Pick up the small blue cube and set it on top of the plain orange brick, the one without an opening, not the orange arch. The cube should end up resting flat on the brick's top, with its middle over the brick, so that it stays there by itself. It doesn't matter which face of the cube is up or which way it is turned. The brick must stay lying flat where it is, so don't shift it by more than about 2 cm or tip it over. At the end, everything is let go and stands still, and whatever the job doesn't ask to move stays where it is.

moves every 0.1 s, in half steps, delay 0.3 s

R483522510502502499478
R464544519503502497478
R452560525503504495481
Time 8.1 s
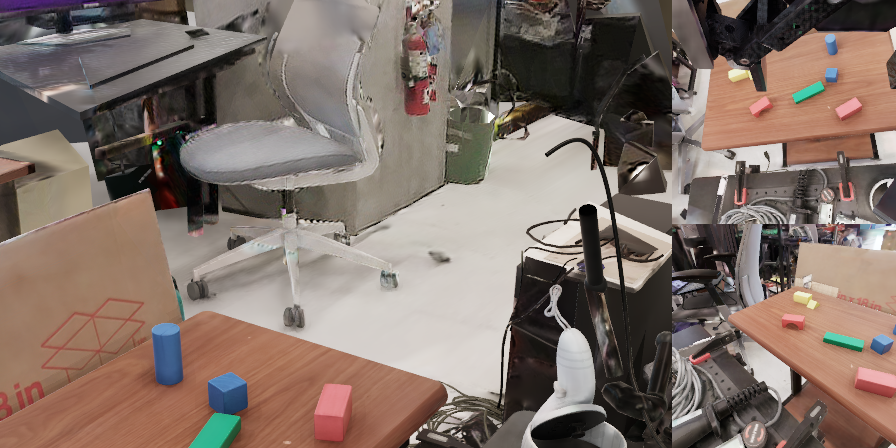C520 R533523438479595477447469421088e609454351

R443572528504504493491
R438574531504506491500
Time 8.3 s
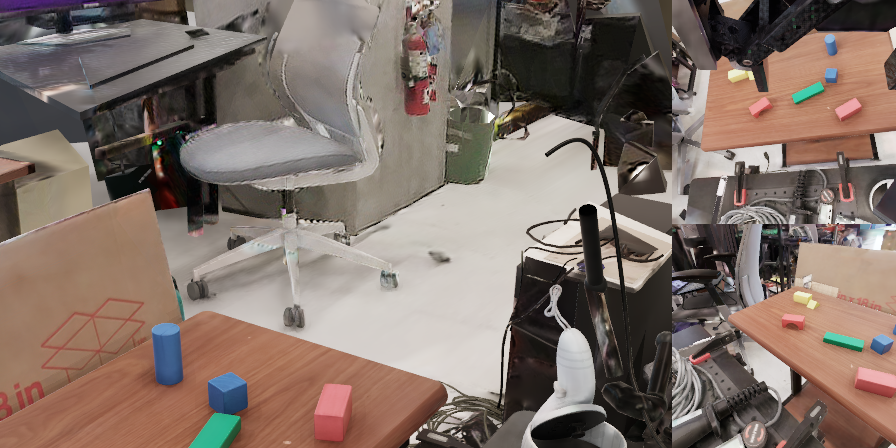C520 R531525439478595478447470421076e608453352

R436574533504506491500
R450554526503506495500
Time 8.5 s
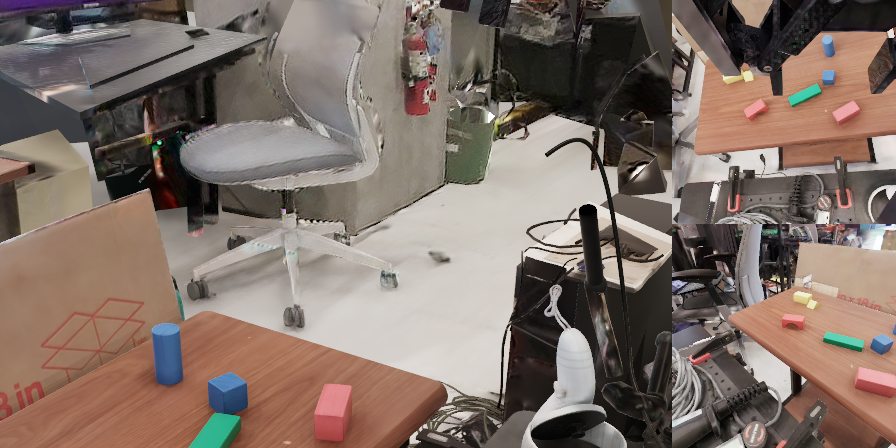C520 R528530441480596480446472421066e606452354

R448556526503506495500
R445558527503508497500
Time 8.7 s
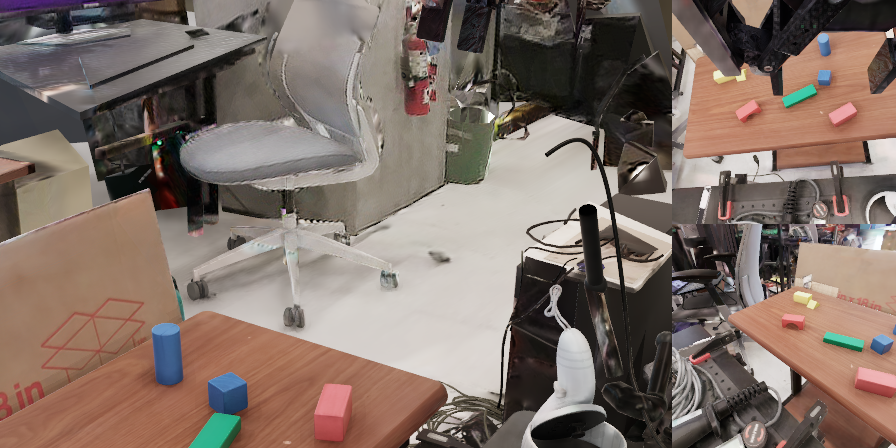C520 R524536444482597481445475421066e602451357

R439564529505508497500
R449552522503506497500
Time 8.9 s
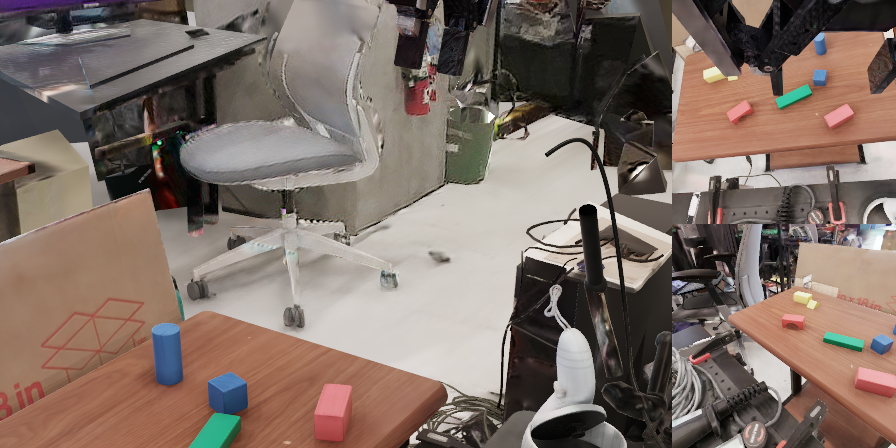C520 R521540446484597483444477421066e598450360

R448556524503506497500
R445560527503506497500
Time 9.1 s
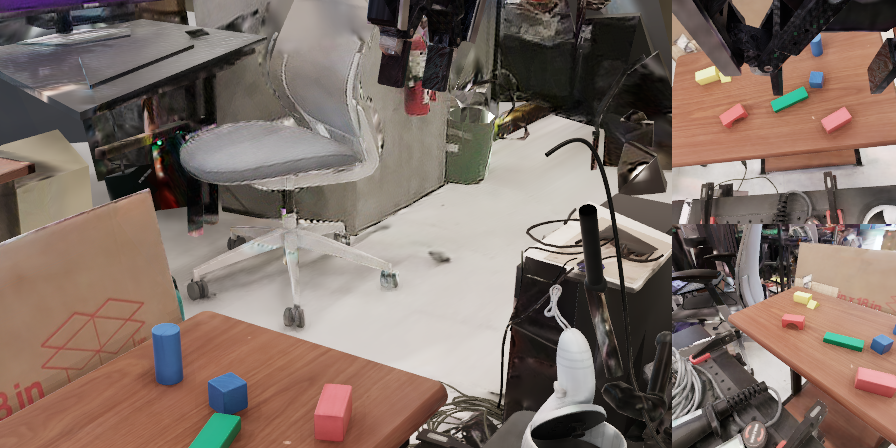C520 R517545448485598484442478421066e595449362

R440566532503508497500
R450554526503506497500
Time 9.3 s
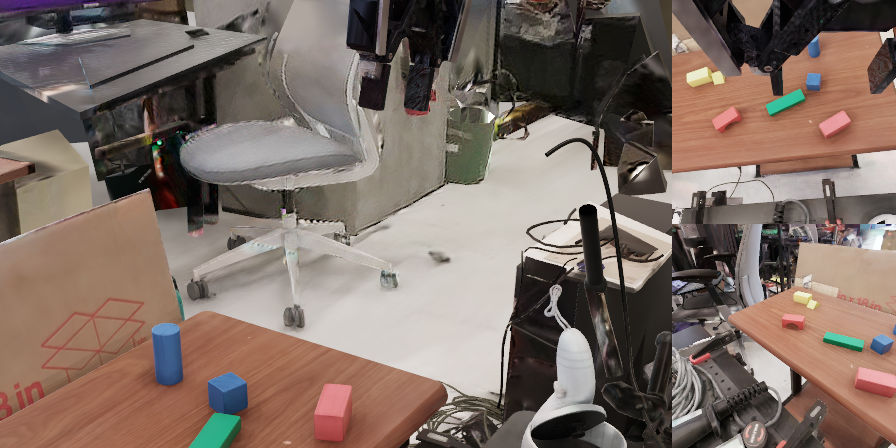C520 R514549449486598486442480421066e591449365

R447556528503506495500
R442558532503508495500
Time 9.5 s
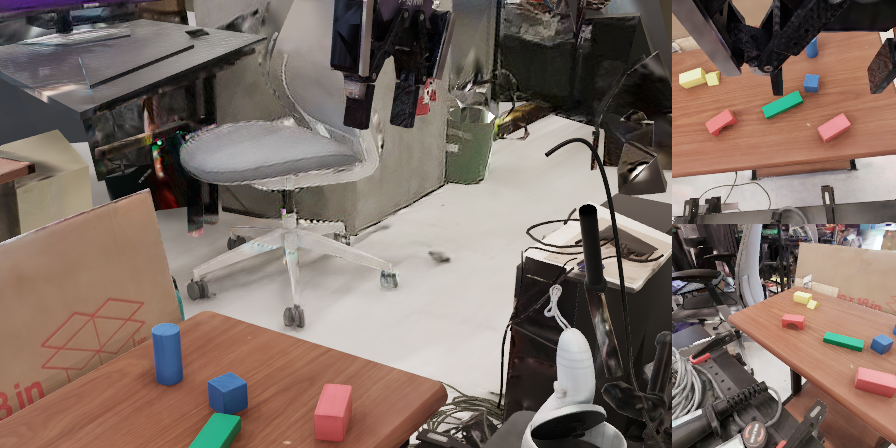C520 R511554451487598487441482422066e587448368

R435564535503508495500
R444552531503506497500
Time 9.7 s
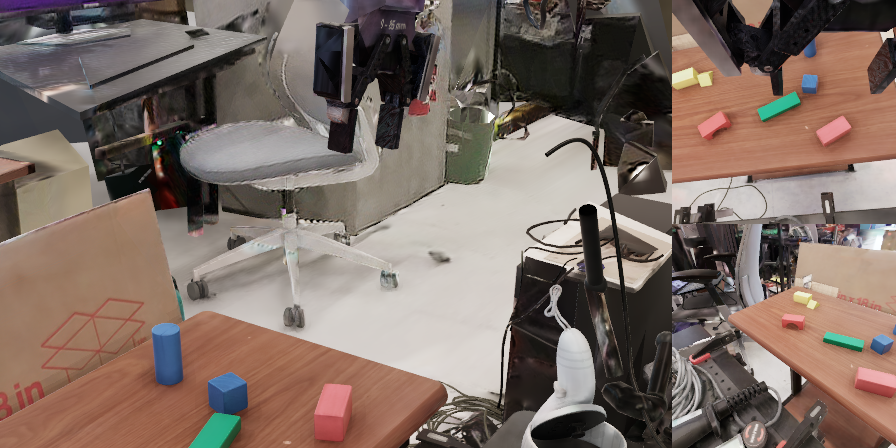C520 R508559452488599488440483422066e583448370

R444556533503506497500
R441560534503508495500
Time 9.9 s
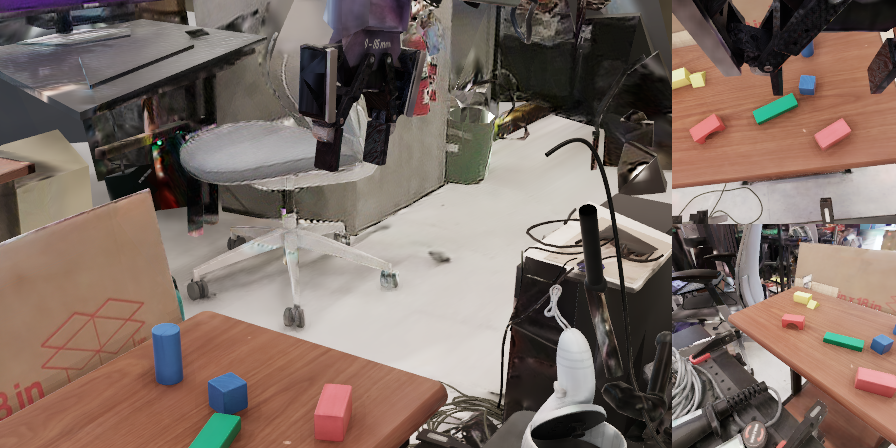C520 R505563454489599489439485422066e578449373

R438568538503508495500
R446554531503506497500
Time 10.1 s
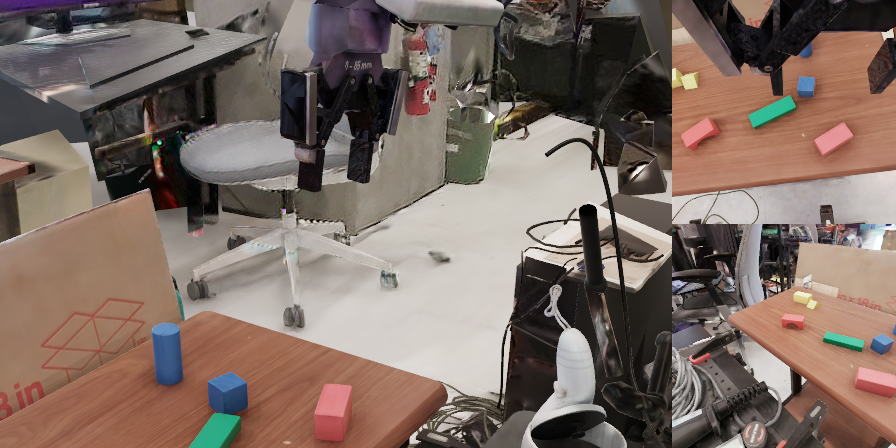C520 R502568455491599490438487423066e573450376

R444560533503506497500
R443564535503508495500
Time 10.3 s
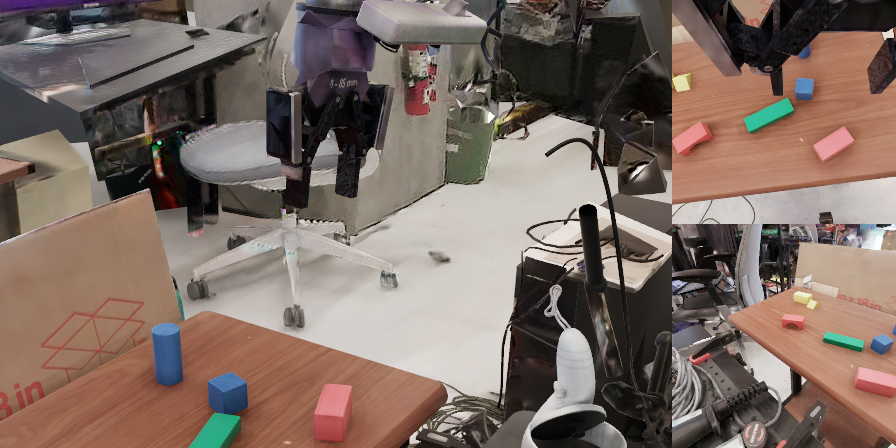C520 R499572457492599492437488423066e568451379

R438572538505508495500
R446558531503506497500
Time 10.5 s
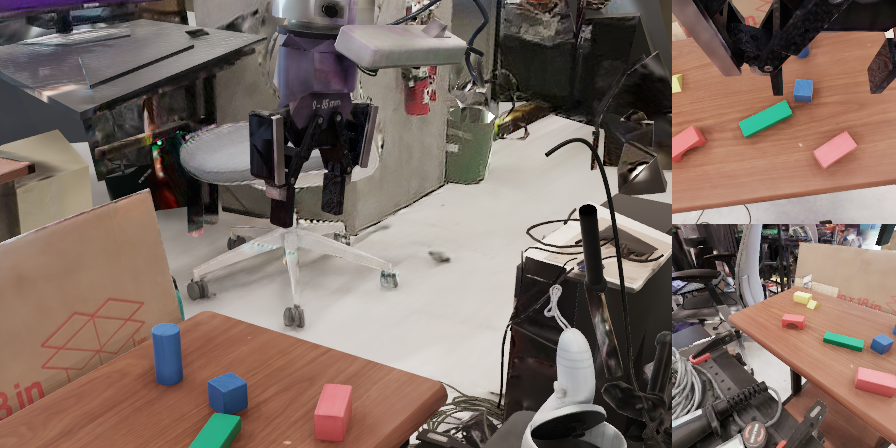C520 R496577459493599493436490424066e563452381

R446564531503506497500
R444568533505508497500
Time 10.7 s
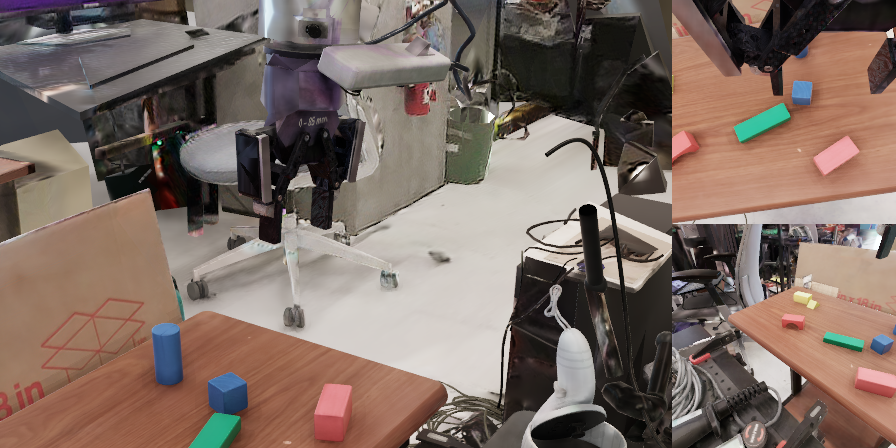C520 R493582460495600494435492424066e558454384

R441576536505508495500
R449562528505506497500
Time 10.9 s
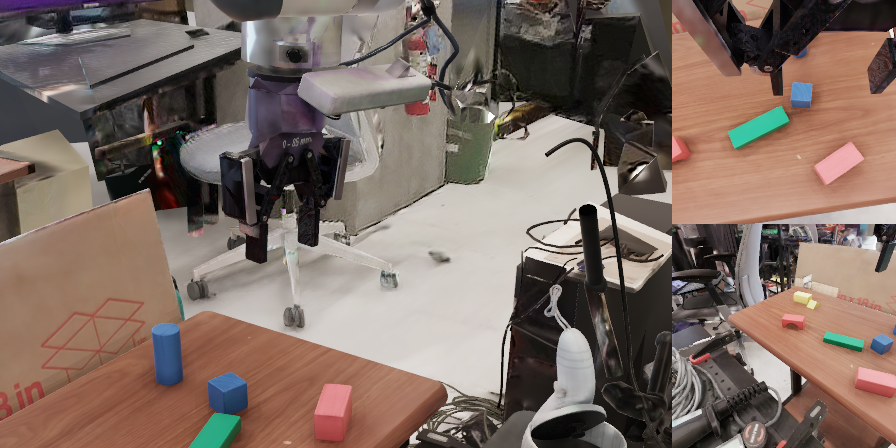C520 R490587462496600495435493425066e554456386

R449568528503506497500
R449572530505508497500
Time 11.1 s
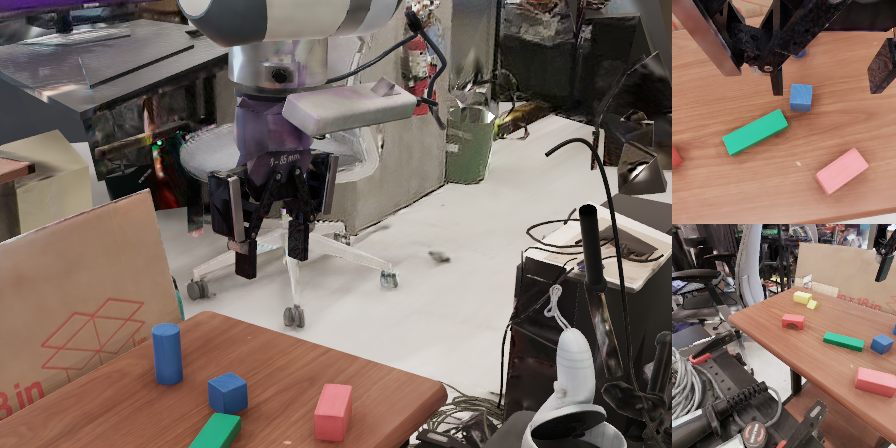C520 R487592464497600496434495425066e549459388

R449576530505508497500
R454566527505508497500
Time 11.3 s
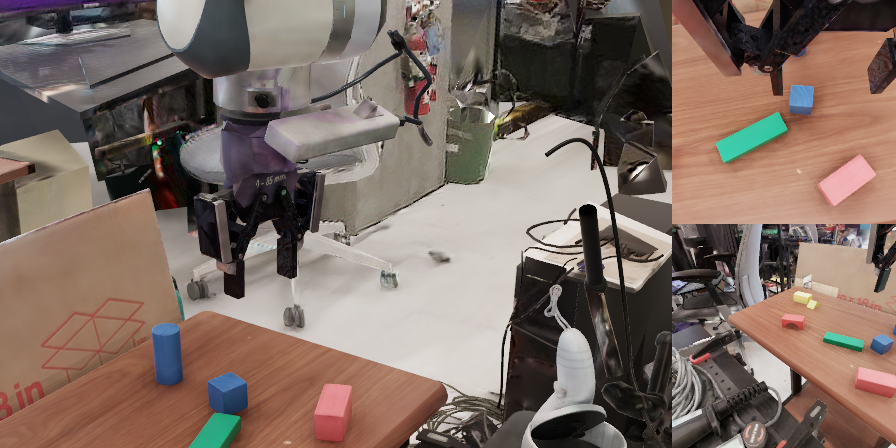C520 R484597465499600497433497426066e545462390

R461562523502506499500
R466554520
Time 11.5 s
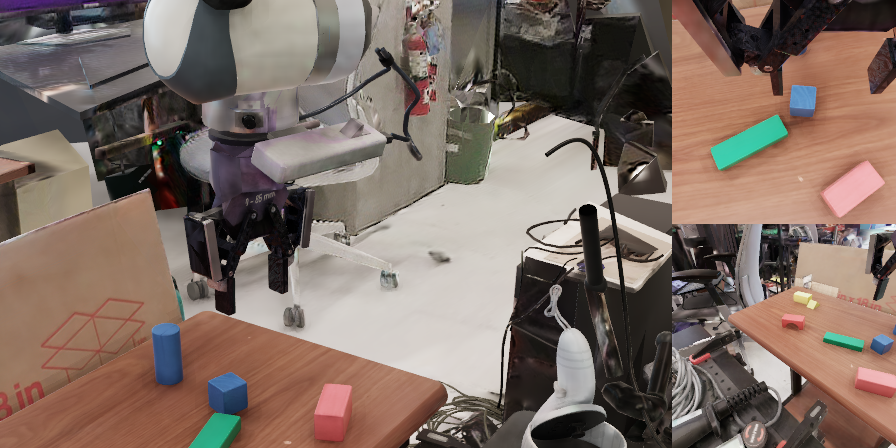C520 R482602466500600499432499426066e540465392

R471548517
R473542516
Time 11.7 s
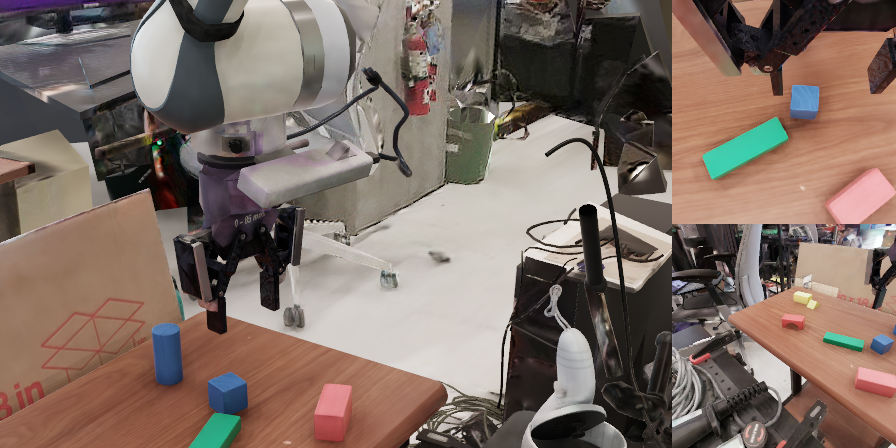C520 R480607467501600500432501427066e537469394

R476534514
R478528513
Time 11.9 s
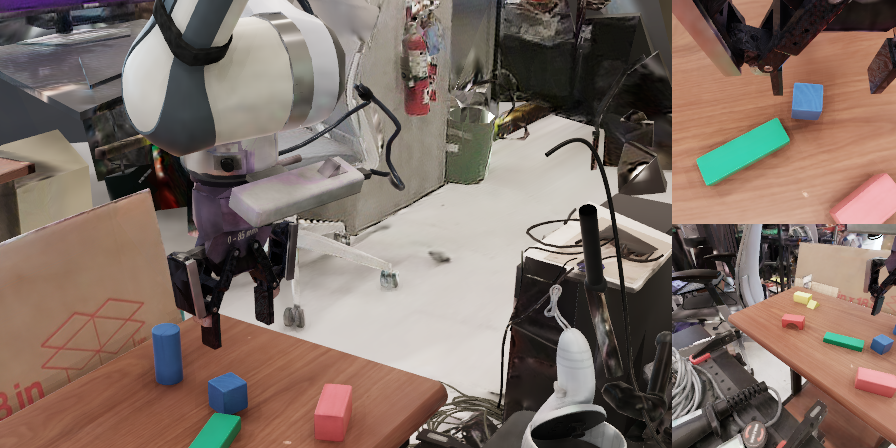C520 R479611468502600500431501427066e534471395

R480524513
R480522513
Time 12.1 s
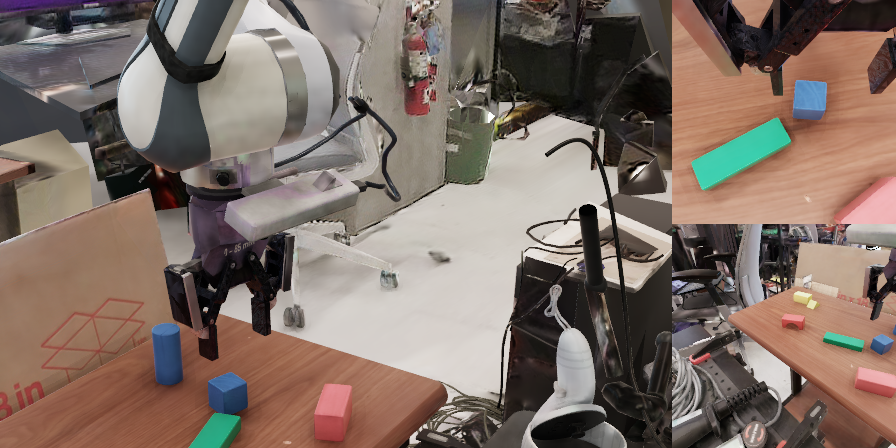C520 R478614468502600500431502427066e532473396

R482520512
R482520512
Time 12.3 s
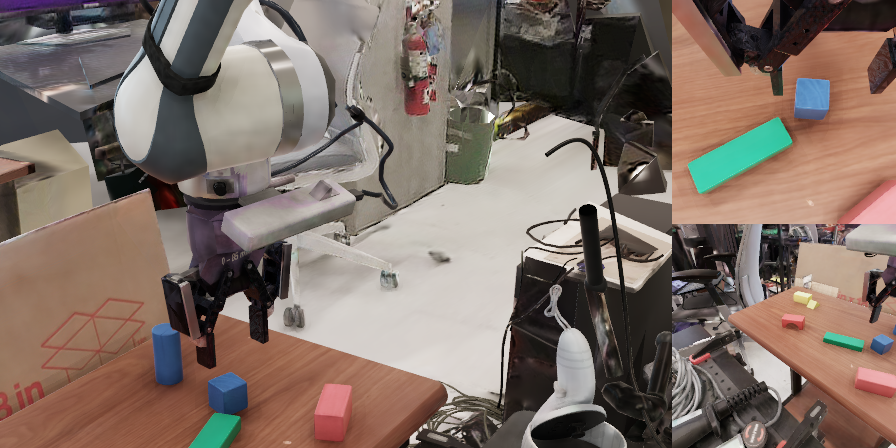C520 R477615469502600500431502427066e531474396

R483516510
R483512510
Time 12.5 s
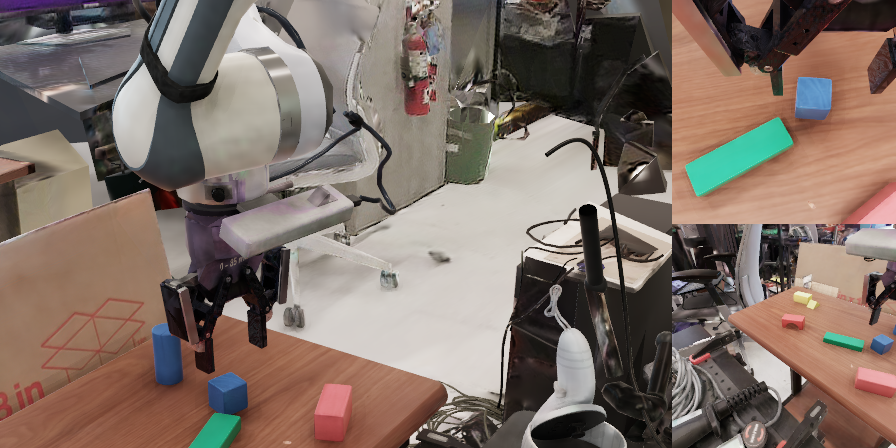C520 R477617469502600500431502427066e531475397

R485506510
R485504509
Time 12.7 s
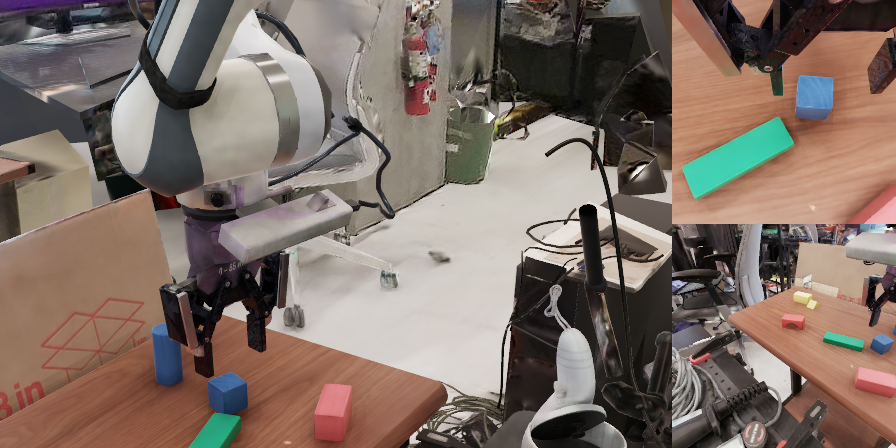C520 R477618469503600500431502428066e530476397

R487502509
R487502509
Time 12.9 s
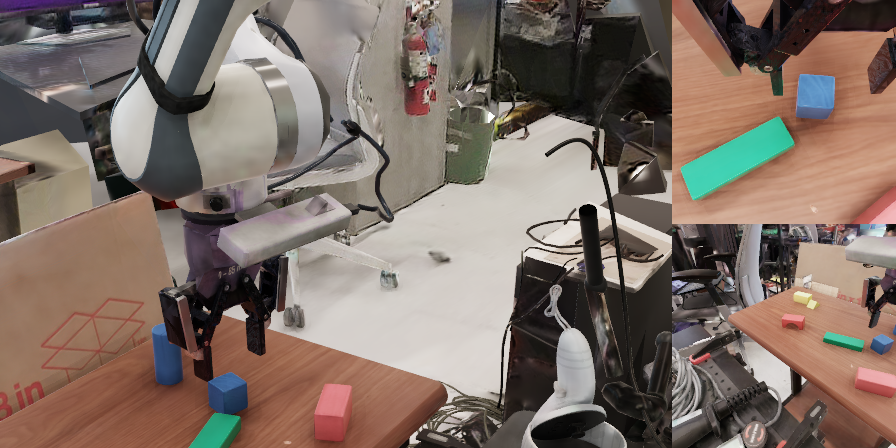C520 R477619469503600500431502428066e530477398

R490502508
R493502504
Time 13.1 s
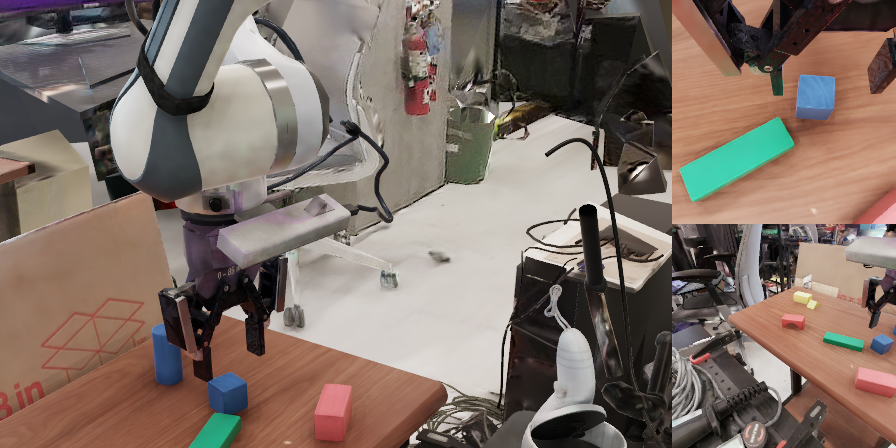C520 R476619469502600500431502428066e530477398

R495502503
hold
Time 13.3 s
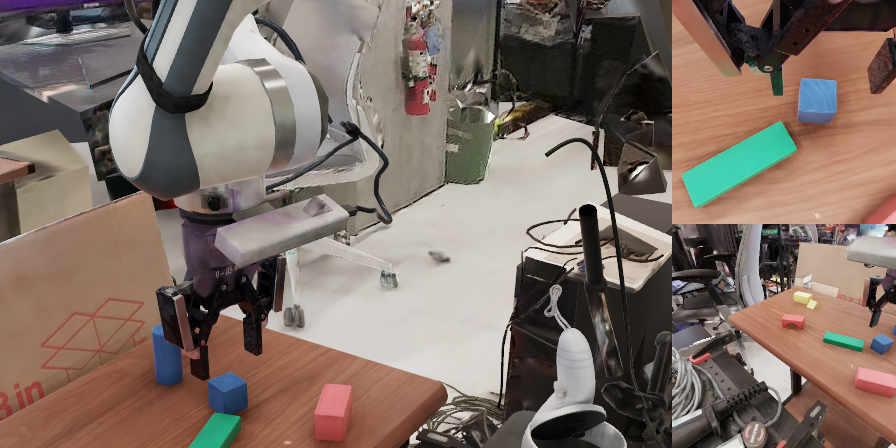C520 R475619470501600500430501428066e530477398

hold
hold
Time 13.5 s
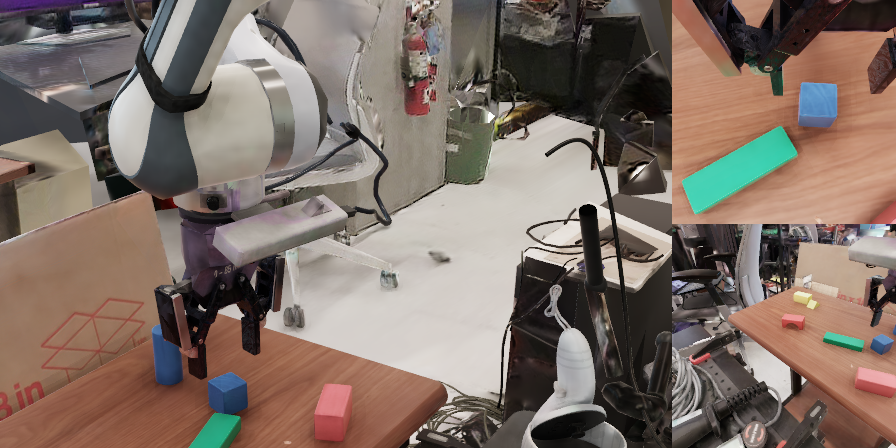C520 R475619470501600500430500429066e530478399

hold
hold
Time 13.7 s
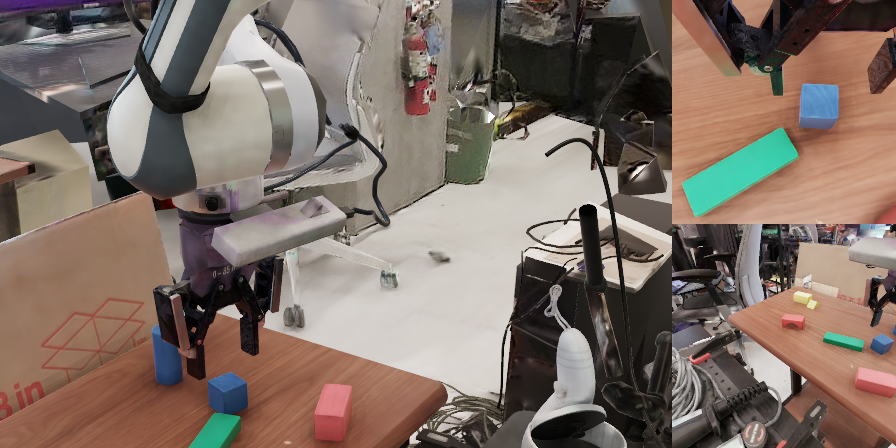C520 R475619470501600500430500429066e529478399

hold
hold
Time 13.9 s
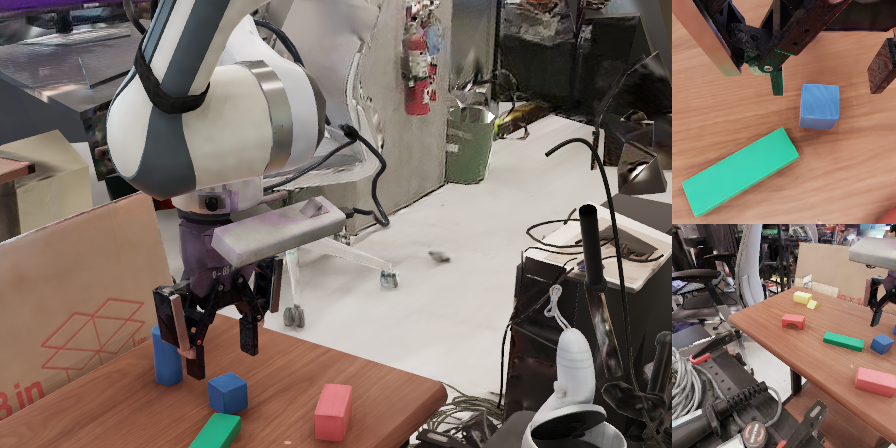C520 R475619470500600500430500428066e529478399

hold
hold
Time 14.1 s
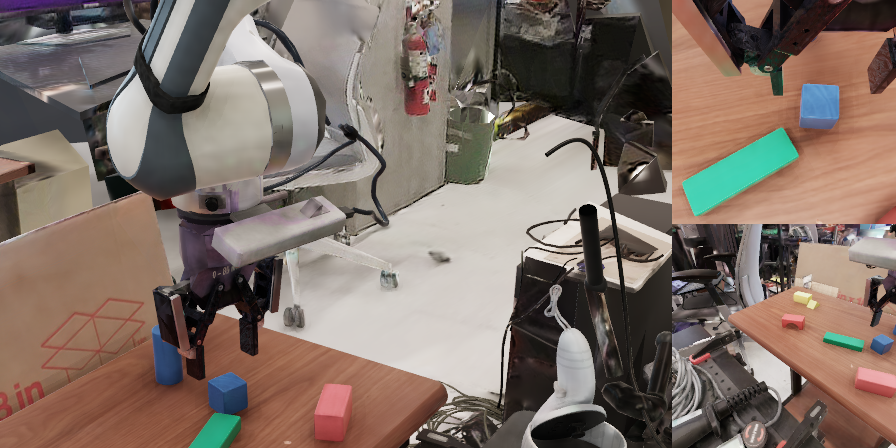C520 R475619470500600500430500428066e529478399

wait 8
R503508497500512500500
R506516493500522500500
R506528493501522498500
R507536496501516498500
R505538497502512499500
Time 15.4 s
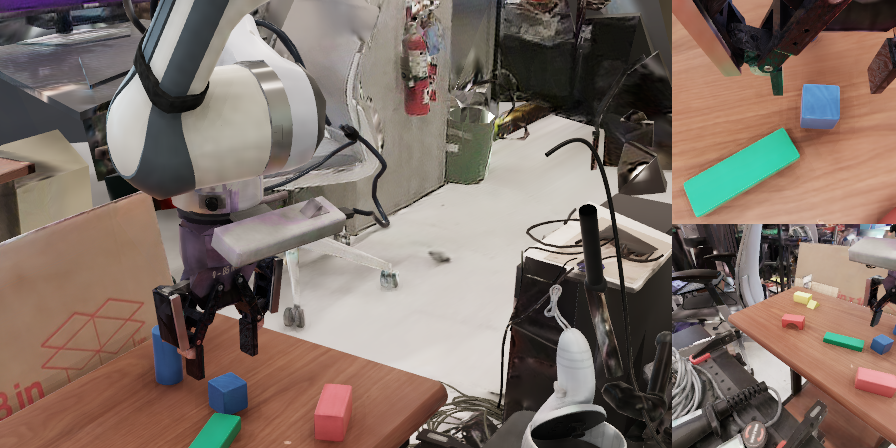C520 R474619470500600499428499430066e529478399

R502530499502508499500
R501526498502506499500
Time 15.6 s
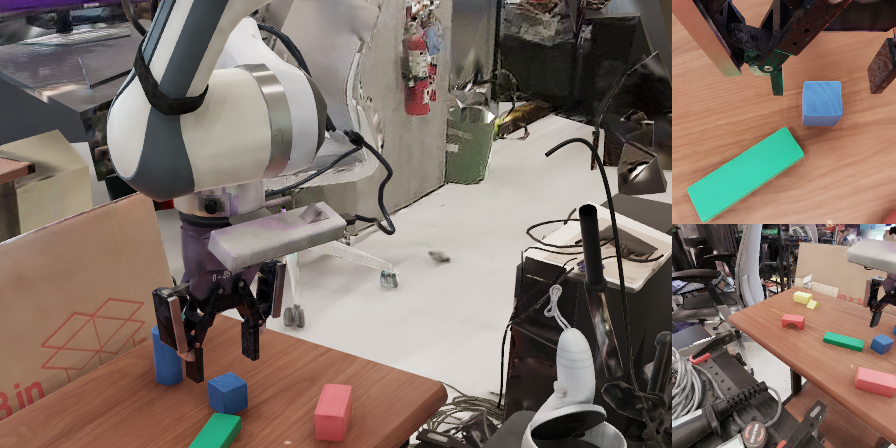C520 R475621470500600499426499433066e529479399

R497522497502506499500
R494522498
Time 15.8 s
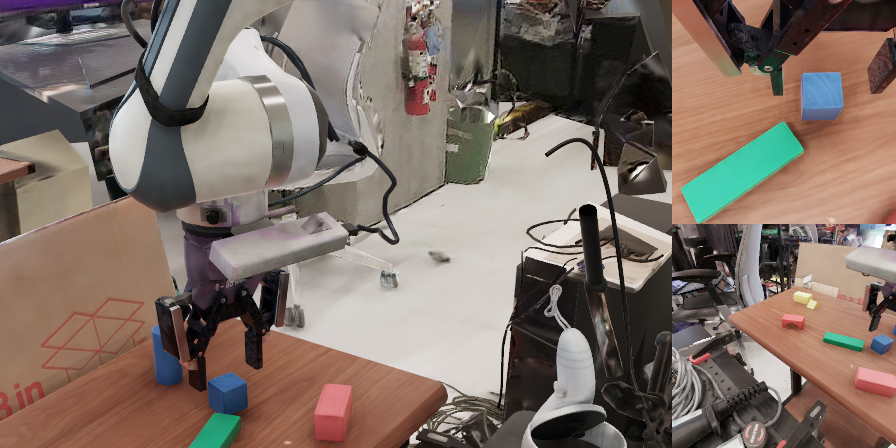C520 R476623470500600499425499434066e528480400

R494524498
R492526498
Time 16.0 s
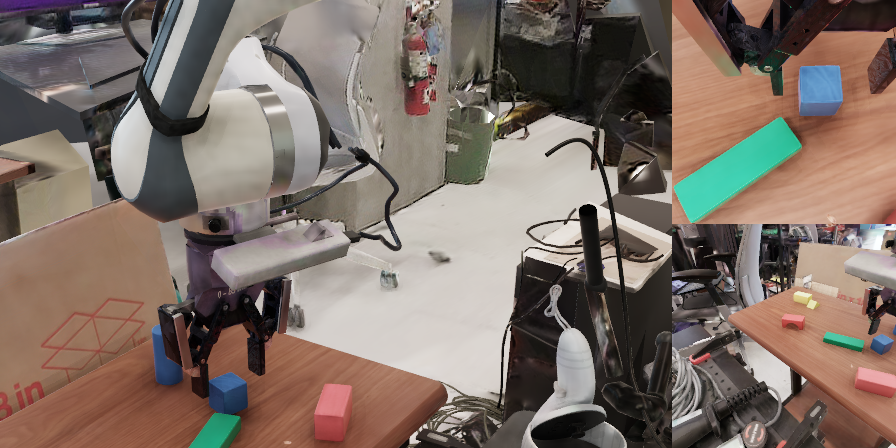C520 R476625470500600499425500434066e528481400

R492520498
R492516500
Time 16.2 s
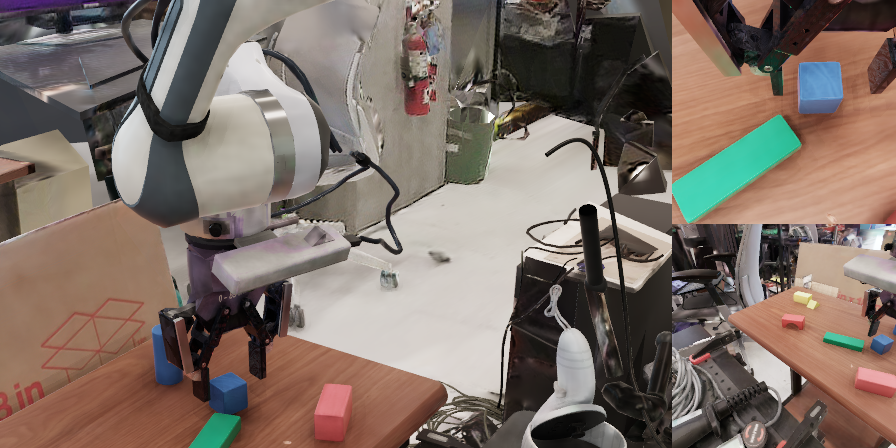C520 R476626470500600499424500434066e527481400

R491510502
R491506502
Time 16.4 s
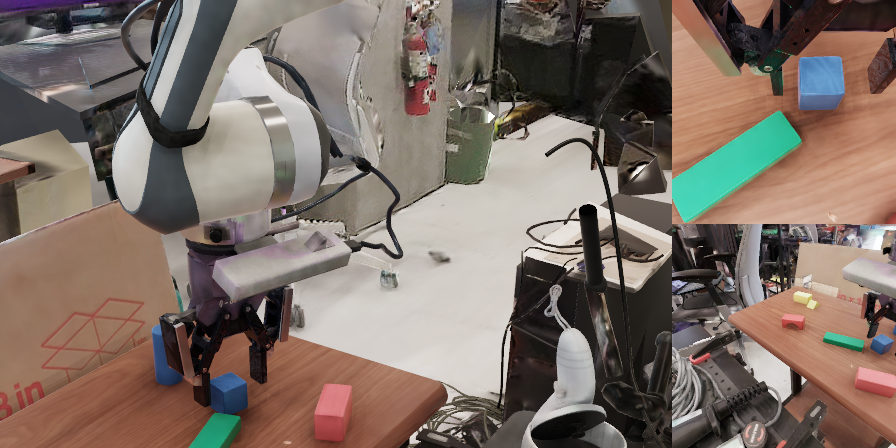C520 R476627469501600499424500435066e527482400

R491506502
R491506502
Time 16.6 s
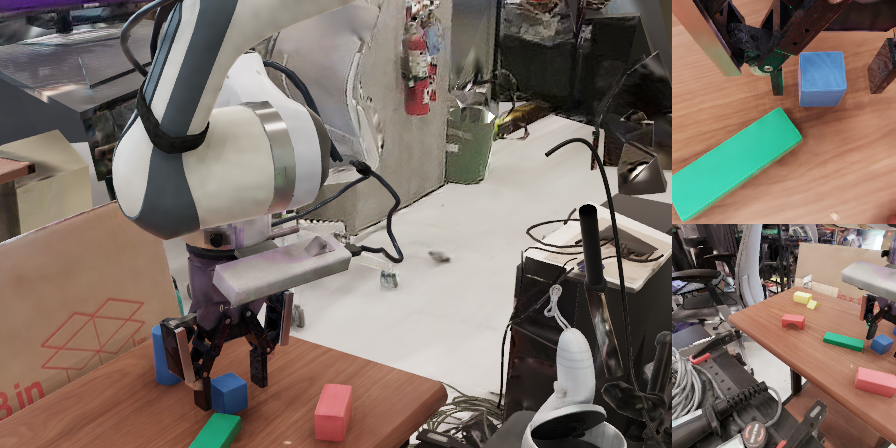C520 R477628469501600499424500435066e527482400

R492506500
R494506500
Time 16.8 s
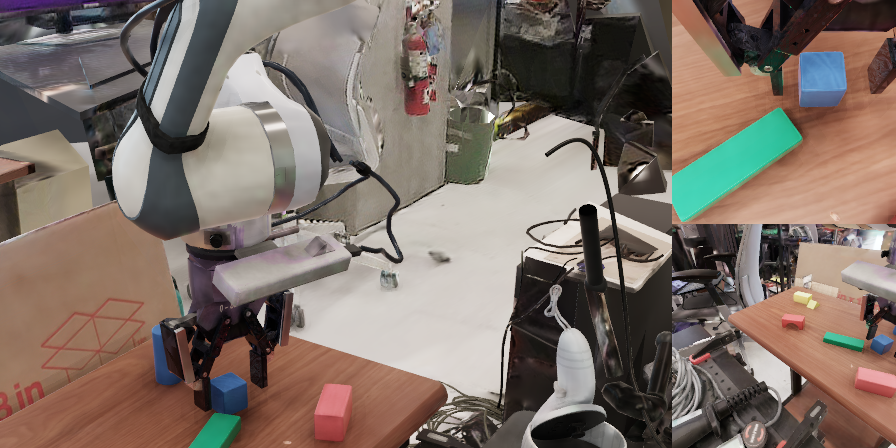C520 R476627469501600499424500435066e526482400

R498504501
hold
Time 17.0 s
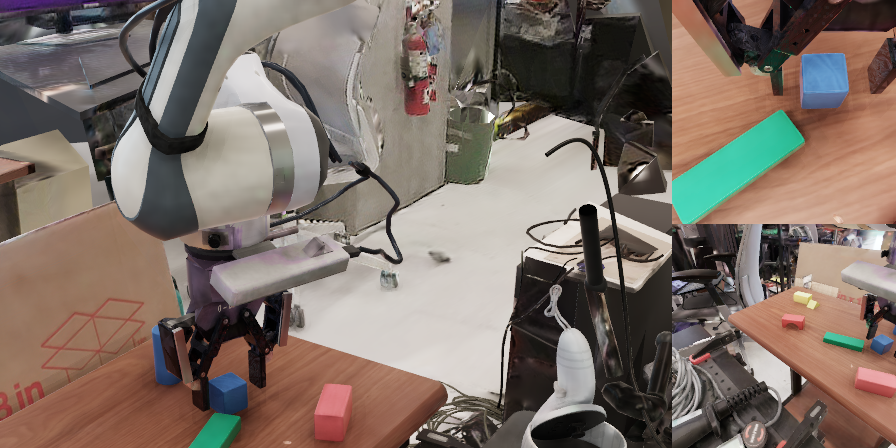C520 R476628469500600500423500436066e526483400

hold
hold
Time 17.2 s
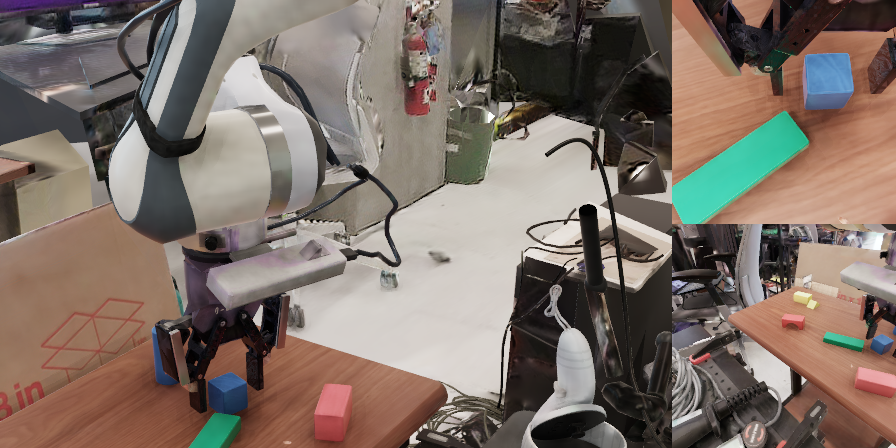C520 R475628469500600500423500436066e526483401

hold
R502498501500500500460
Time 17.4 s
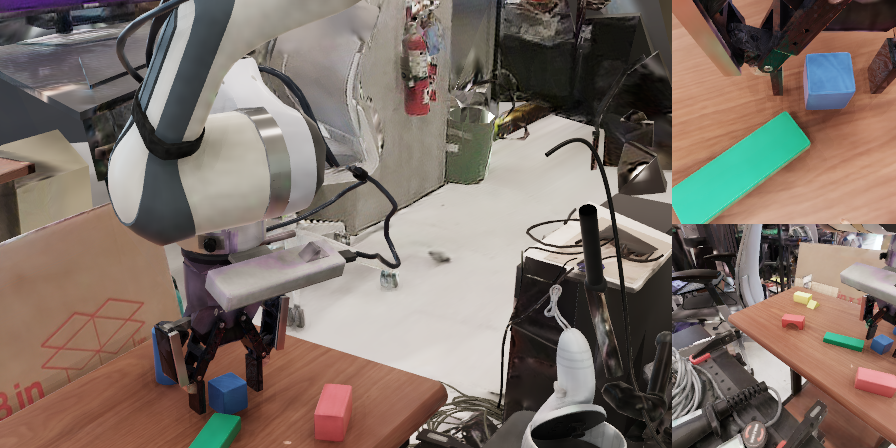C520 R475629470500600500423500436066e526483401

R502498499500500500460
R502498499500500500460
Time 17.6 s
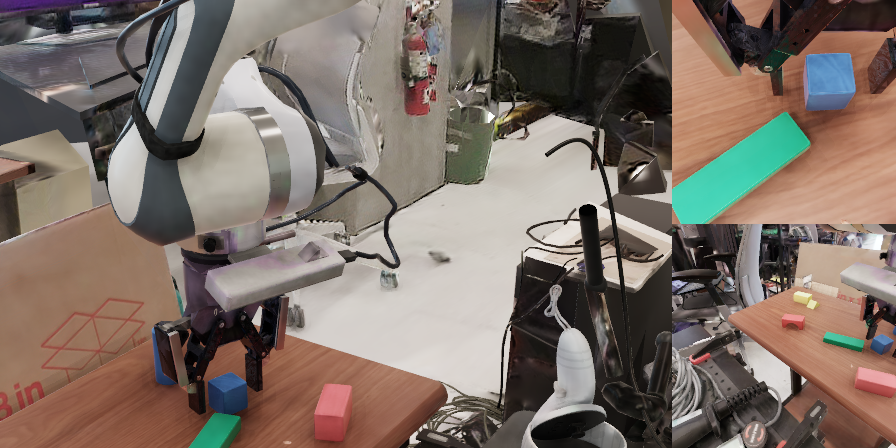C520 R475629470500600500423500436066e526483401

R502498499500500500460
R502498499500500500460
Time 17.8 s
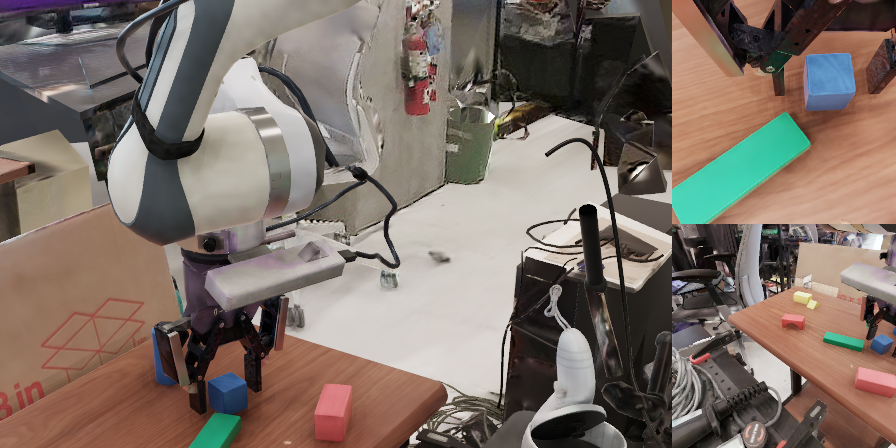C520 R475629470500600500423500436054e526483401

R502498499500500500465
R502498499500500500470
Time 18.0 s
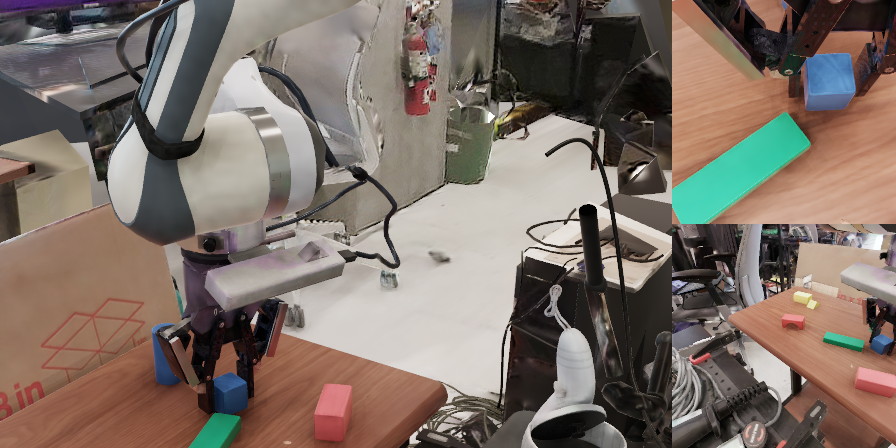C520 R475629470500600500423500436035e526483401

R502498499500500500470
R502498499500500500470
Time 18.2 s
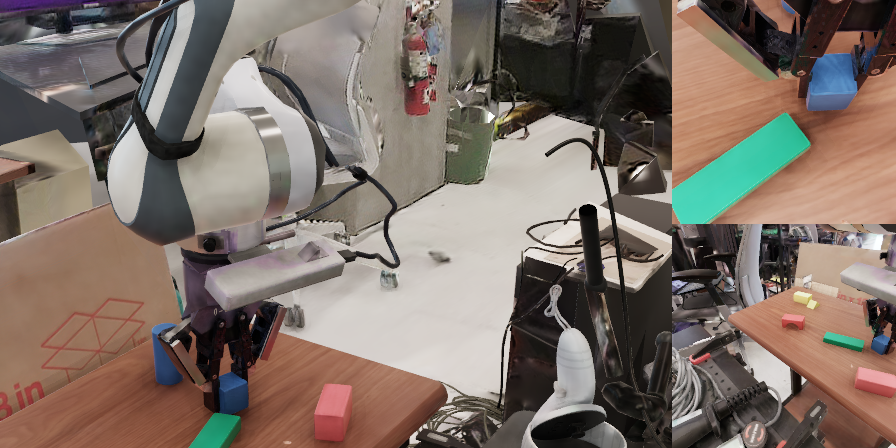C520 R475629470500600500423500436030e526483401

hold
hold
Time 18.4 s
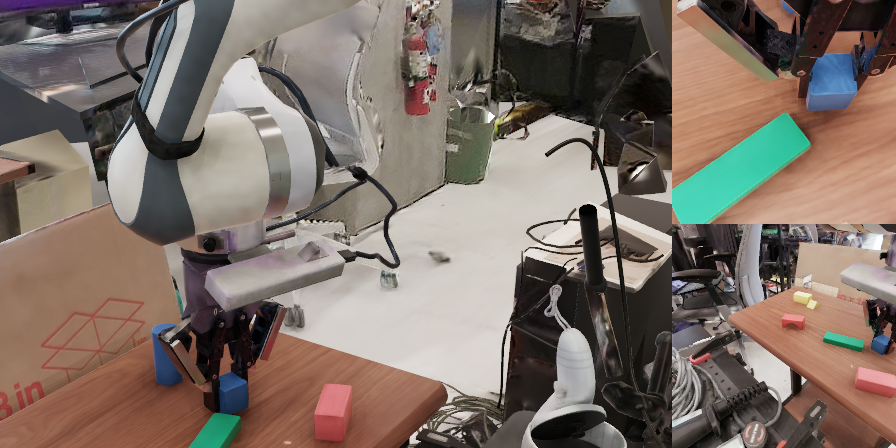C520 R475629470500600500423500436030e526483401

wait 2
R504460499
R505420497
R532390488
R563372473
R590400457
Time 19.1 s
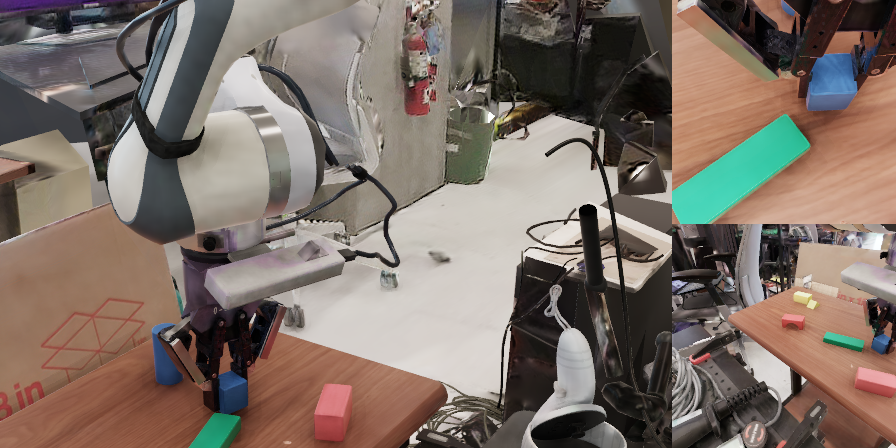C520 R474626471499600501423500437030e527482400

R605436447495498497490
R606468443495498497490
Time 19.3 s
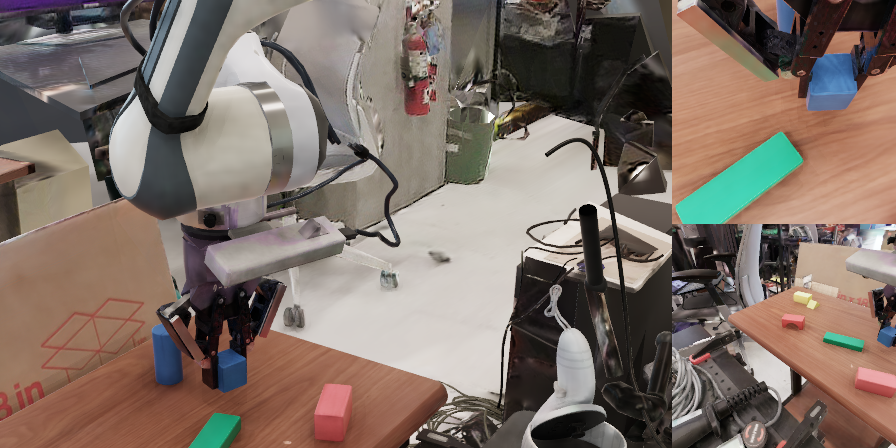C520 R476618472499600502423500437030e530477398

R585488452497494497490
R567502464499494498490
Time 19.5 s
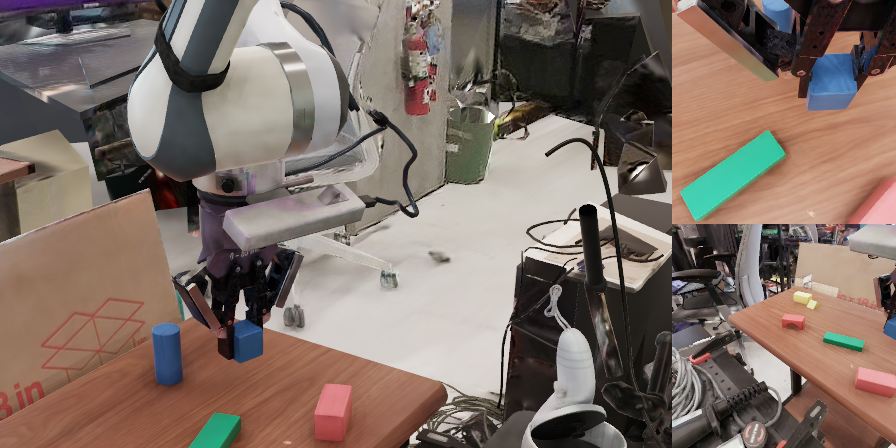C520 R483612470499600502422500438030e535471396

R553508472501492498490
R544510481500494500490
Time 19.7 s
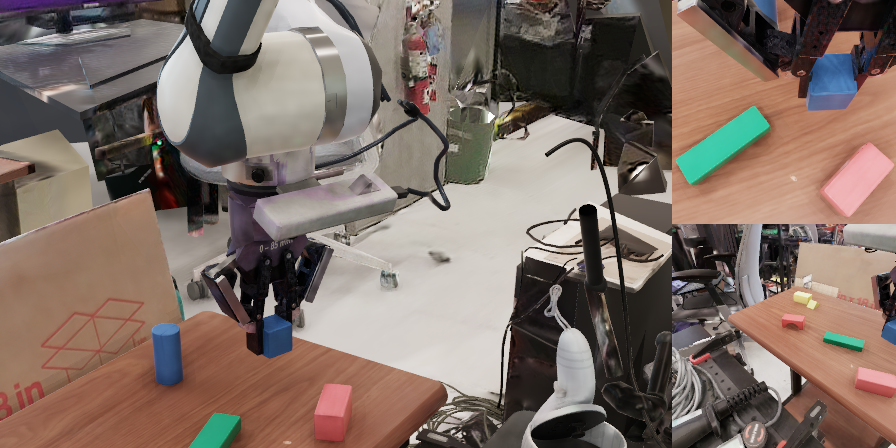C520 R490611466500600500421500438030e538468394

R537510485500494500490
R532506490500494500490
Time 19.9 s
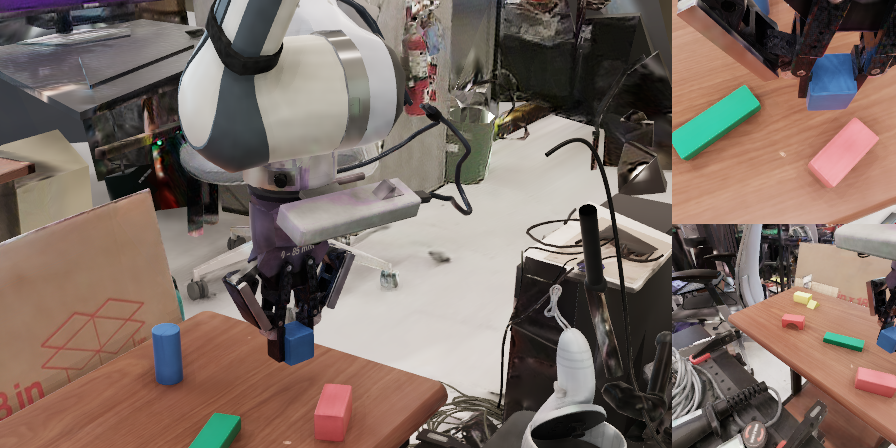C520 R494612464501600500421500438030e540466393

R525502490499494502490
R521500491499494502490
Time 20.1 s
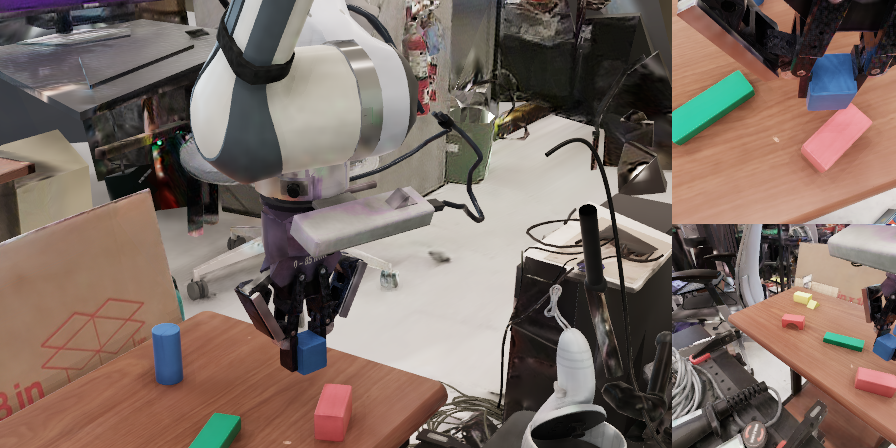C520 R497614463501600500421501438030e540466393

R519498492499494502490
R517498492499494504490
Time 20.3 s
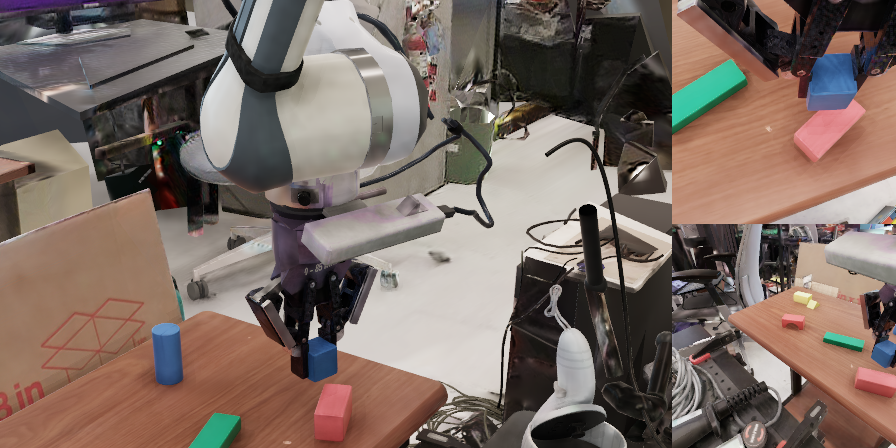C520 R499615463502600500422501438030e540466394

R515498491499496504490
R510496492
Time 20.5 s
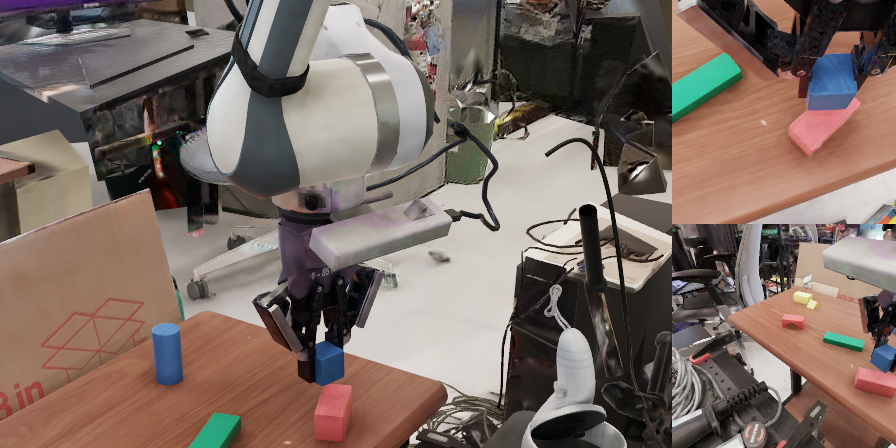C520 R500616462502600500422502438030e540466394

R504494493
R500490494499496504490
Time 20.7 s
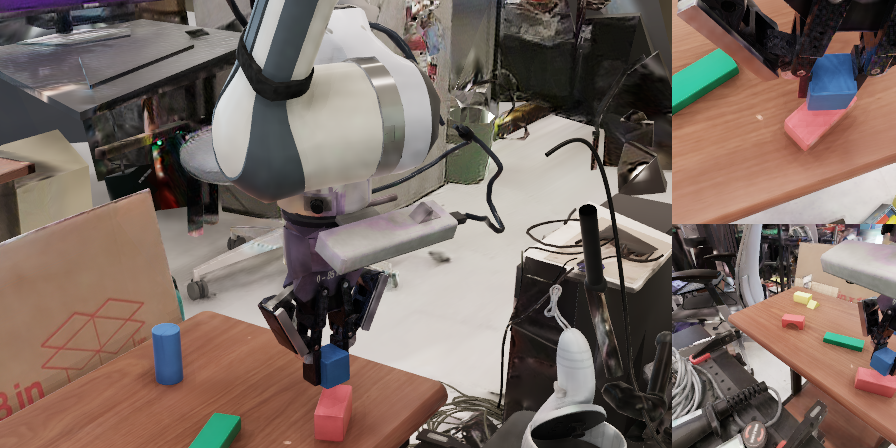C520 R502617462502600501422502437030e540466394

R497490495499496504490
R497490495
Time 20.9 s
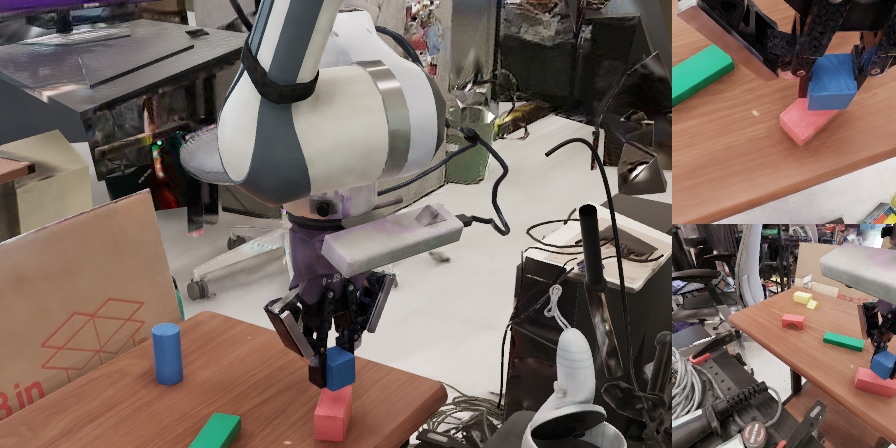C520 R502617462502600501422502438030e541466394

R499494496
R501496498
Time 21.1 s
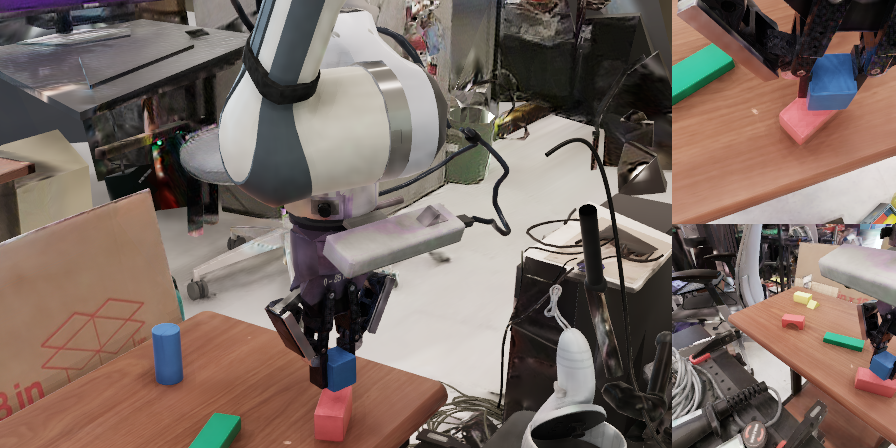C520 R502617462502600501423502437030e541466394

hold
hold
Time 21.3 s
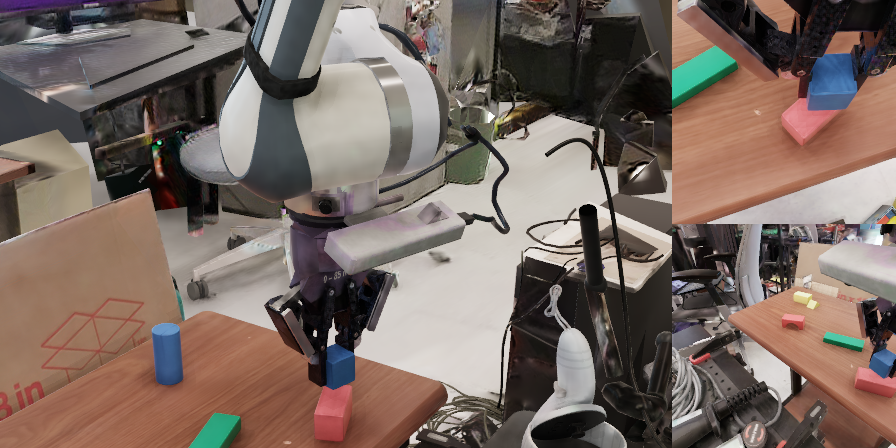C520 R502616461501600500423501436030e542465394

hold
hold
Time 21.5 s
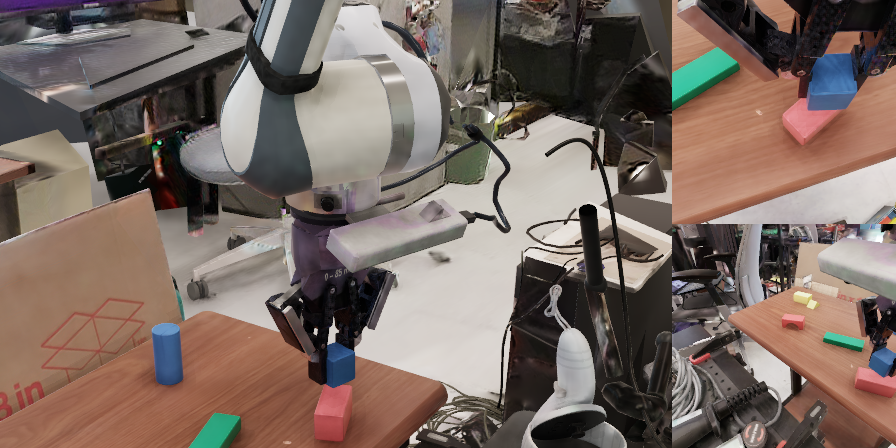C520 R502616461500600500423500436030e542465393

R500508500
R501514498
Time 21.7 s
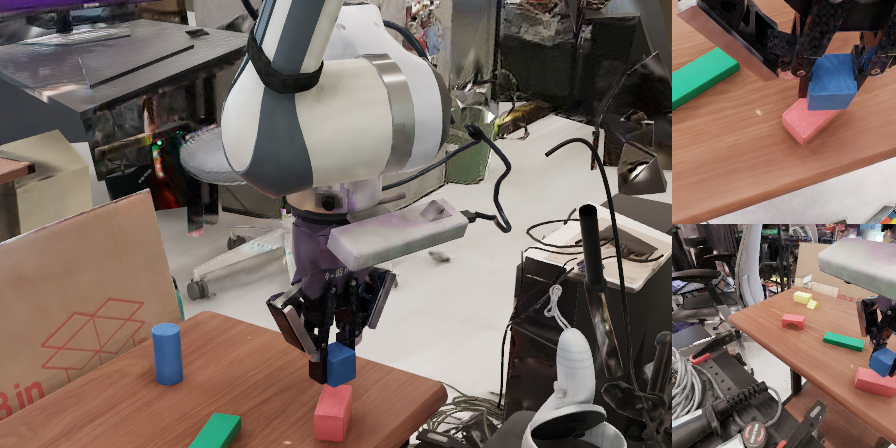C520 R502616461500600500423500436030e542465393

R501520498
R500522500
R501526504
R500530506
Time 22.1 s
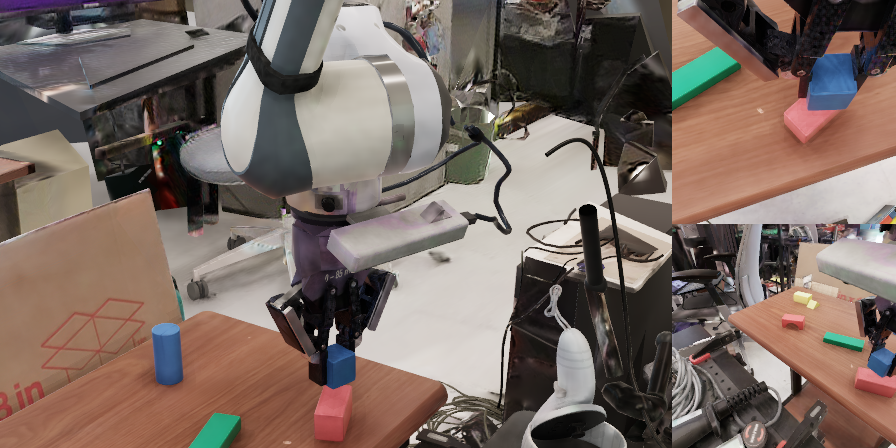C520 R502616460500600500423500436030e542465394

R502534509
R502534509
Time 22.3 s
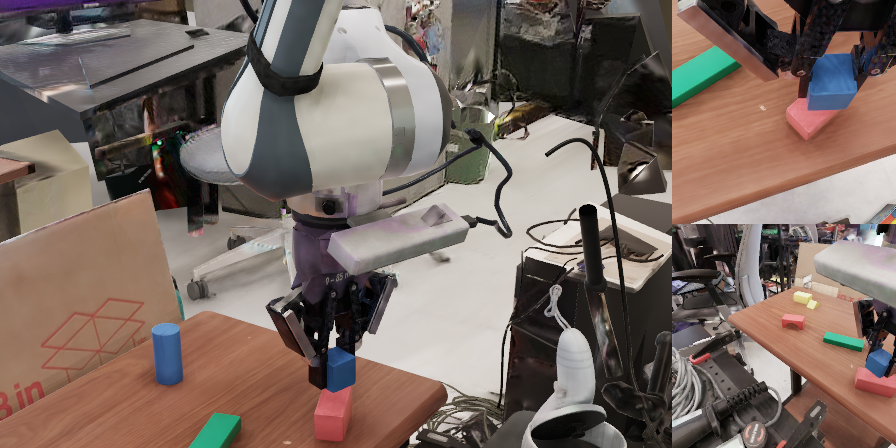C520 R502617460500600499423500436030e542465394

R499528510
R499522510
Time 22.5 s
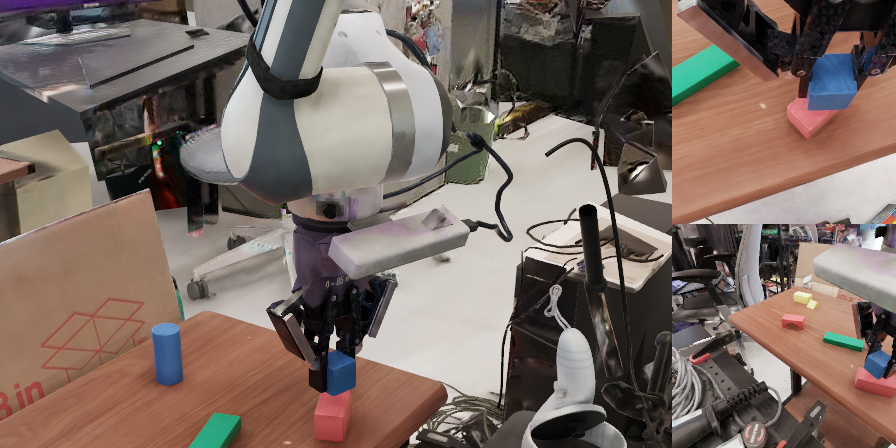C520 R502618460500600499423499436030e542466394

R497518512
R497516512
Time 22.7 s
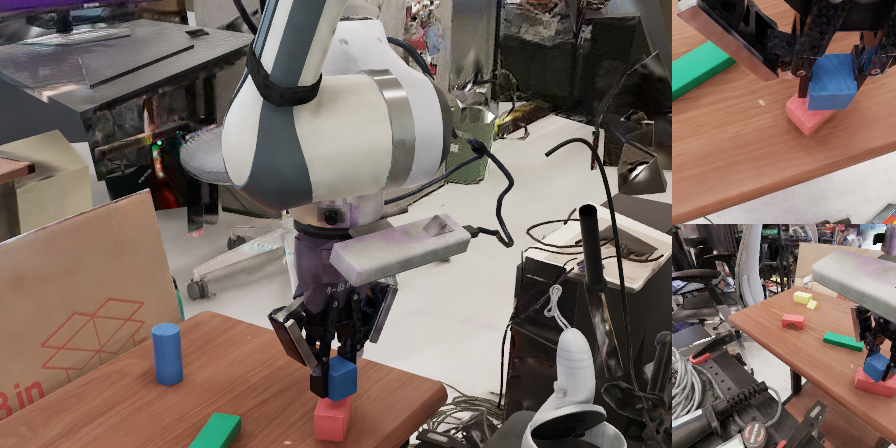C520 R503619460500600499423500436030e541466395

R497514512
R497514512
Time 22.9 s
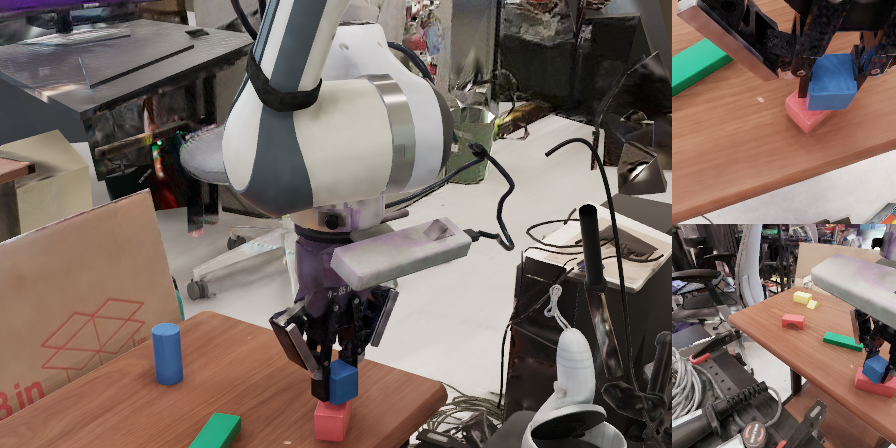C520 R503619459500600499423500436030e541466395

R495514511
R496510509
R496508507
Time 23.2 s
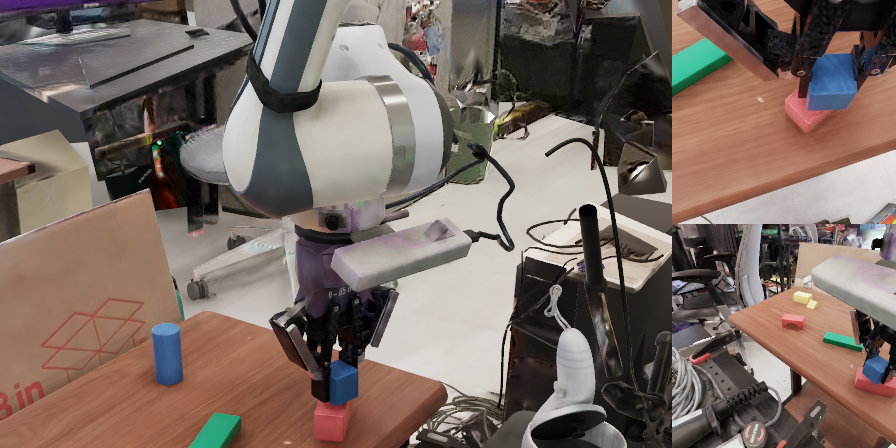C520 R503620460500600500423500436030e541467395

R497502505
hold
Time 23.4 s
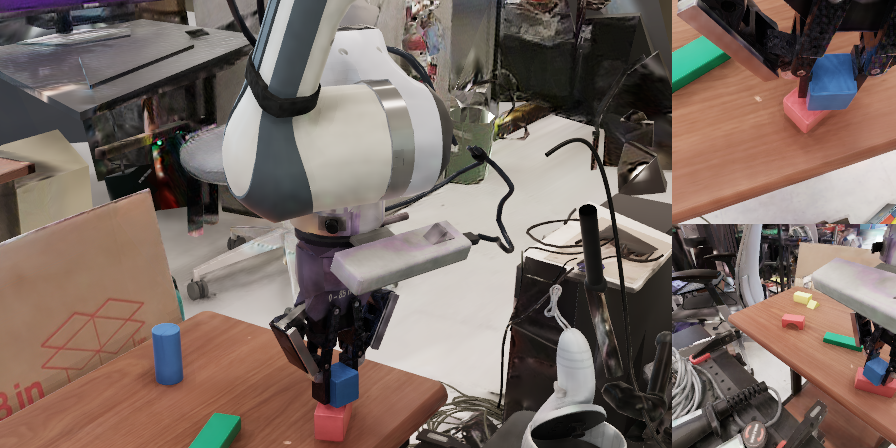C520 R503621460501600500423500436030e540467396

hold
hold
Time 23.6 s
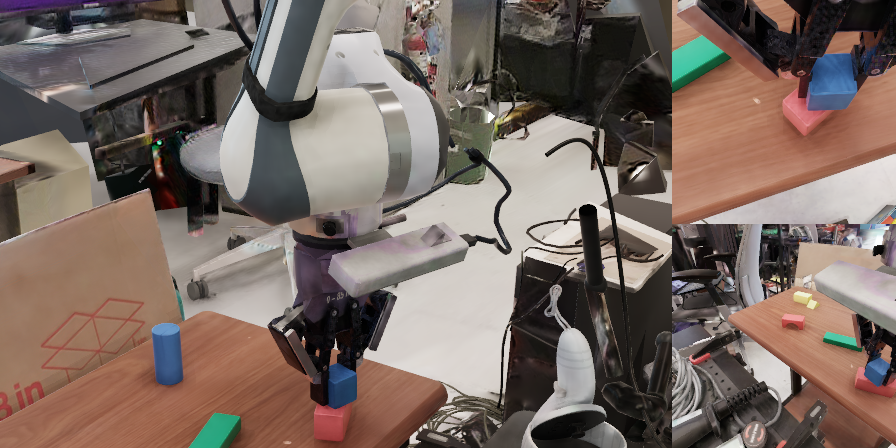C520 R502621461500600500423501436030e539468396

hold
R501500498498500499540
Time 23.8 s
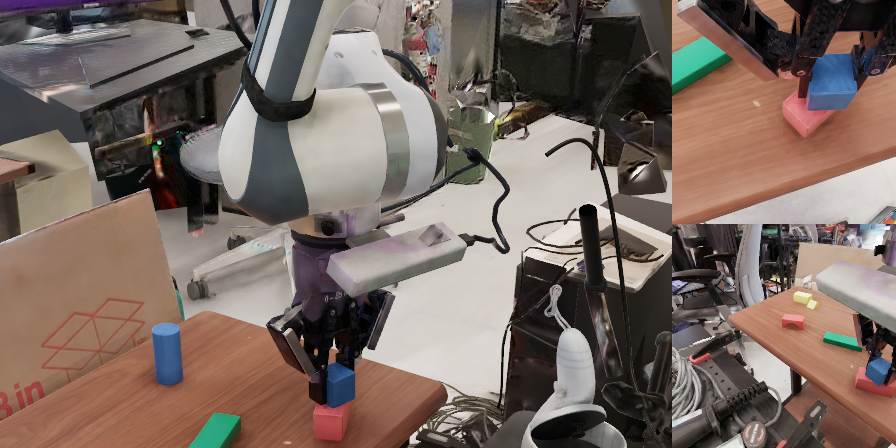C520 R502621461500600500423501436030e539468396

R501500498498500499540
R501496498498500499540
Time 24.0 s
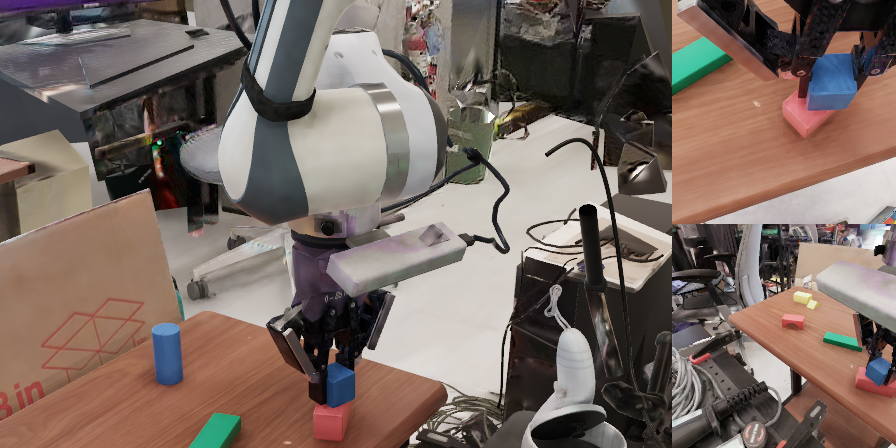C520 R502621461500600500423501436030e539468396

R501494498498500499540
R501468498500500500540
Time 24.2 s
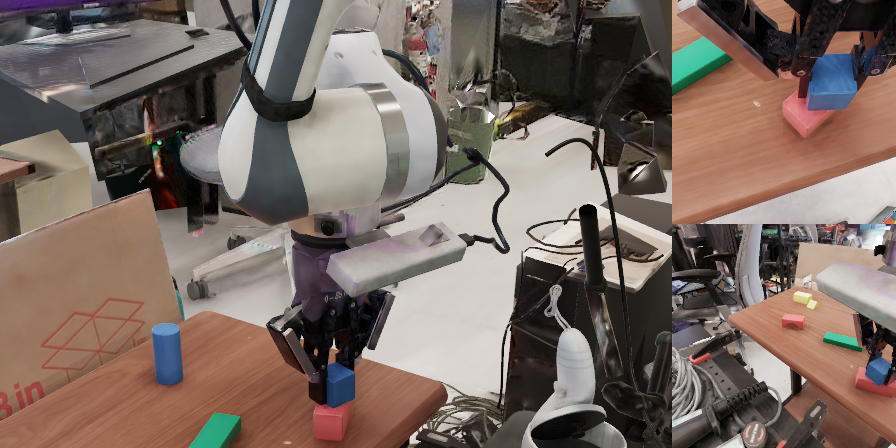C520 R502621461501600500423501436038e539468396

R501442498498500499532
R501404496498500499522
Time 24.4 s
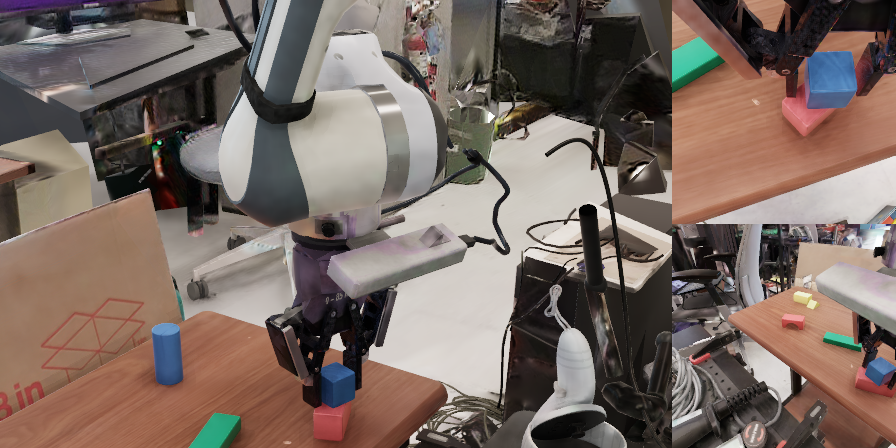C520 R502622461501600500423501436056e539468396

R502368492498500499513
R503342488498500499505
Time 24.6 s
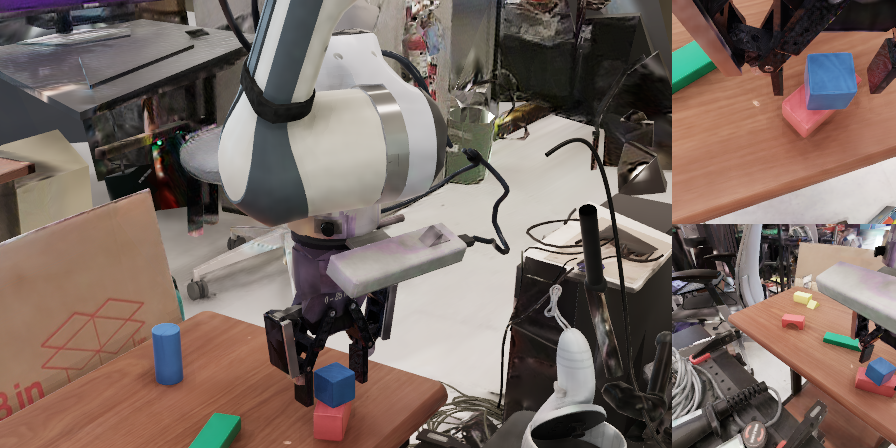C520 R502621462500600501423501436074e540468396

R507332481
R510374476
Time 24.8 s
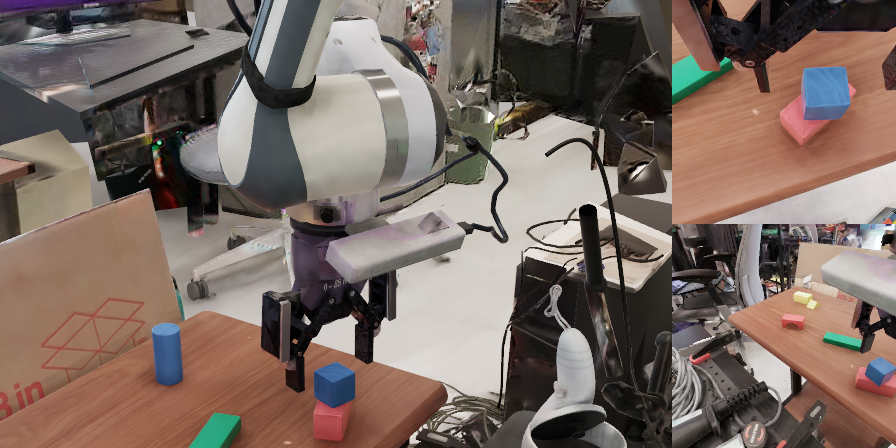C520 R502615463500600500423501436088e542465393

R515420475
R519464474
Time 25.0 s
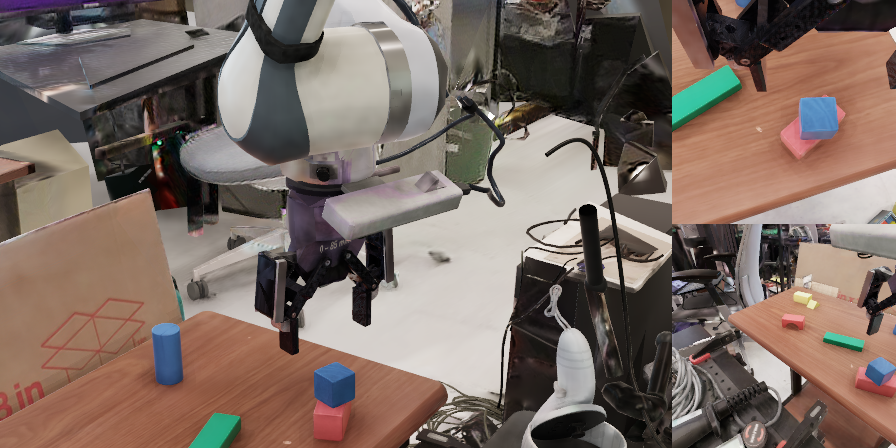C520 R500604464500600500424500435088e548461390

R521488475500502494500
R519496476500502494500
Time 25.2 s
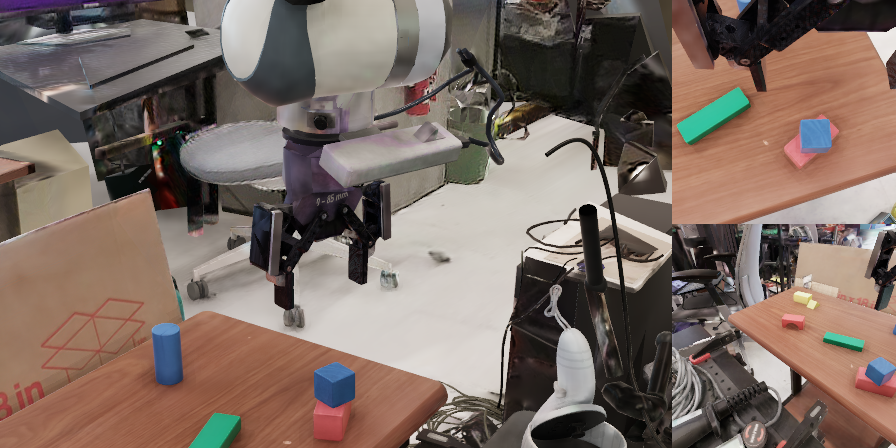C520 R500595464498600500424499435088e552457387

R516494479500502494500
R513490483
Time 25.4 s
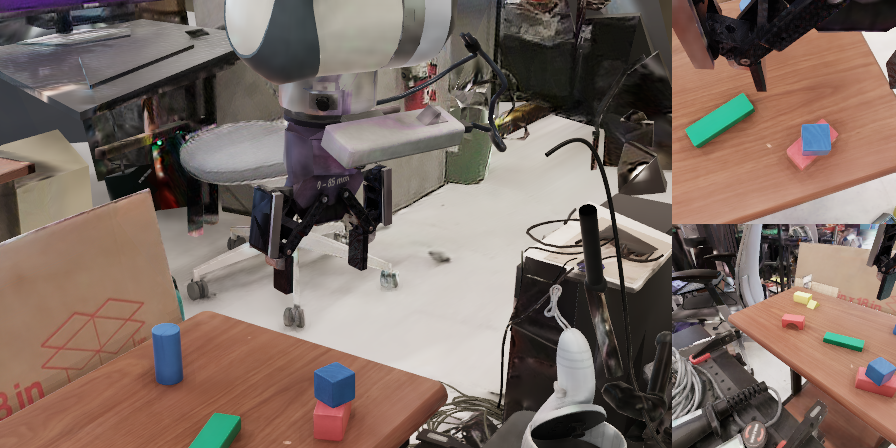C520 R500595464498600500424498435088e554457386

R509486488
R506488493
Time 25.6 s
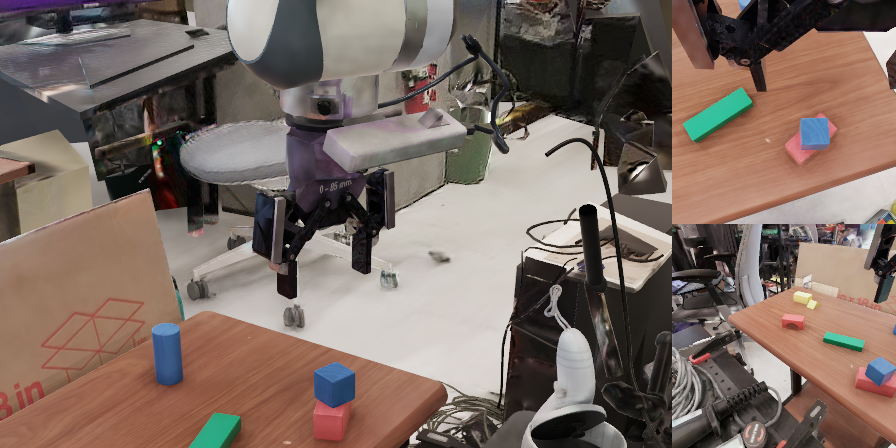C520 R501595462500600500424500436088e554456386

R503490497
R500496500
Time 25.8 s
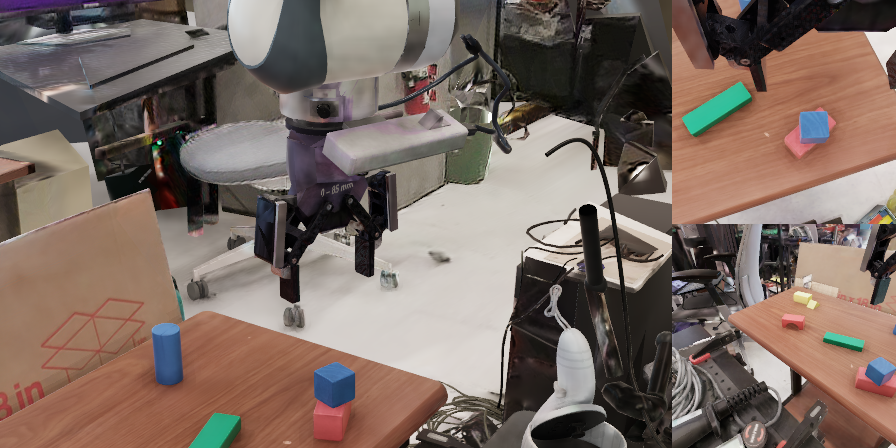C520 R502595461501600500423501436088e554456385

hold
R499504502
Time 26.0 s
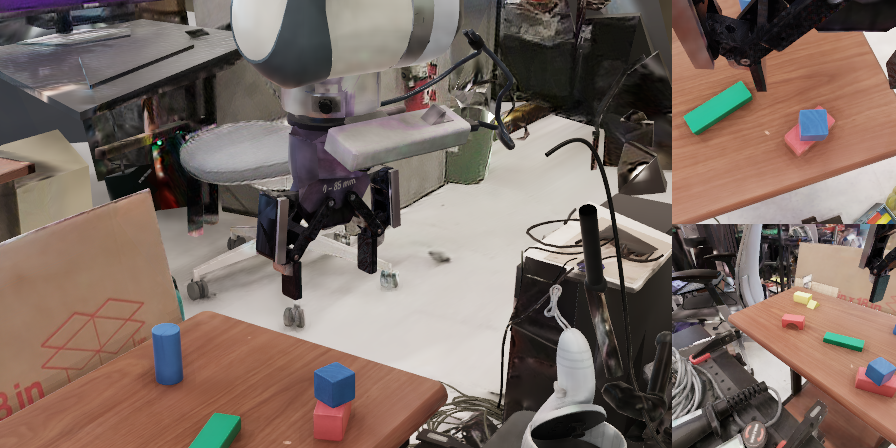C520 R502594461501600500423500436088e555455385

R499504502
R499504502
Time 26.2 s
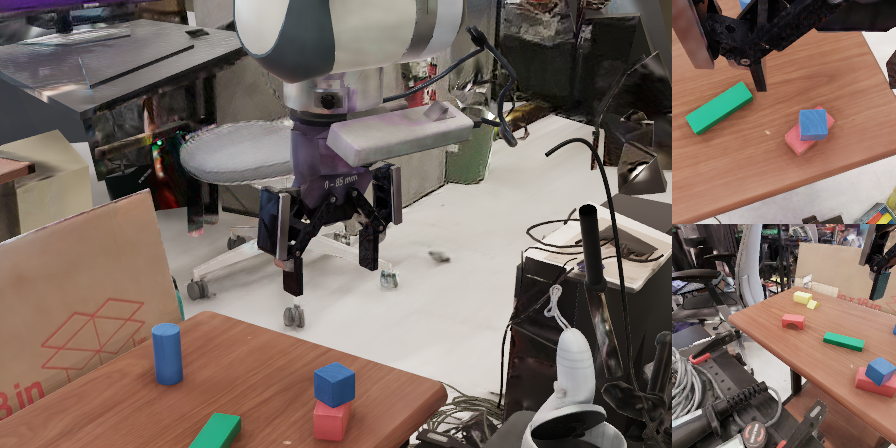C520 R502593461500600499423500436088e556455384

R497504503
R497504503
R497504503
R497504503
R497504503
R497504503
R497504503
R497504503
R497502503
R497500503
R497500505
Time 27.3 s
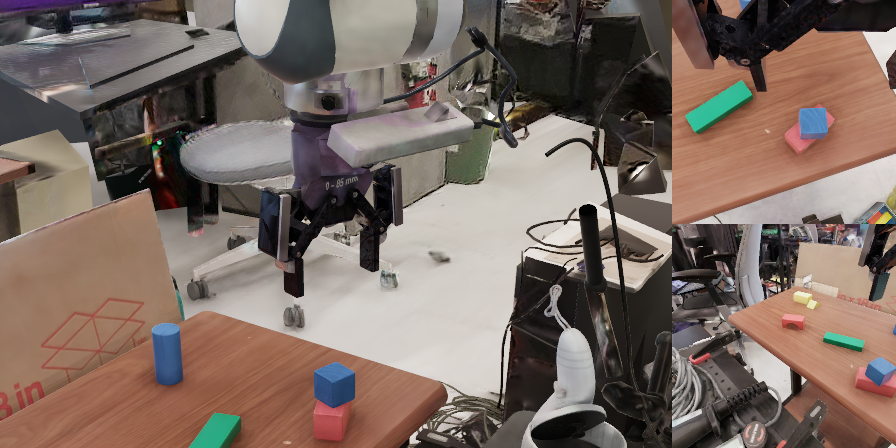C520 R503594460501600499423500436088e556455385

R497498505
R497500503
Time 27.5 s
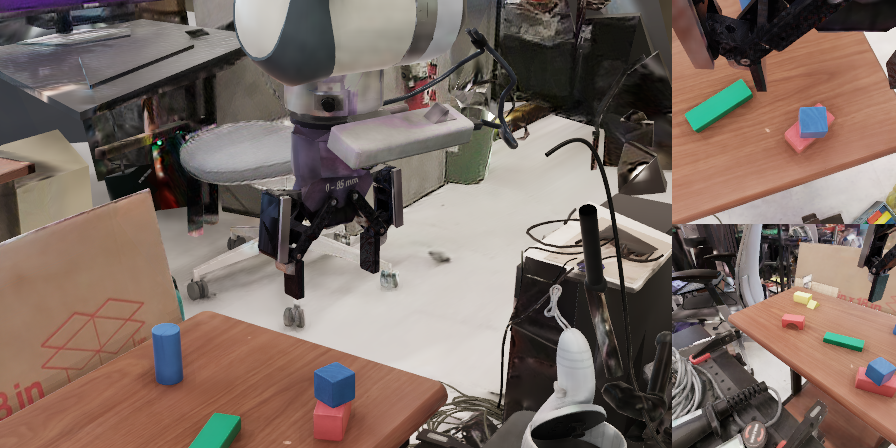C520 R503594461501600499423500436088e556455385

hold
hold
hold
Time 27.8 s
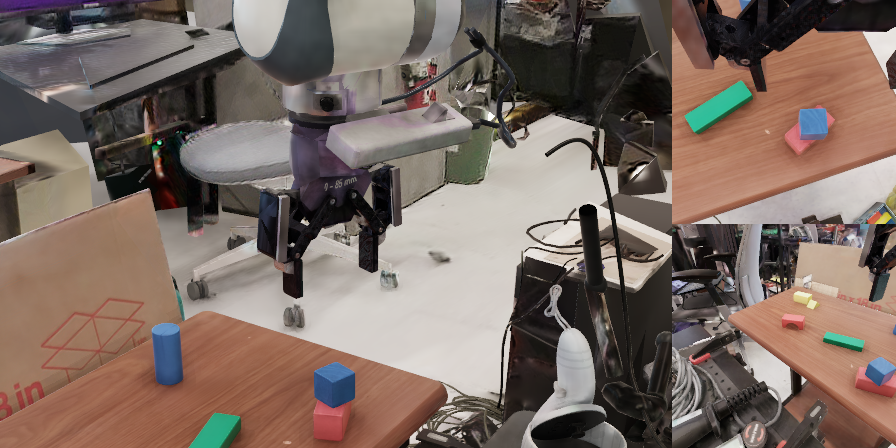C520 R502594461501600499423500436088e555455385

hold
hold
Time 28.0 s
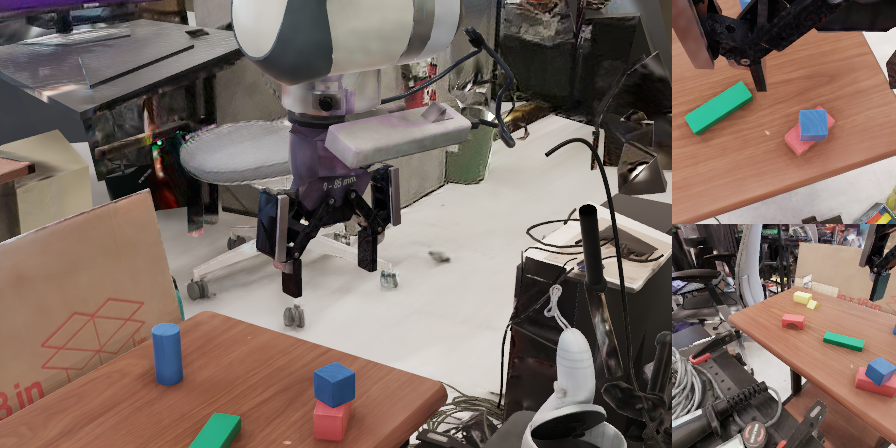C520 R502594461501600499423500436088e555455385

hold
hold
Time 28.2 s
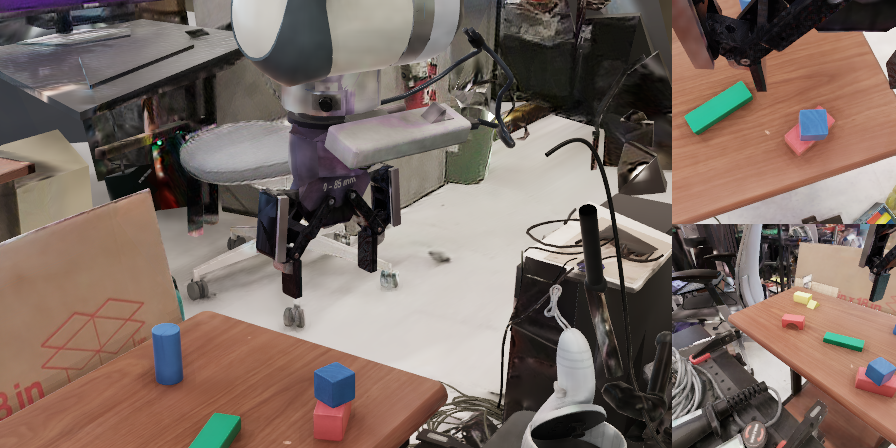C520 R502594461501600499423500436088e555455385

hold
hold
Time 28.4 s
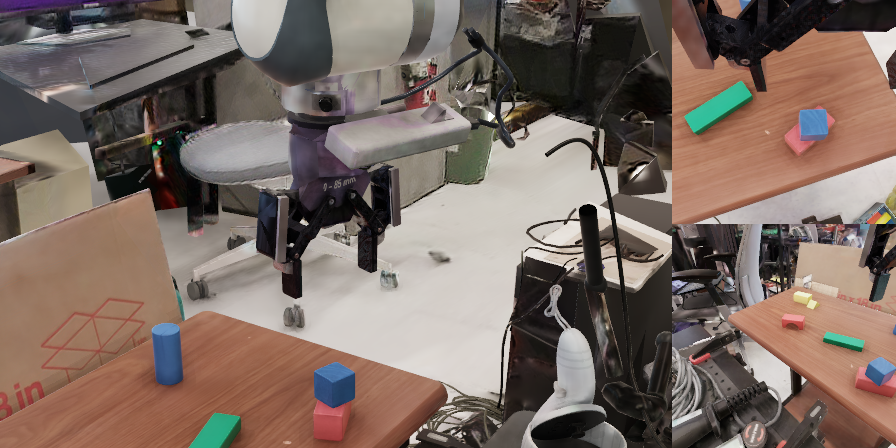C520 R502594461501600499423500436088e555455385

hold
hold
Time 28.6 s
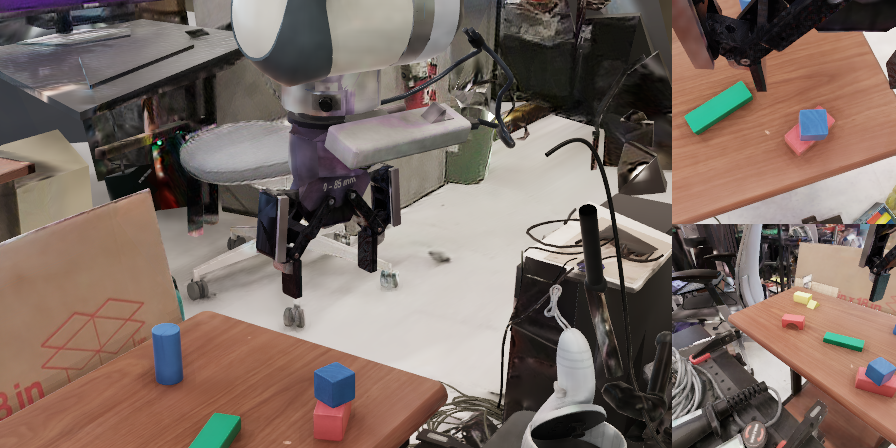C520 R502594461501600499423500436088e555455385

hold
hold
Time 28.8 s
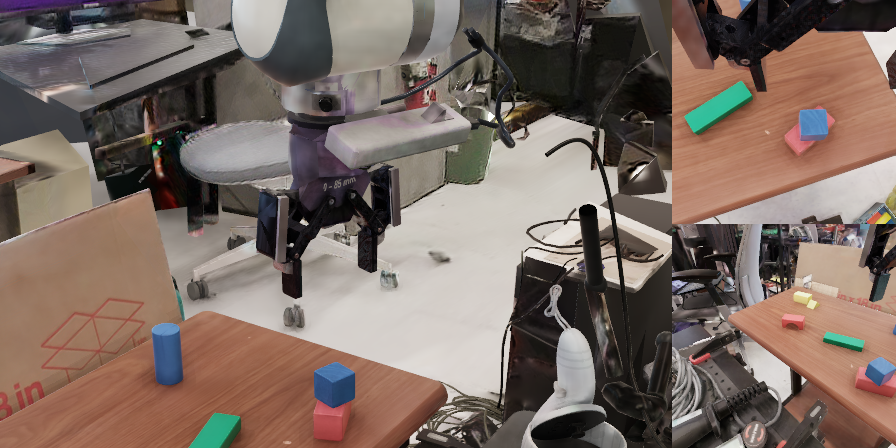C520 R502594461501600499423500436088e555455385

hold
hold
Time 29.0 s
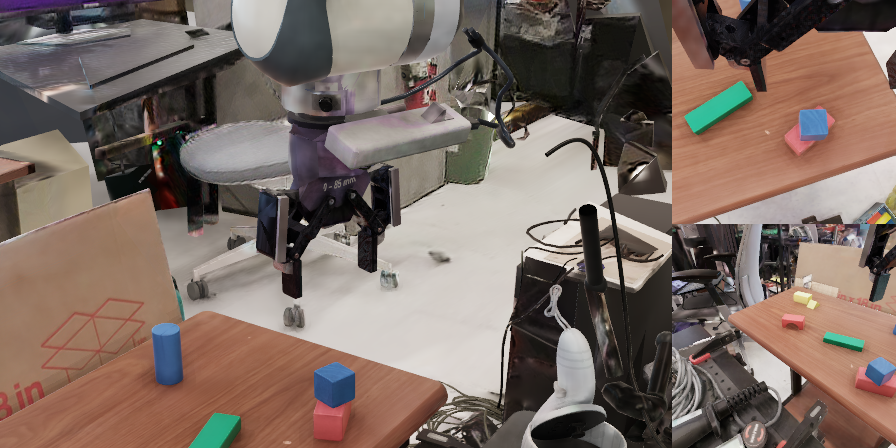C520 R502594461501600499423500436088e555455385

done
